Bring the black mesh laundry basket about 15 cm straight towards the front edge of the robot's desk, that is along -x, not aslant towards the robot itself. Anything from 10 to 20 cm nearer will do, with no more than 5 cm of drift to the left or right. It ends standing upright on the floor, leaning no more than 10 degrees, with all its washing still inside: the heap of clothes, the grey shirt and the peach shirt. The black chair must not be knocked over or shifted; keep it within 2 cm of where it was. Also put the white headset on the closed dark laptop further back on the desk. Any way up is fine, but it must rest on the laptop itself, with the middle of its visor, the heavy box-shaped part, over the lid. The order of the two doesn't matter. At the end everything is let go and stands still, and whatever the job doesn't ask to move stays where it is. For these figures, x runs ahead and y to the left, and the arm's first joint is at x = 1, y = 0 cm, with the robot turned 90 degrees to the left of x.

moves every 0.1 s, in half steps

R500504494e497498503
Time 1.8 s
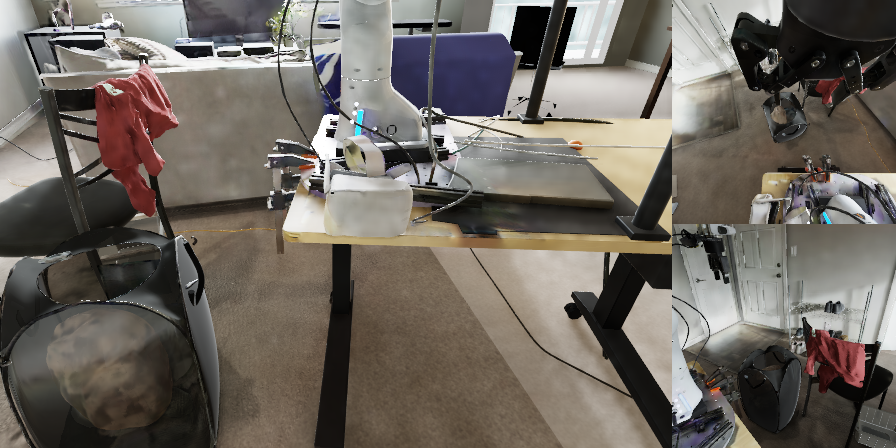C532 R438492445493600493493493401088e559428481

R504516480500502497500e491494511
R509534458e478488524
R516556430502504493500e463480537
R528578401503506492500e447472549
R544596383505506490500e430466553
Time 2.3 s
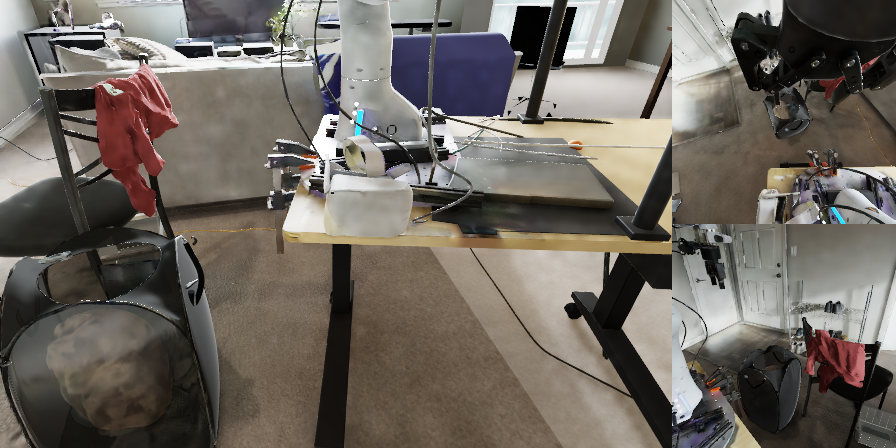C532 R441498438496600493492493401088e557426484

R560612371508506491500e414462551
R581624368511506491500e402460543
R603634368513508491500e393462529
R623640377515508493500e390464514
R642642389516506494500e390466495
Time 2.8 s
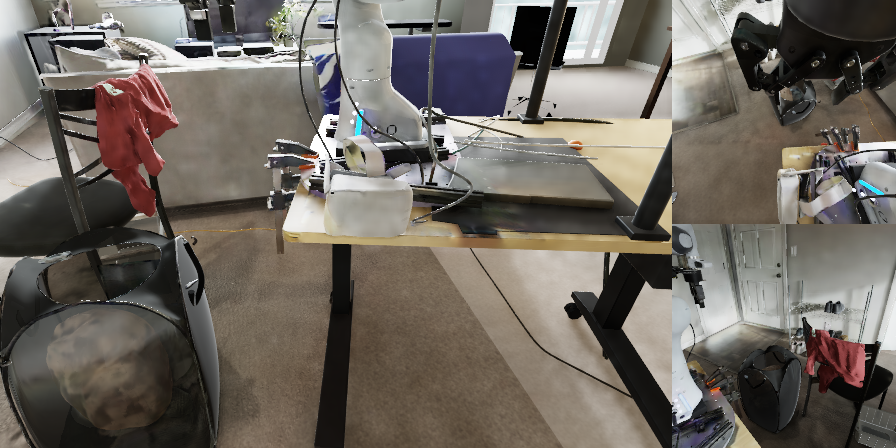C532 R461523411504600499488500401088e540420492

R655640407517506498500e395472480
R664634429518504500500e406476465
R661626450515504502500e419482456
R652614471514504504500e434486449
R637600487512504505500e447490448
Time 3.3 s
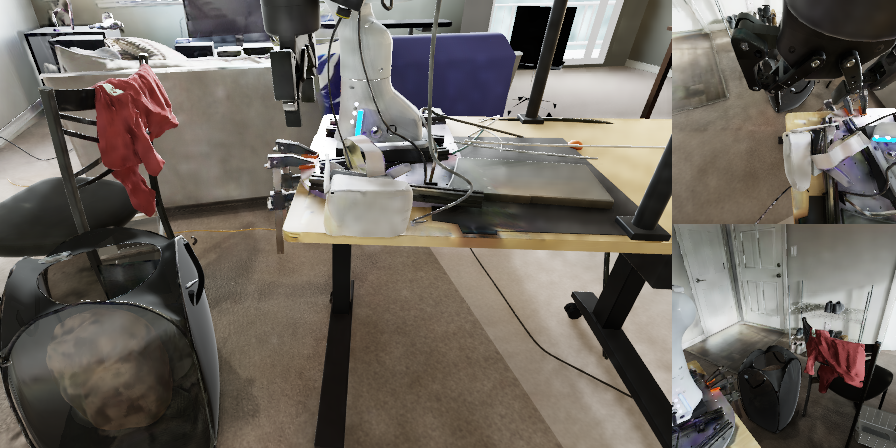C532 R489545400505600508487509401088e525416488

R615584498510502505500e461494452
R589564505508502506500e472496458
R556544504504502505500e482498470
R528524502e490500482
R507510499
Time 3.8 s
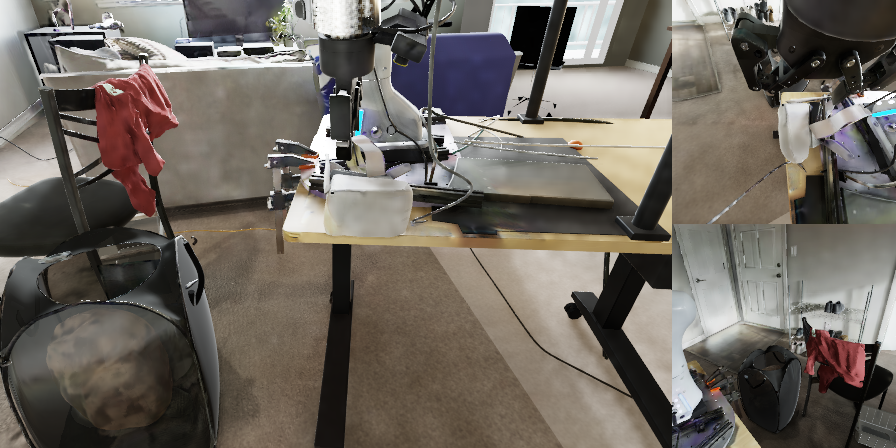C532 R507557400503599514487514402088e520415481

hold
hold
hold
hold
hold
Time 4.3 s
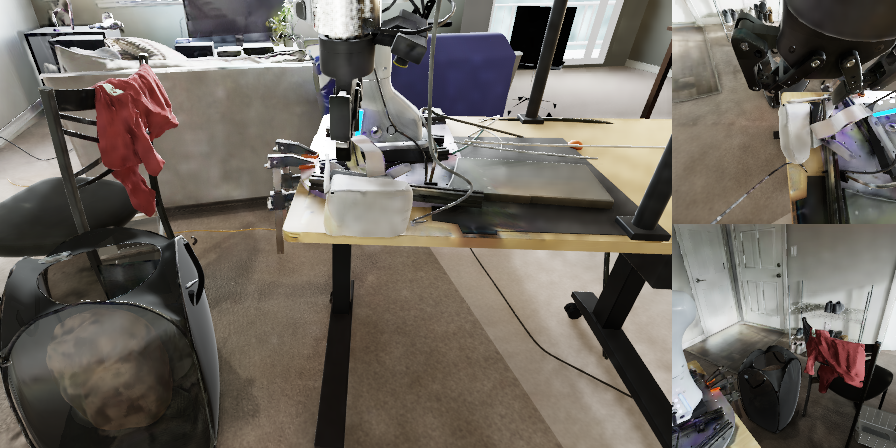C532 R506557400503599514486514402088e520415481

hold
hold
hold
hold
hold
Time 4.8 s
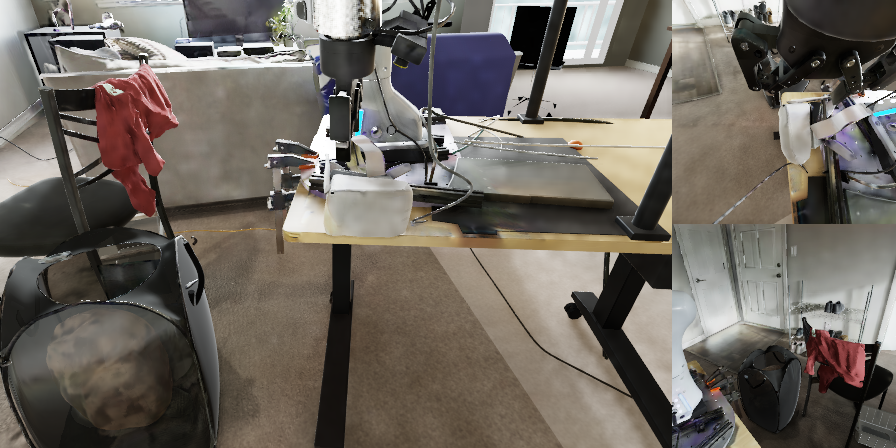C532 R506557400502599513485514402088e520415480

R502512493
R505524485
R507552486502496499500
R509578489503494500500
R510592496504494499500
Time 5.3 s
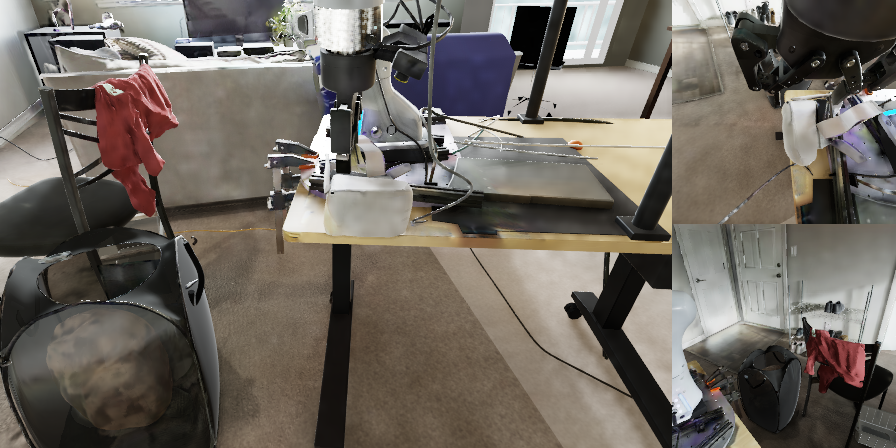C532 R506563399501599512487512402088e518415474

R510596502
R508580503
R507560502
R503544500
R499534498
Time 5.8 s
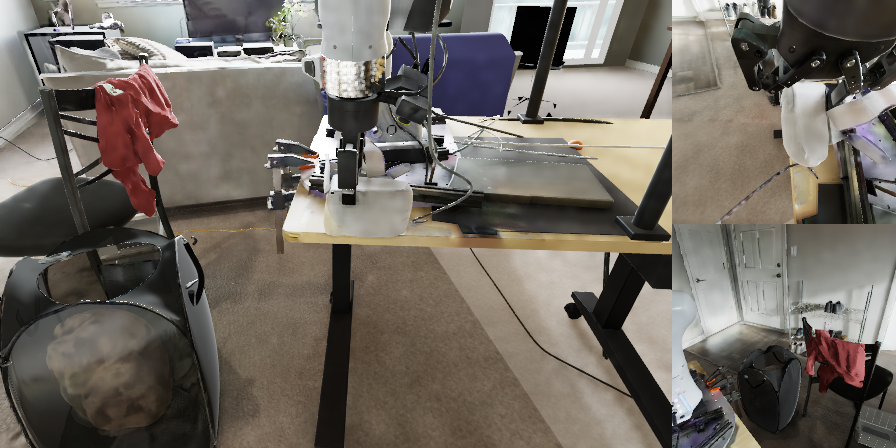C532 R508576400501599514489514402088e513417461

R495520497
R493512495
R492506494
R492502494
R492502494
R492502494
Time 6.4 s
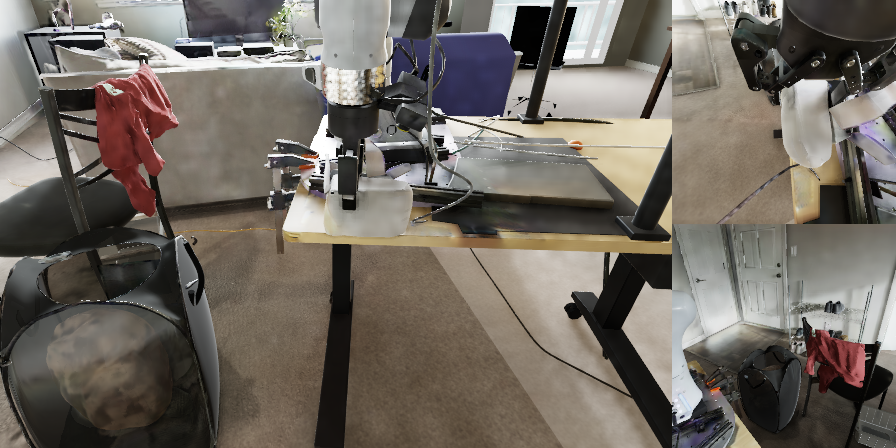C532 R508578400501599514489514402088e512418458

R495502494
R498500494
R502500493
R505500496
R504500499
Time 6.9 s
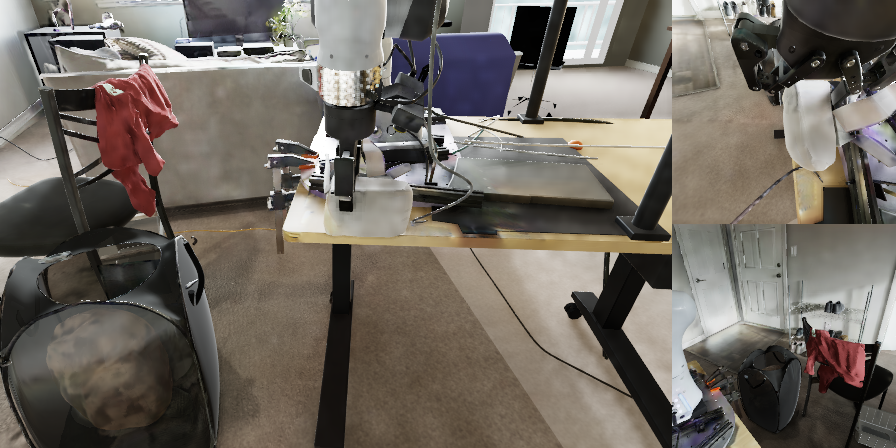C532 R507578399502599514488514402088e511418458

hold
hold
hold
hold
R498498501500500500460
R498498501500500500460
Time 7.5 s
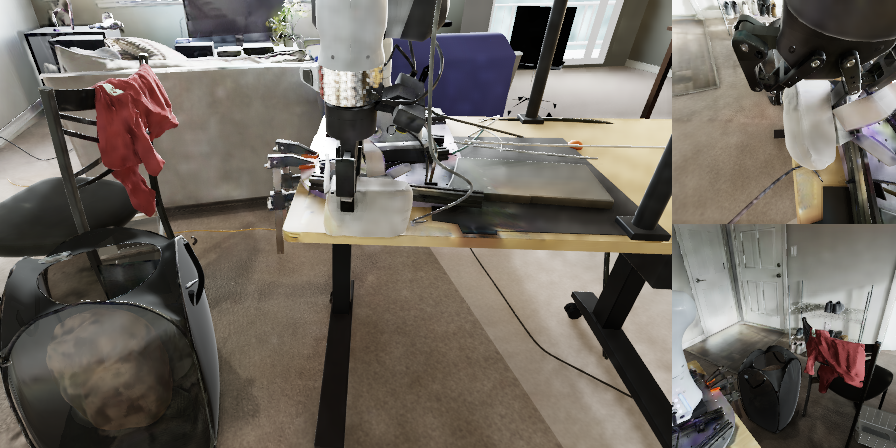C532 R508578400502599514488514402080e511418457

R498498501500500500460
R500498500500500500460
R500498500500500500460
R500498500500500500460
R500498500500500500460
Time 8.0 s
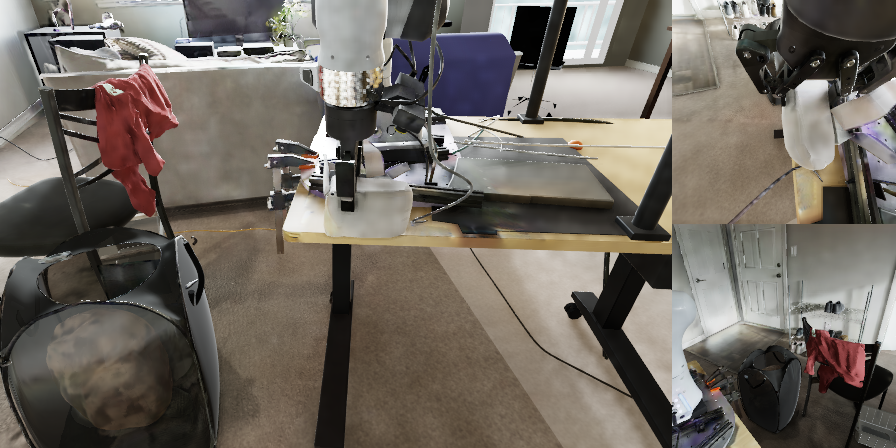C532 R508578400502599514488514402071e512418458

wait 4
R500486500
R500472500
R500438500
R500406500
R500370497
R502348496
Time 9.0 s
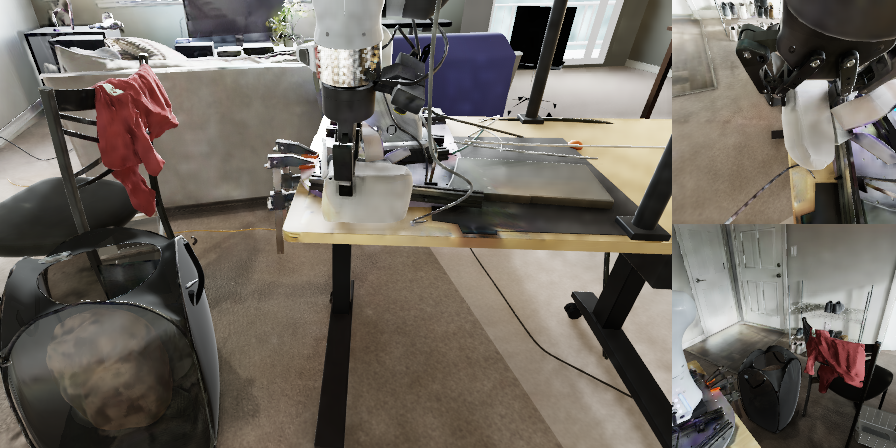C532 R507569400502599517487517402071e515417467

R504342499493498501490
R510344502493498501490
R514372504493498498490
R514398504495498497490
R513436502496498495490
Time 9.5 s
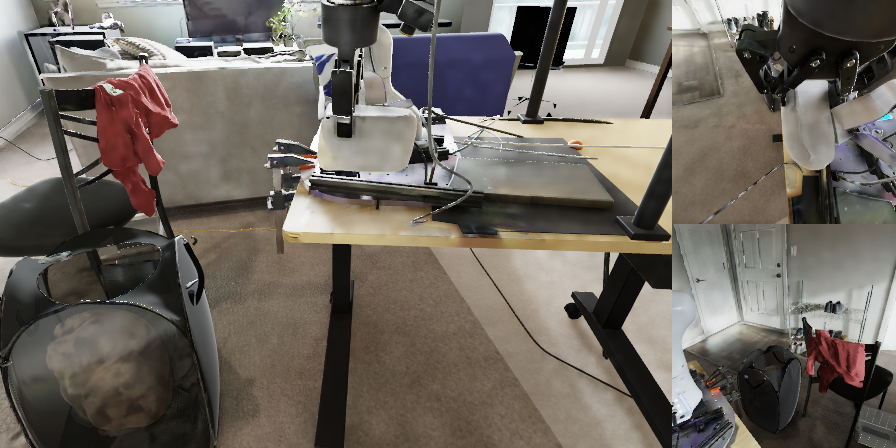C532 R506546400499599515487515402071e523416488

R513464499498498494490
R513480497498498494490
R513488497498498494490
R512488495498500494490
R512488495498500494490
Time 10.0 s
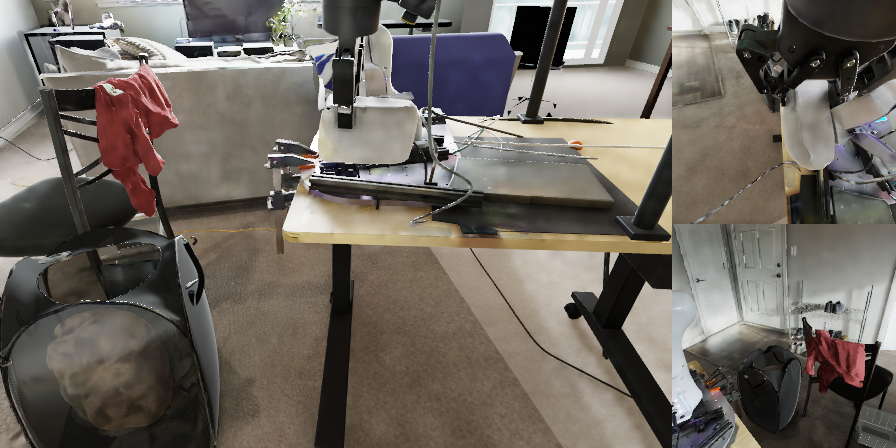C532 R506544400499599515488514402071e524416491

R512488495498500494490
R507490496
R503492497
R502496499
hold
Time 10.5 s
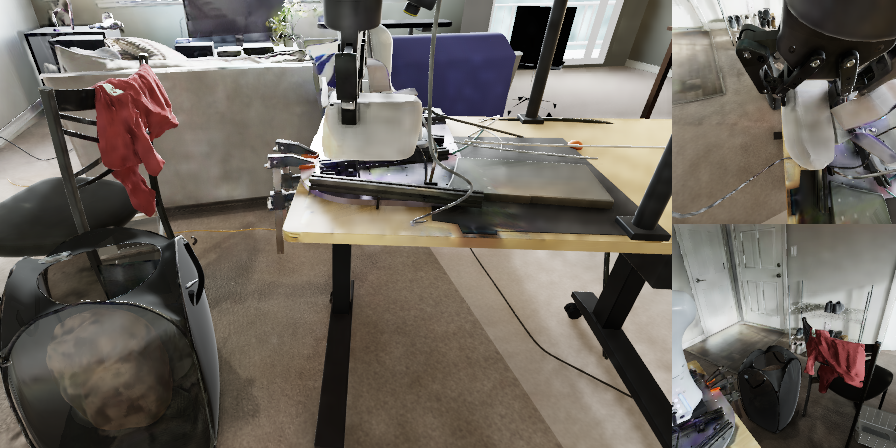C532 R508543400502599514488514402071e524416493

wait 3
R504502499500496500490e497500497
R526504496500488500490e495498497
R554506492500476500490e489498494
R589510489500464500490e484498490
R621514490501450502490e478496484
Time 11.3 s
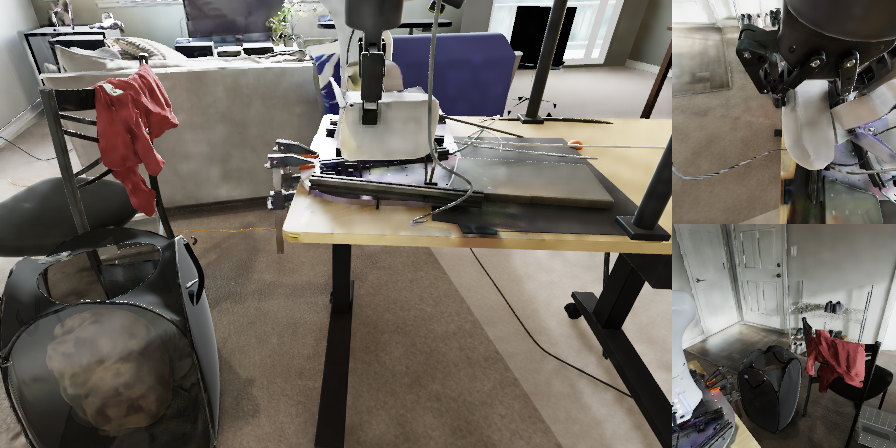C532 R516543399501599514501514401071e522416493

R649518495501438502490e476496476
R671522505500428503490e477494467
R684526520498420501490e479494460
R692530535497414503490e486494456
R692532556497410503490e492494454
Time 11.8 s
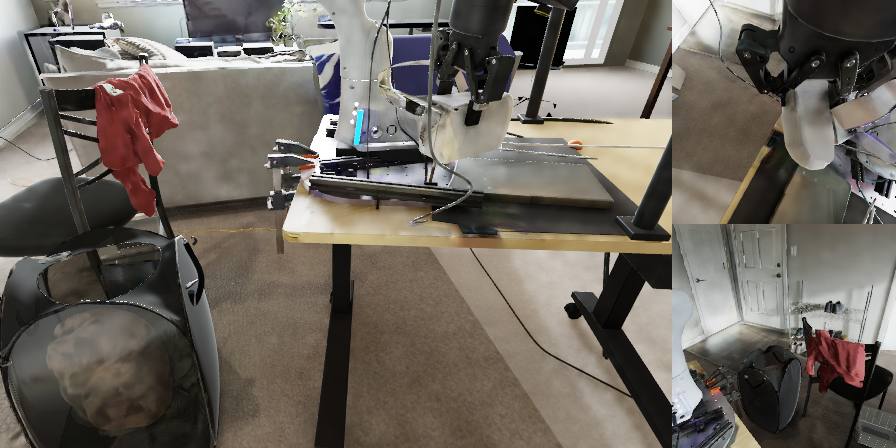C532 R551545405495599513546514412071e518416491

R686532574497410503490e501496452
R675532589497412503490e507496454
R660532599495414504490e514498456
R642532602495420504490e520498459
R619530598497428503490e525498465
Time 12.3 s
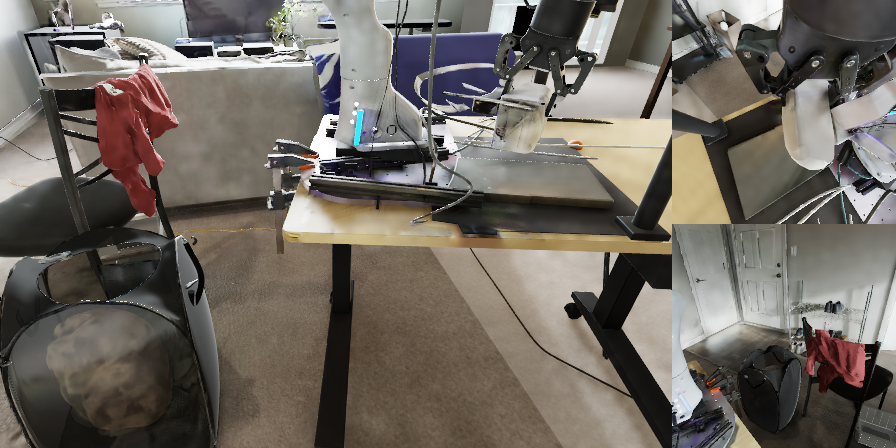C532 R583548426489599509584514448071e517415486

R595528587496438501490e525500471
R571524566496450501490e524500476
R547520542496464501490e521500482
R527516513496478501490e518500484
R513514494494488500490
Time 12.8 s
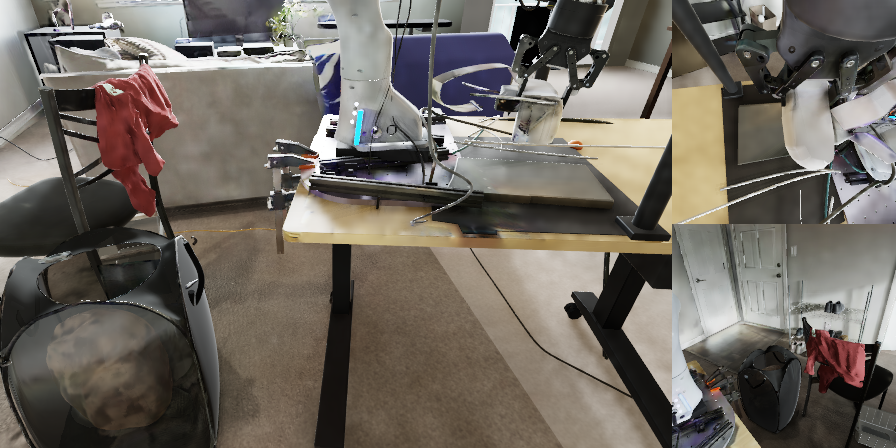C532 R594550440487599507594515470071e519415484

R508512485494494500490
R507512483494494500490
R505512485494496500490
R505512485494496500490
R502512487
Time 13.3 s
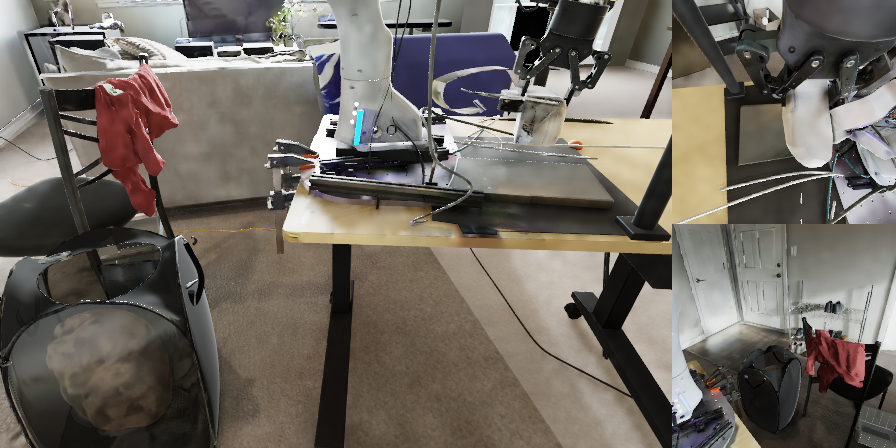C532 R594551439487599505595514472070e519415484

R501508492
R500504494
R499500496
hold
hold
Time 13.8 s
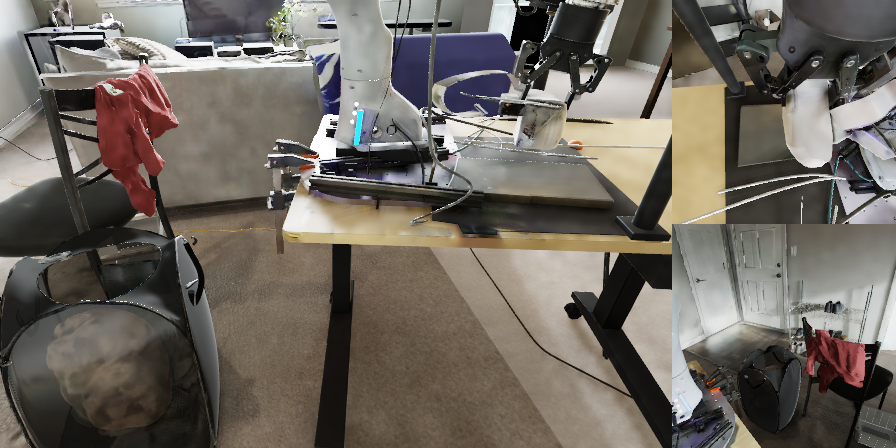C532 R595552438487599504595514473070e520415483

hold
hold
hold
hold
hold
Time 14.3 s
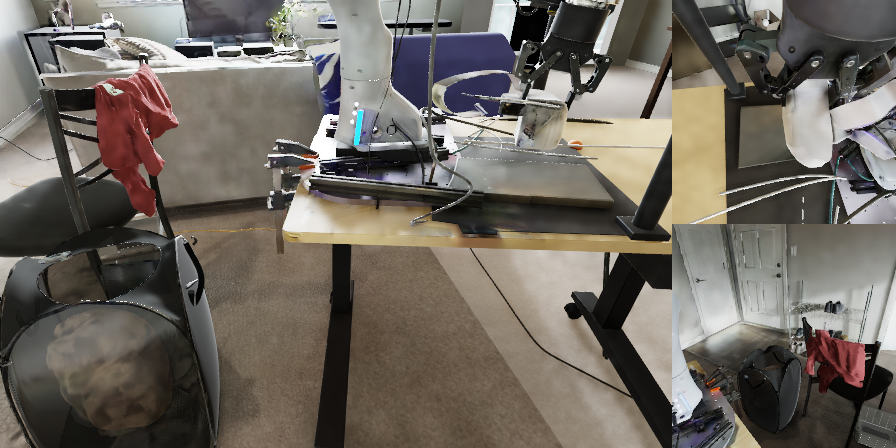C532 R595552437487599504595513472070e521415483

hold
R506504500
R513510497
R527524492
R542538487
R551558485
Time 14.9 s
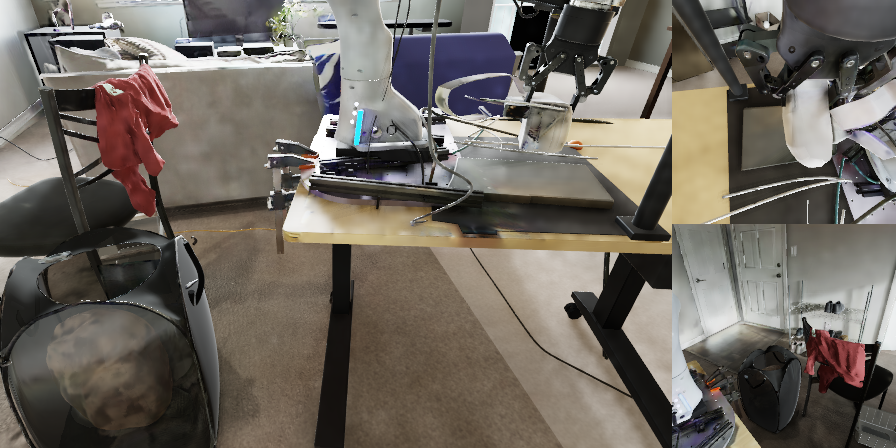C532 R596553436488599503595513472070e522415481

R556572485
R549580489
R540584494
R527572498
R518558500
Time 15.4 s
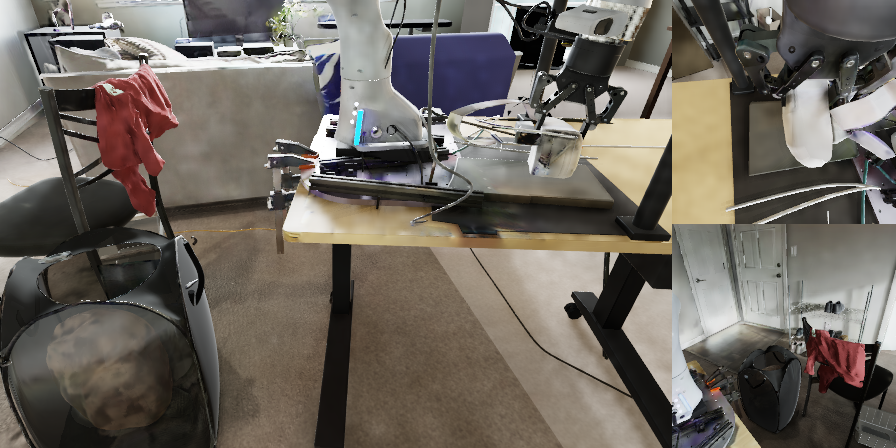C532 R603564434487599503595513472070e534418470

R513542502
R510530502
R505524503
R505522503
R503522503
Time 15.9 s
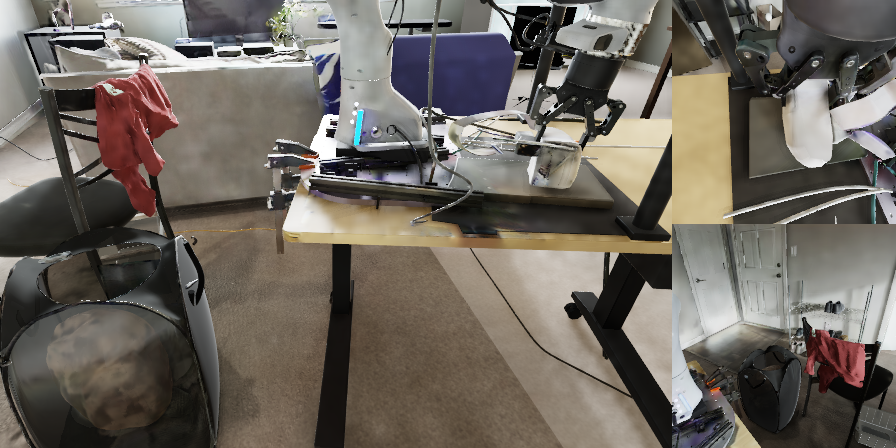C532 R604569434487599504595514472070e539420466

R503522503
R503520503
R502518506
R502518506
R502518506
R502518506
R502518506
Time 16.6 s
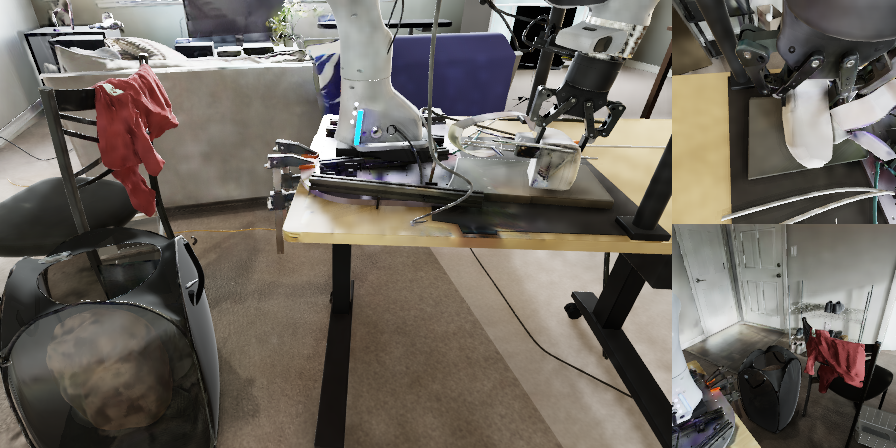C532 R604570433487599503595514472070e539420466

R502516506
R504514507
R506512510
R505508512
R504504510
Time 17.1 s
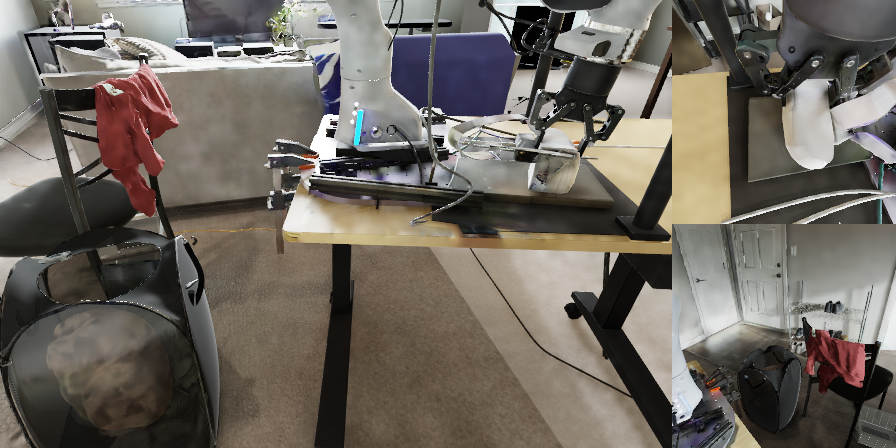C532 R604572433487599503595513472070e540420465

R504504510
R504504510
R504504510
R504504510
R504504510
R504504510
R504504510
R504504510
R504504510
R504504510501500502519
R504504510501500502519
R504504510501500502519
R502504509501500502512
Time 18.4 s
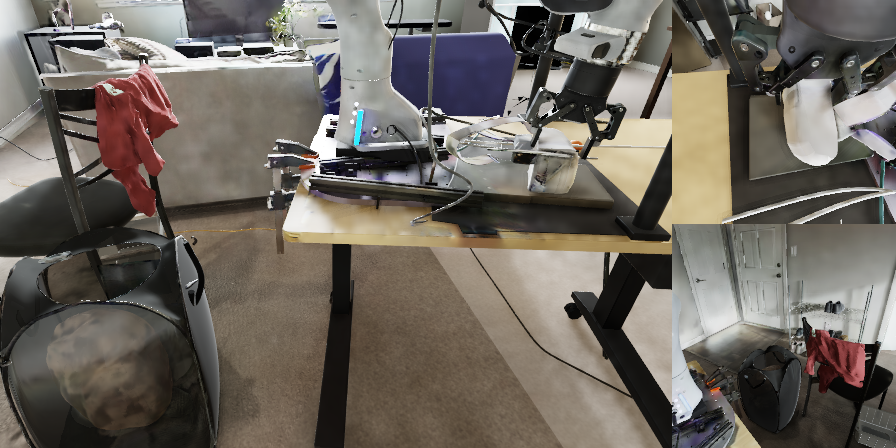C532 R605573434487599504595513471087e541421464

R498498504
R496496501
R494494500
R493494498
R493494498
R493494498
R493494498
R493494498
R496484498
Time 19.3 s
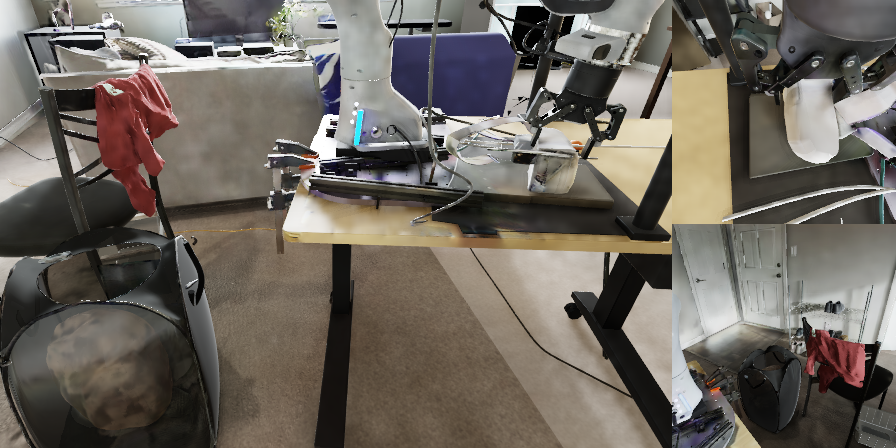C532 R605573434487599504595514471089e541421464

R499476498
R502460499
R506446500
R511424501
R514404504
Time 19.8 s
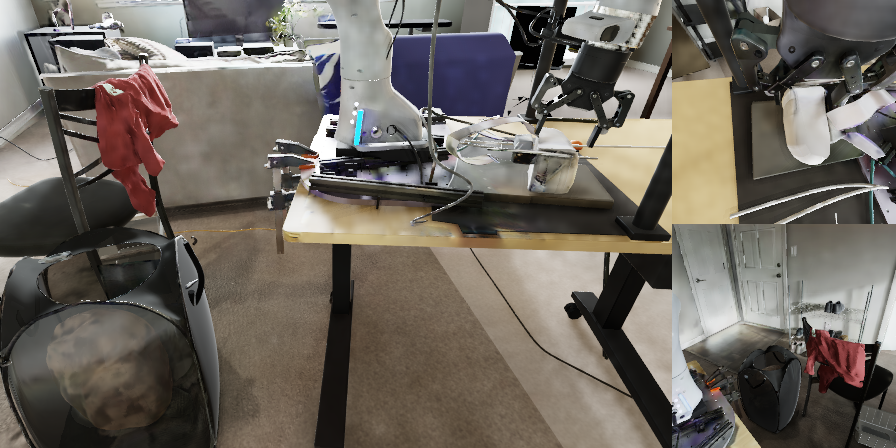C532 R605566433486599503594514470089e538419467

R514398504
R515398505503496497500
R511418506503494497500
R509440508503494497500
R507468508504496499500
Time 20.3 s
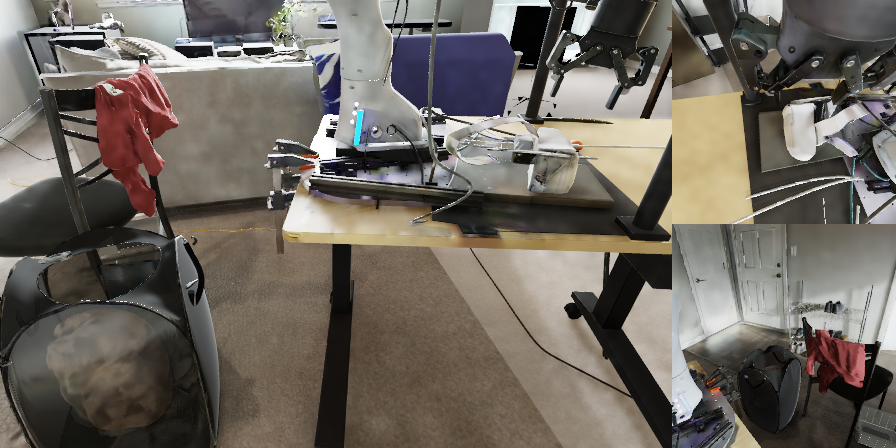C532 R607548432486599502594514469089e529416476

R505488509504496499500
R505500509504496499500
R505504509504496499500
R505504509504496499500
R505504509504496499500
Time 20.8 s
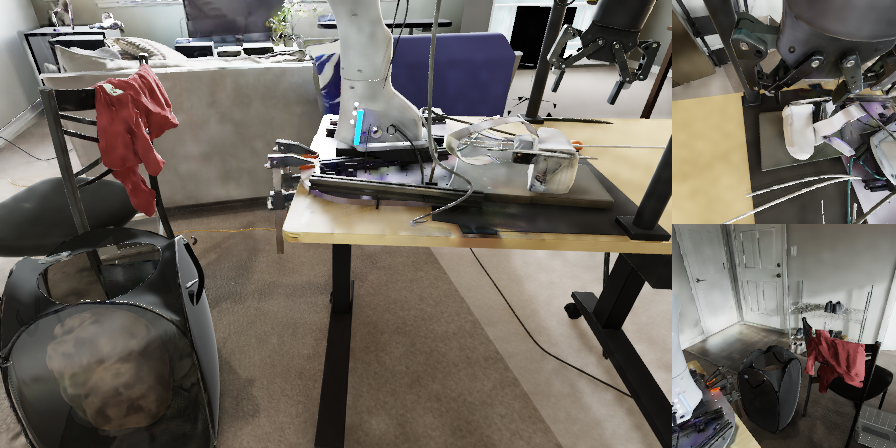C532 R608547432487599503594514470089e528416477

R504504507
R503504503
R502504499
R500504497
R499504496
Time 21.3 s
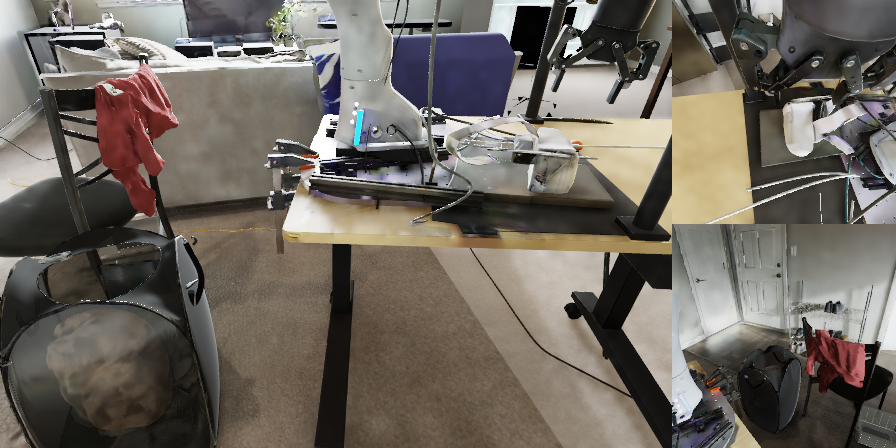C532 R608547433487599504595514472089e528416477

R499504496
R500502497
hold
hold
hold
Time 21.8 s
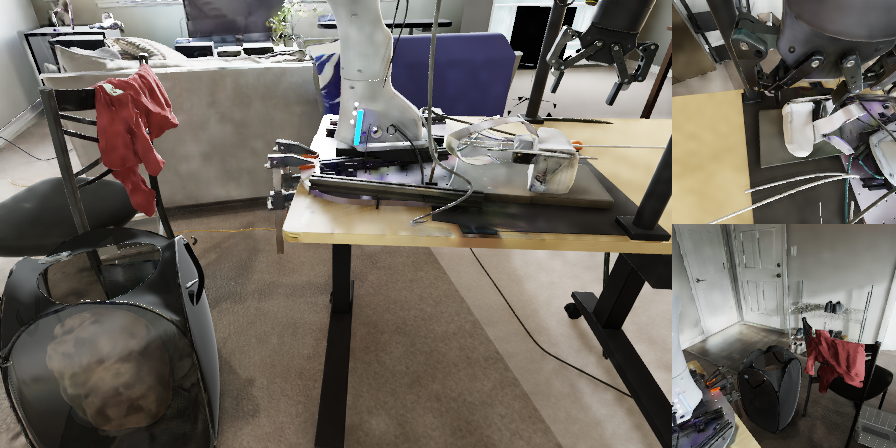C532 R608548433487599504595514471089e528416477

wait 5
R488500492
R474498485
R440496470500504500500
R411494458500506500500
R371492446499510498500
R343488438497512497500
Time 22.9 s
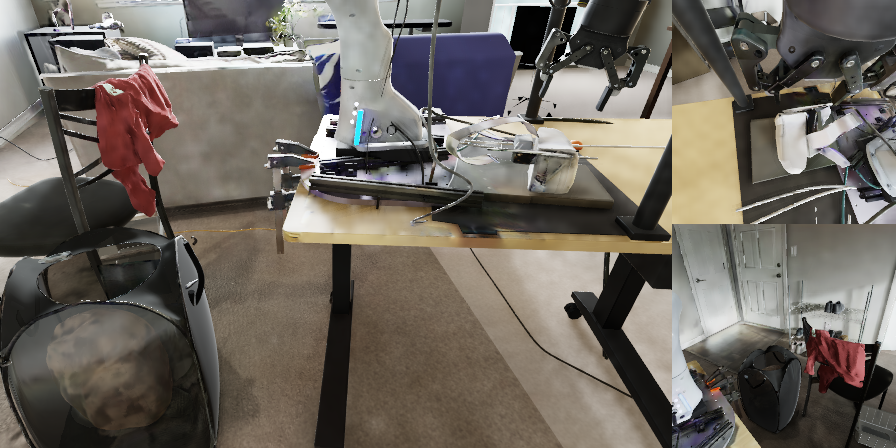C532 R597548425486599506593515468089e525416478

R324486438496514495500
R318486441493514495500
R318490443492514497500
R318496443492514497500
R320502445490516498500
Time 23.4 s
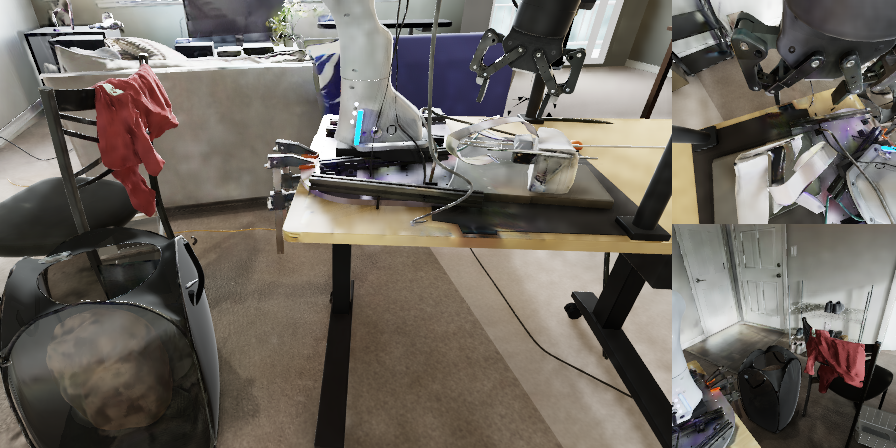C532 R566547412488599508589514457089e513415485

R322508445489516496500
R325514448489516496500
R328518451490516495500
R329522455492518497500
R330526457492518497500
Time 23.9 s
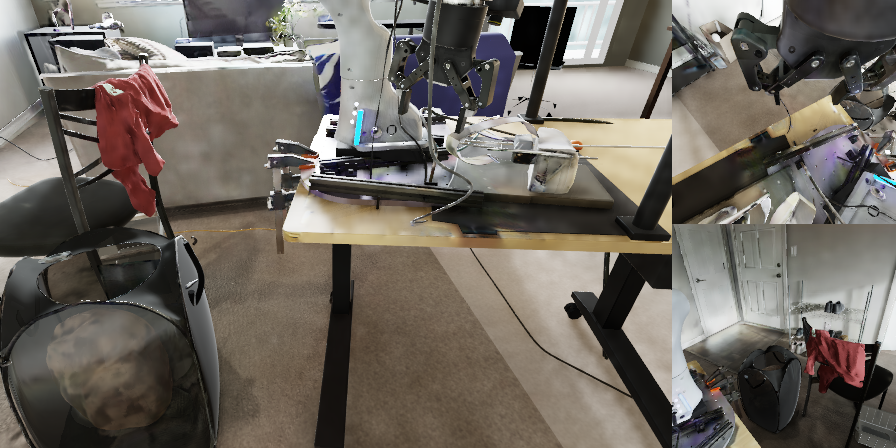C532 R533549400491599507582511444089e508416489

R331530458492520497500
R334538459493520498500
R335546460494520500500
R334552459496520501500
R333556457496520501500
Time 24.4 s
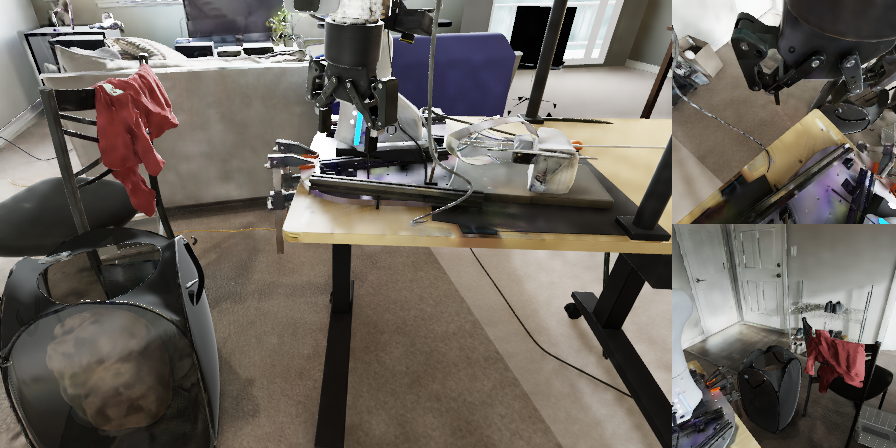C532 R502554393496600504572506431089e507416483

R329558455497520503500
R329564458497520503500
R331568461498520501500
R332574463498520501500
R331578464500520503500
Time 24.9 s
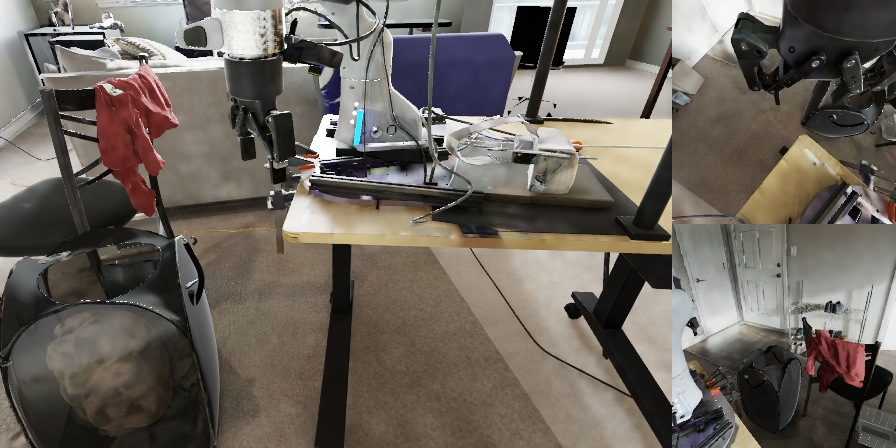C532 R472564387498600502560503420089e506418463

R329582468498520504500
R329588471500520506500
R329592477501520504500
R333596478501520504500
R336600479500518503500
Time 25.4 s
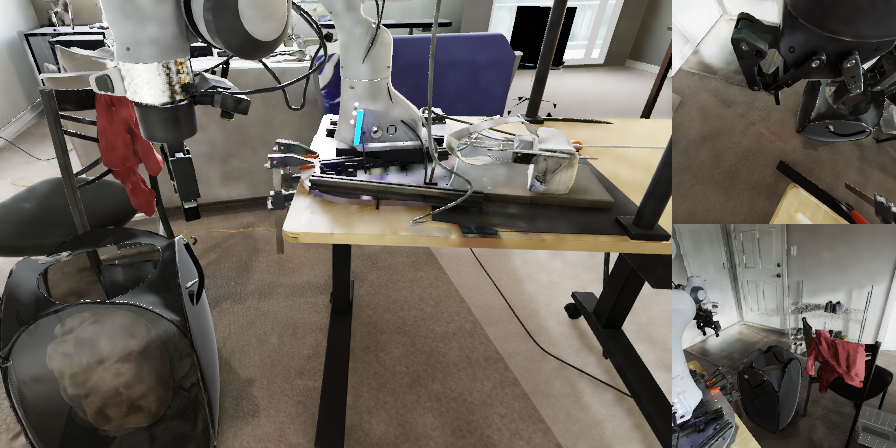C532 R441578385499600502547502412089e499428440

R338602482500518503500
R338606484498516501500
R339606489498516501500
R342610492498516501500
R345612492498516501500
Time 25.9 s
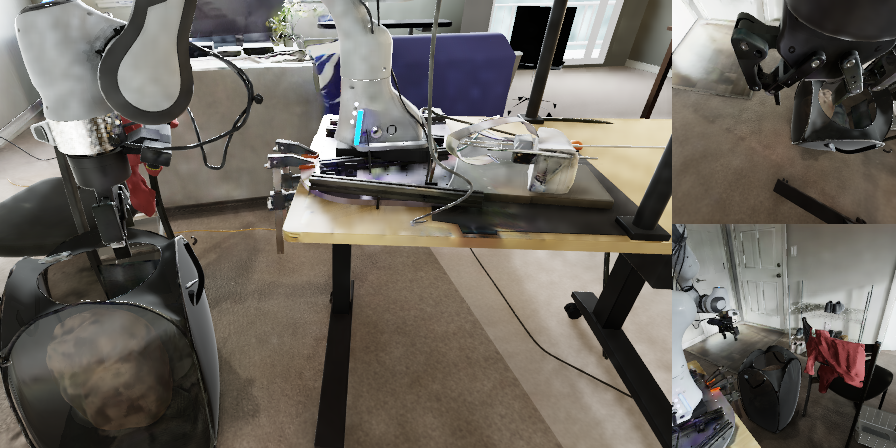C532 R415594385499600501537501407089e484444427

R350614495499514498500
R353614495499514498500
R364606496499510498500
R377598496498508501500
R406576492
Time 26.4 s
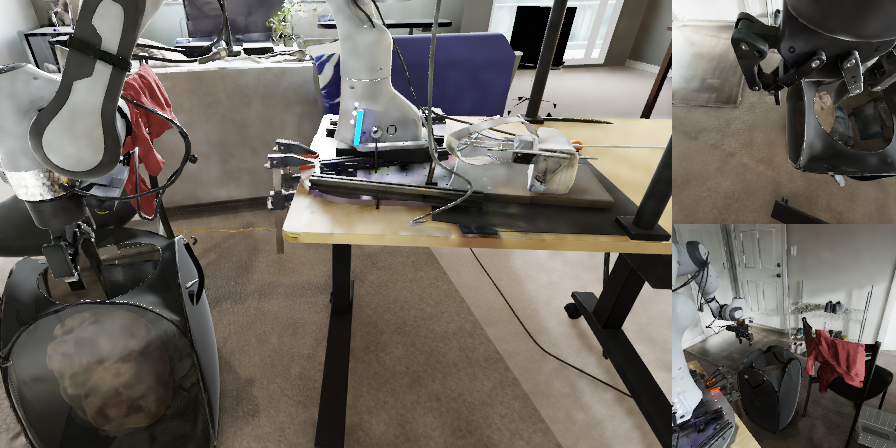C532 R391613388501600501527501404089e466466423

R429558488498502501500
R454532484
R473512481
R484500485
R491494487
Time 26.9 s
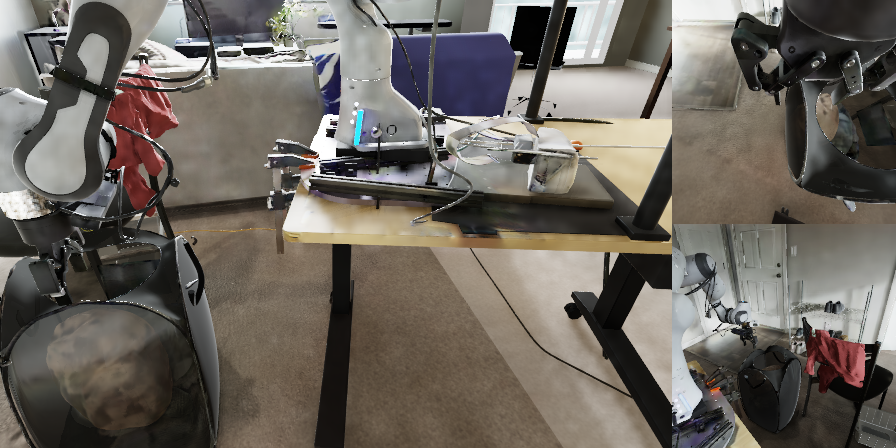C532 R382621388500600500526500403089e461477423

R493492492
R495494494
R495494497
R497496500
hold
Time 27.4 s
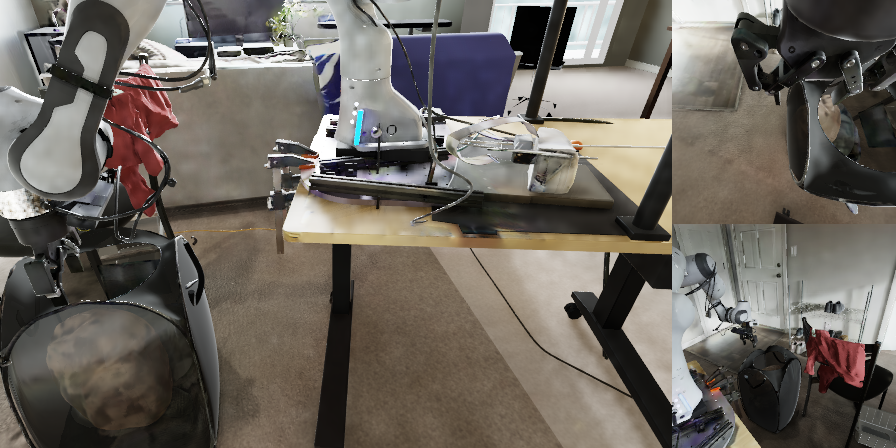C532 R382621386500600499526499404089e461477423

hold
R498500504
R498500504
R498500504
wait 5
R501512504
R501524510
R499552514
R496574517
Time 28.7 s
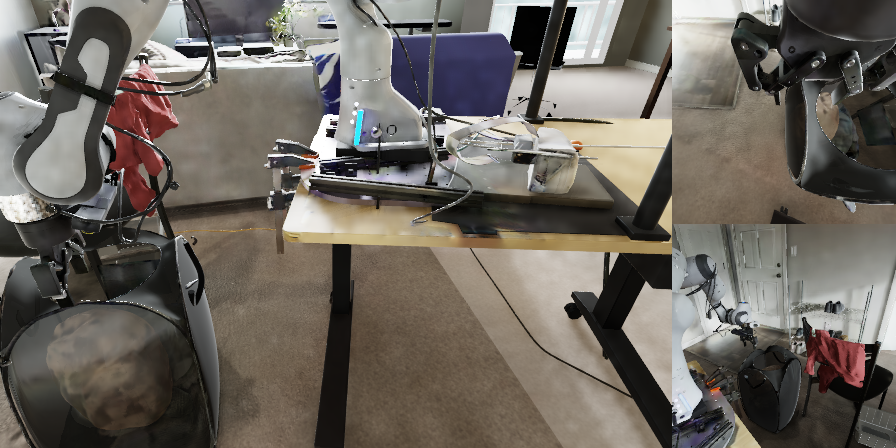C532 R383624389501600501527501404089e460479423

R492592512
R489602502
R488590492494500502500
R487576485493500504500
R484554482493500504500
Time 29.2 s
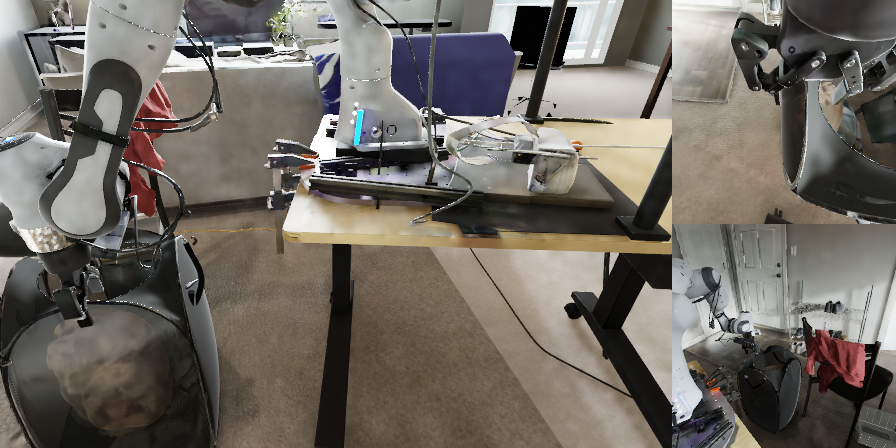C532 R383639392502600504528503404089e458491423

R484540482493502504500
R484524482493502504460
R487514482491502502460
R488508484491504502460
R491504487491504502460
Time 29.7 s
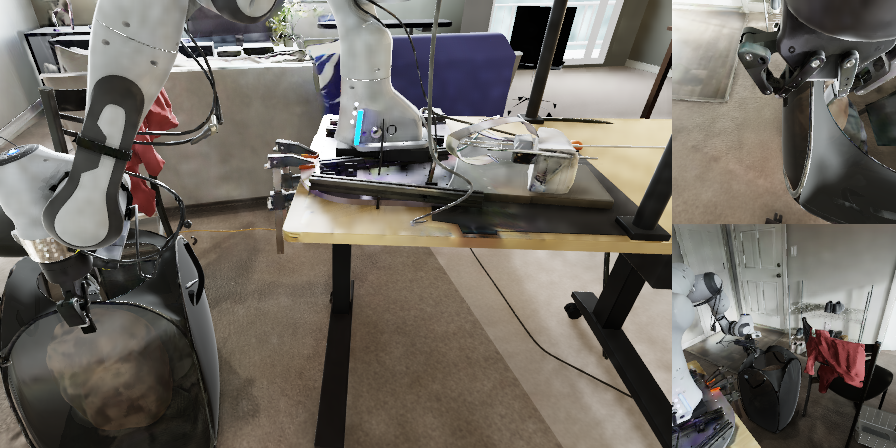C532 R382643391501600503528503404059e458496423

R492502488494504502460
R494502487494502502460
R494502490494502502460
R496502493496502501467
R499502498498502501477
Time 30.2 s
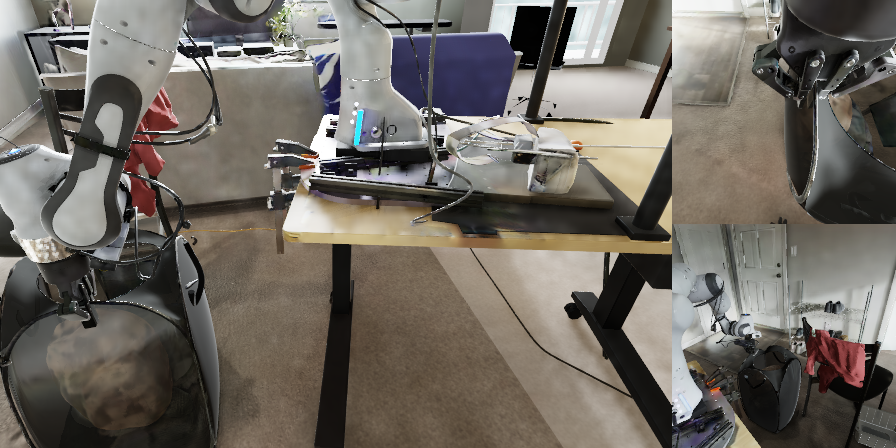C532 R382643390500600500527500404010e457496424

R500502500500500500488
R500500500500498500492
R500500500501498502492
R500500500501498502492
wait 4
R500486500
R500470500
R500456500
R500442500
R500442500
R500442500
R500442500
R500442500
R500442500
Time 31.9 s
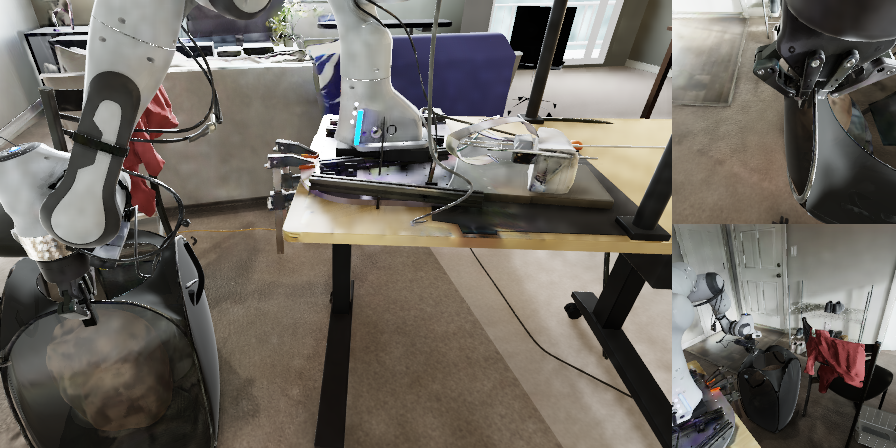C532 R382642390501600499526499404009e456494424

R498446501
R497454503
R497466505
R497480508
R496494511
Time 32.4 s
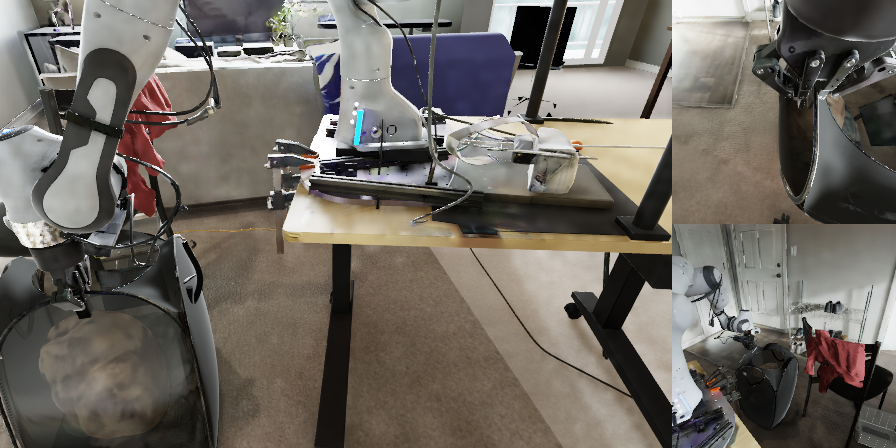C532 R382635388501600499527499404012e457488424

R495504512
R494508511
R494508508
R494508505
R494508502
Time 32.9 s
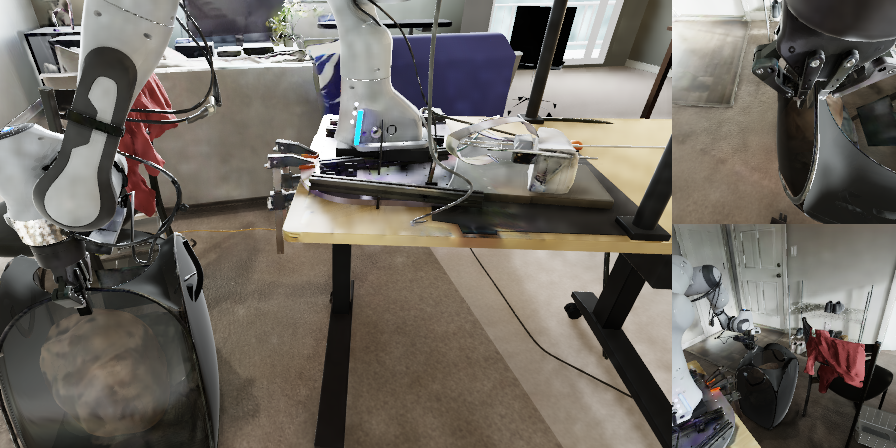C532 R382635390500600500527500404013e458488424

R494508500
R496508498
R497508497
R497508497
R497508497
R496508498
R496508498
R496506498
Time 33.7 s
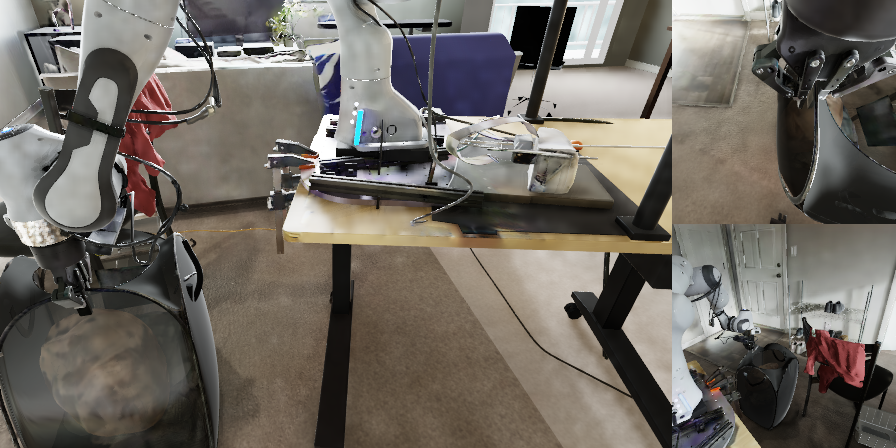C532 R382635390500600500527500404013e458488424

R497506500
R498506501
R500506503
R500506503
R501506504
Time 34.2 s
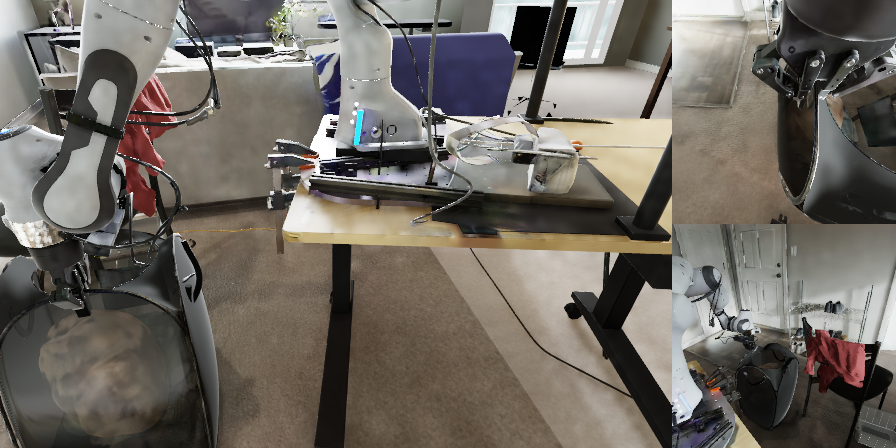C532 R382636389500600500527500404012e458488424

R501504504
R501504504
R501504504
R501504504
R501504504
R510504505
R518504506
R533502508500496500490
R549502508
R571502512499490498490
R590498515499488498490
R608492517499484496490
R619486521499480496490
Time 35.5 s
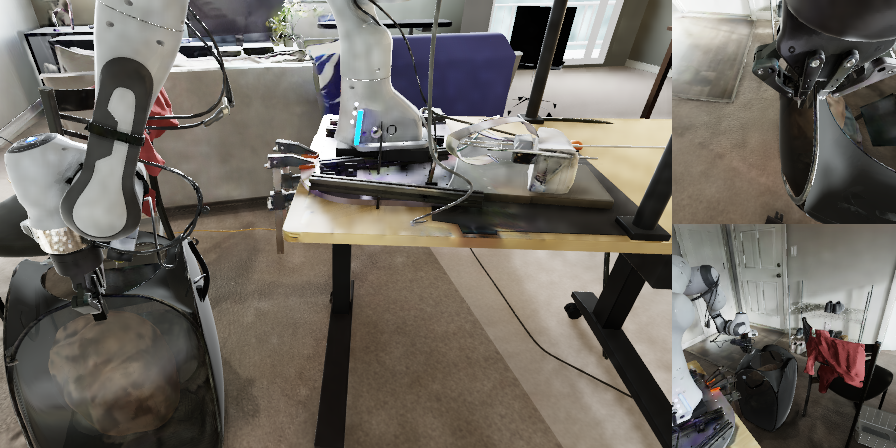C532 R389639390498600501533502406011e460487422

R629480520499478496490
R635474518498478494490
R636470517498478494490
R637464514498478494490
R635460512498478494490
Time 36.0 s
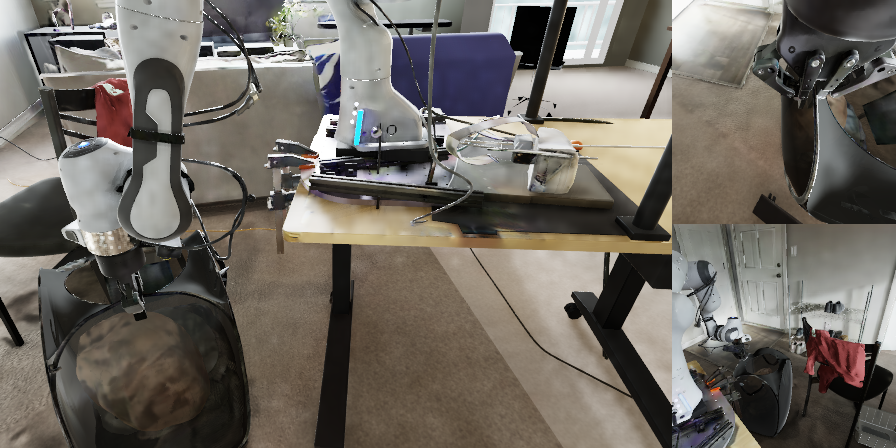C532 R407642394498600502545502411010e462482421

R633456509498478494490
R630454506496480495490
R625450503496482495490
R611448499495486497490
R600446496495488497490
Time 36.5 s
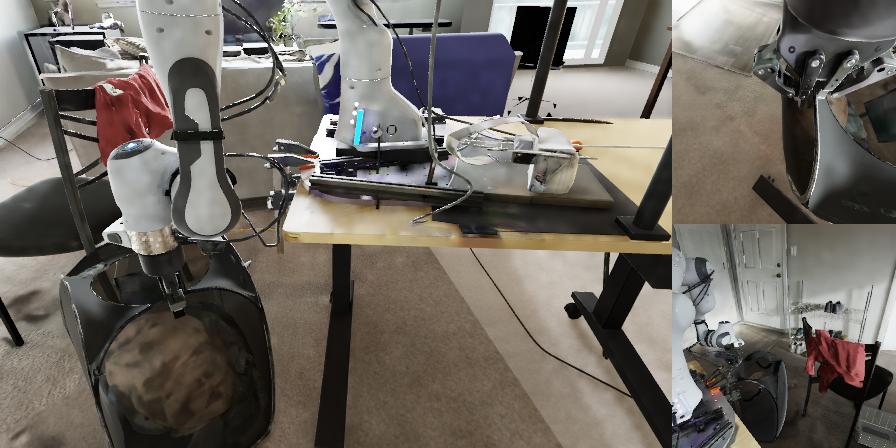C532 R424643397499600502555502416010e465478420

R584444493495490497490
R572446491496492498491
R559446489496494498491
R550446488496494498491
R544452486496496498491
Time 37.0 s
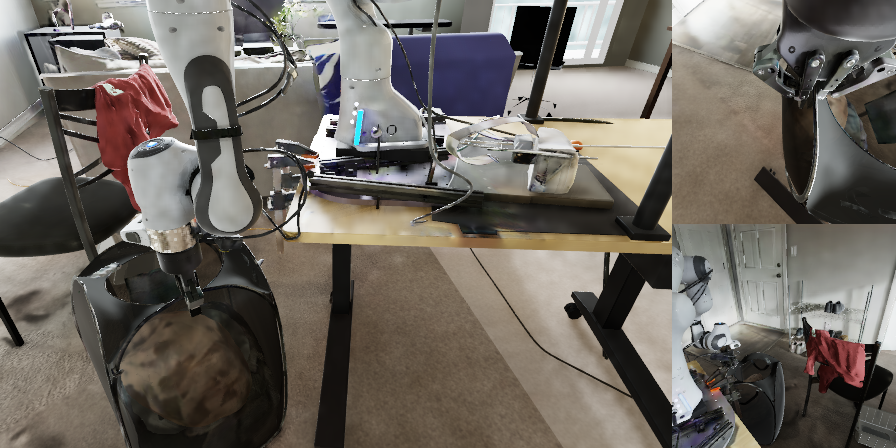C532 R430642398500600502557502418009e466476419

R537460484494496500491
R534468484494498500491
R531476484494498500491
R530486482494498500491
R528494484494498500491
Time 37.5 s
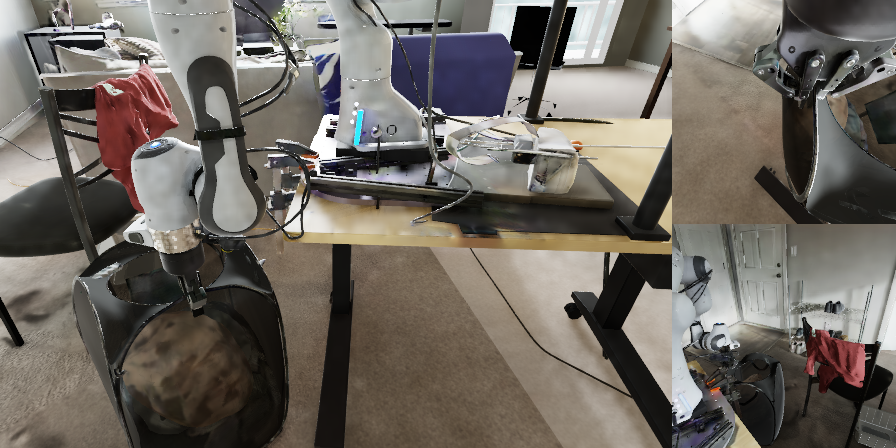C532 R432643398499600502558502418009e466476419

R527500485
R525504486
R524504487
R524504487
R524504487
R524504487
R524502487
R522502489
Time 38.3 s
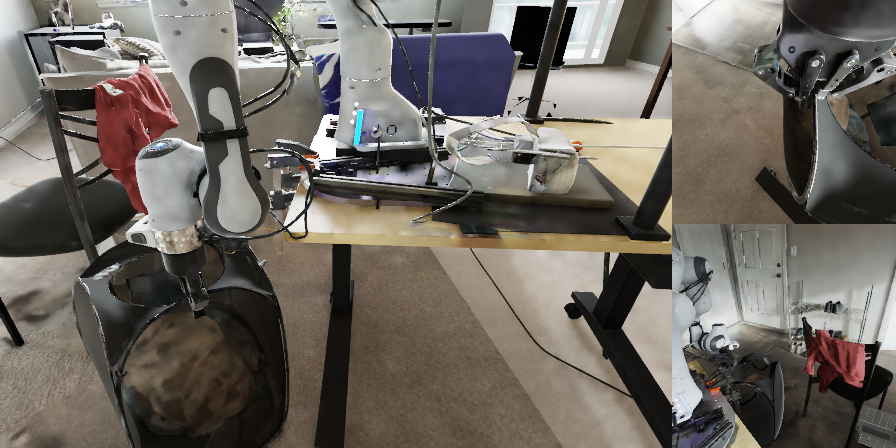C532 R432643397498600501558502419009e466476419

R519504491
R517504496
R514504498
R511504501
R510504502
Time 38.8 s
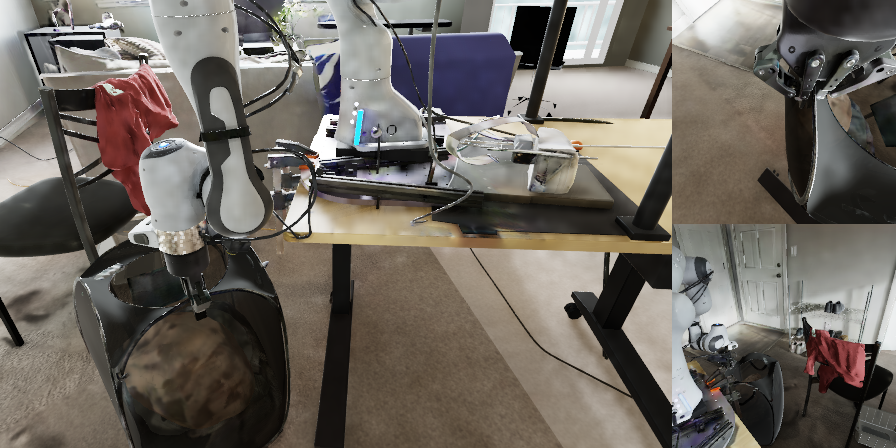C532 R434643395498600499558500419007e465476420

R508504503
R508504503
R508504503
R508504503
R508504503
R508504503
R508504503
R508504503
R508504503
R504498502502500496540
R500494500502500496540
R500492500502500496540
R502488499502500496540
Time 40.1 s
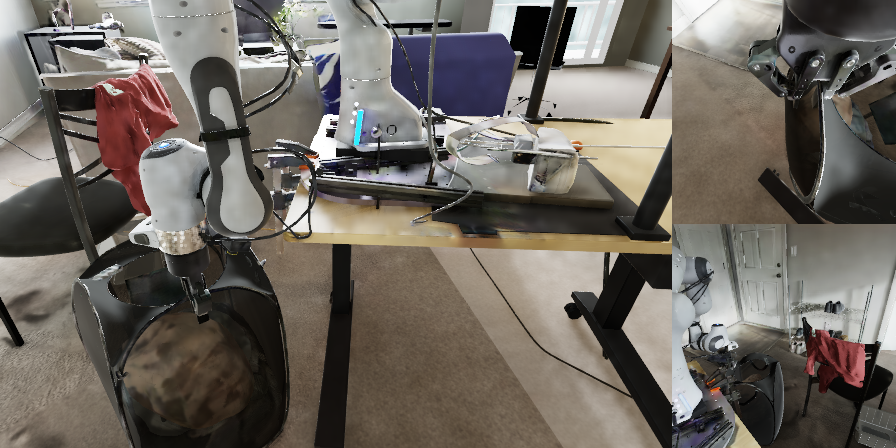C532 R434643395499600499558500419034e465476420

R499480498502500496540
R493470504503500497540
R490444506503500497540
R490418506503500497530
R490384506503500497520
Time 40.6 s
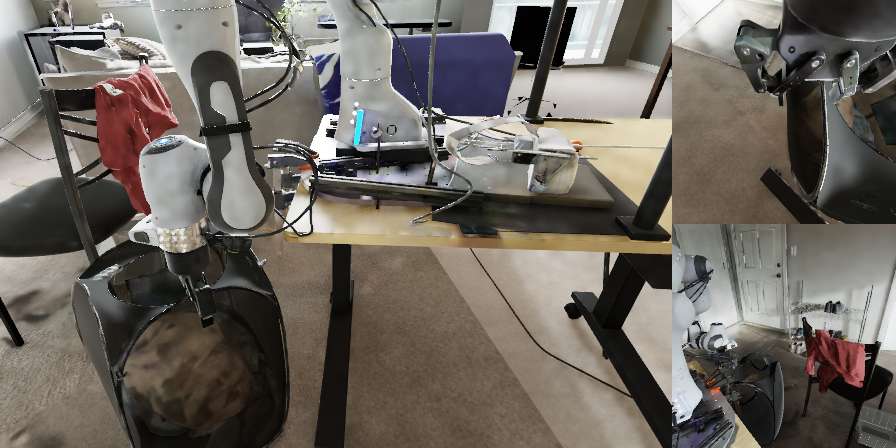C532 R435640394499600498558499419083e466473420

R492360509503500497510
R493350514
R496350517506500498500
R499372520506502498500
R501396520506502498500
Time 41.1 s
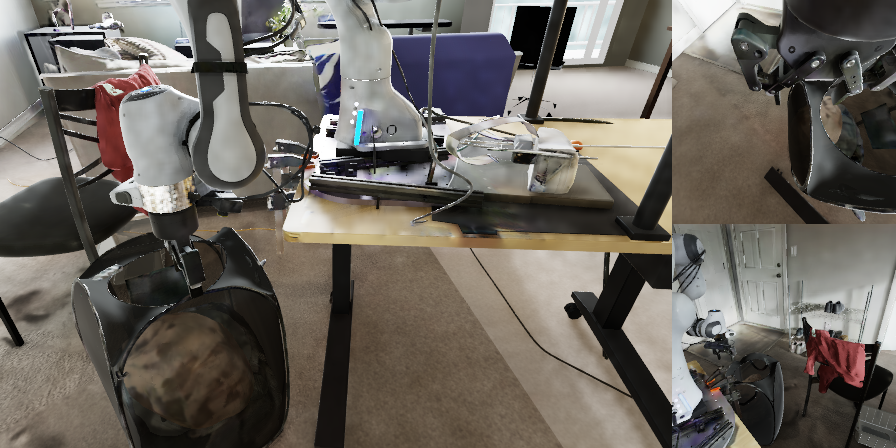C532 R433622393500600497559498419088e471457424

R503428521506502498500
R500452521507504499500
R497468518507504499500
R495476515506504500500
R495478512
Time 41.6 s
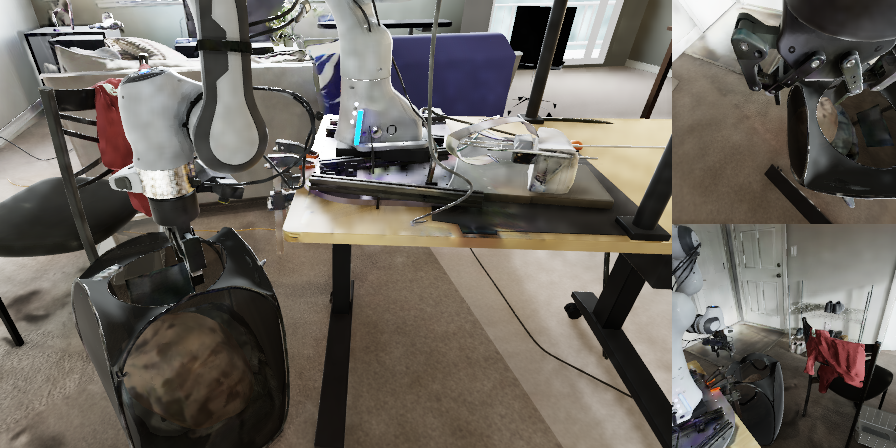C532 R435616394500600499559499419088e475452426

R492476512
R492478509
R497480505
R500488503
R501496502
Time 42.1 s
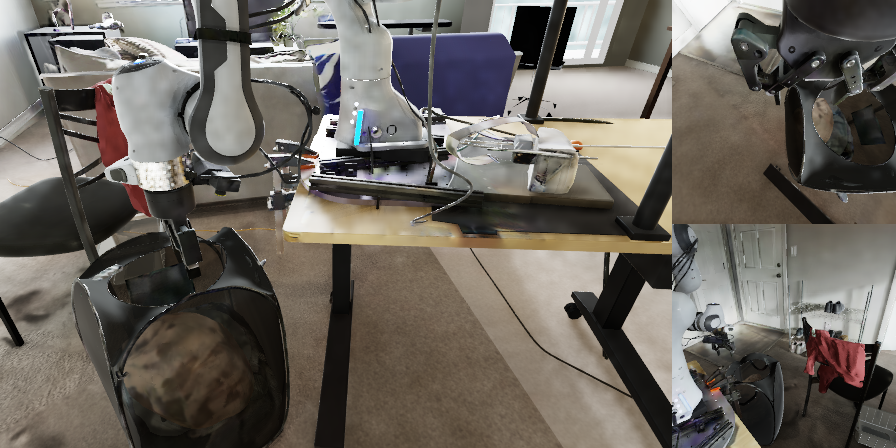C532 R434612395500600500558500418088e477449427

hold
R498506501
R498506501
R497506500
R496504498
R496504498
R496504498
R497504497
R497504497
R497504497
R497504497
R497504497
R497504497
R497504497
R496502495
R497502497
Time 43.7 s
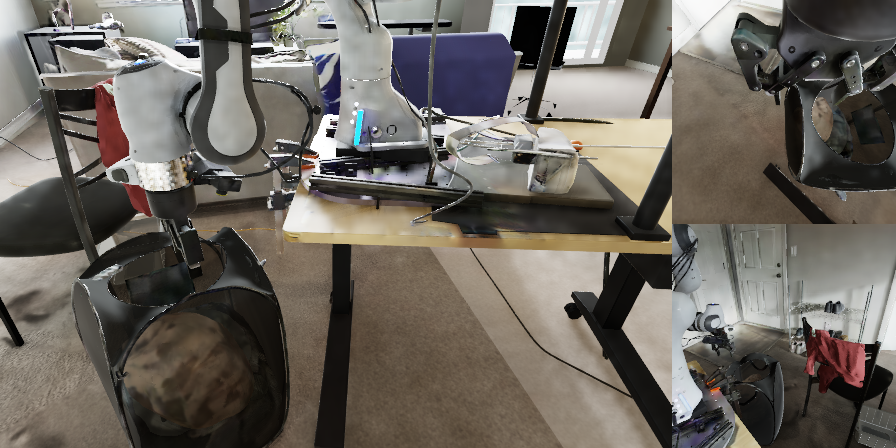C532 R434613396500600501558500419088e477449427

hold
hold
hold
hold
hold
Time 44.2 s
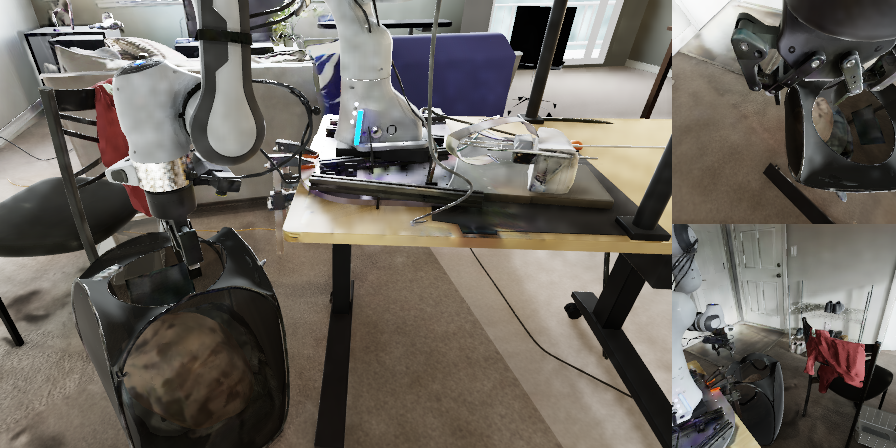C532 R434613395500600500558500419088e477450426

done
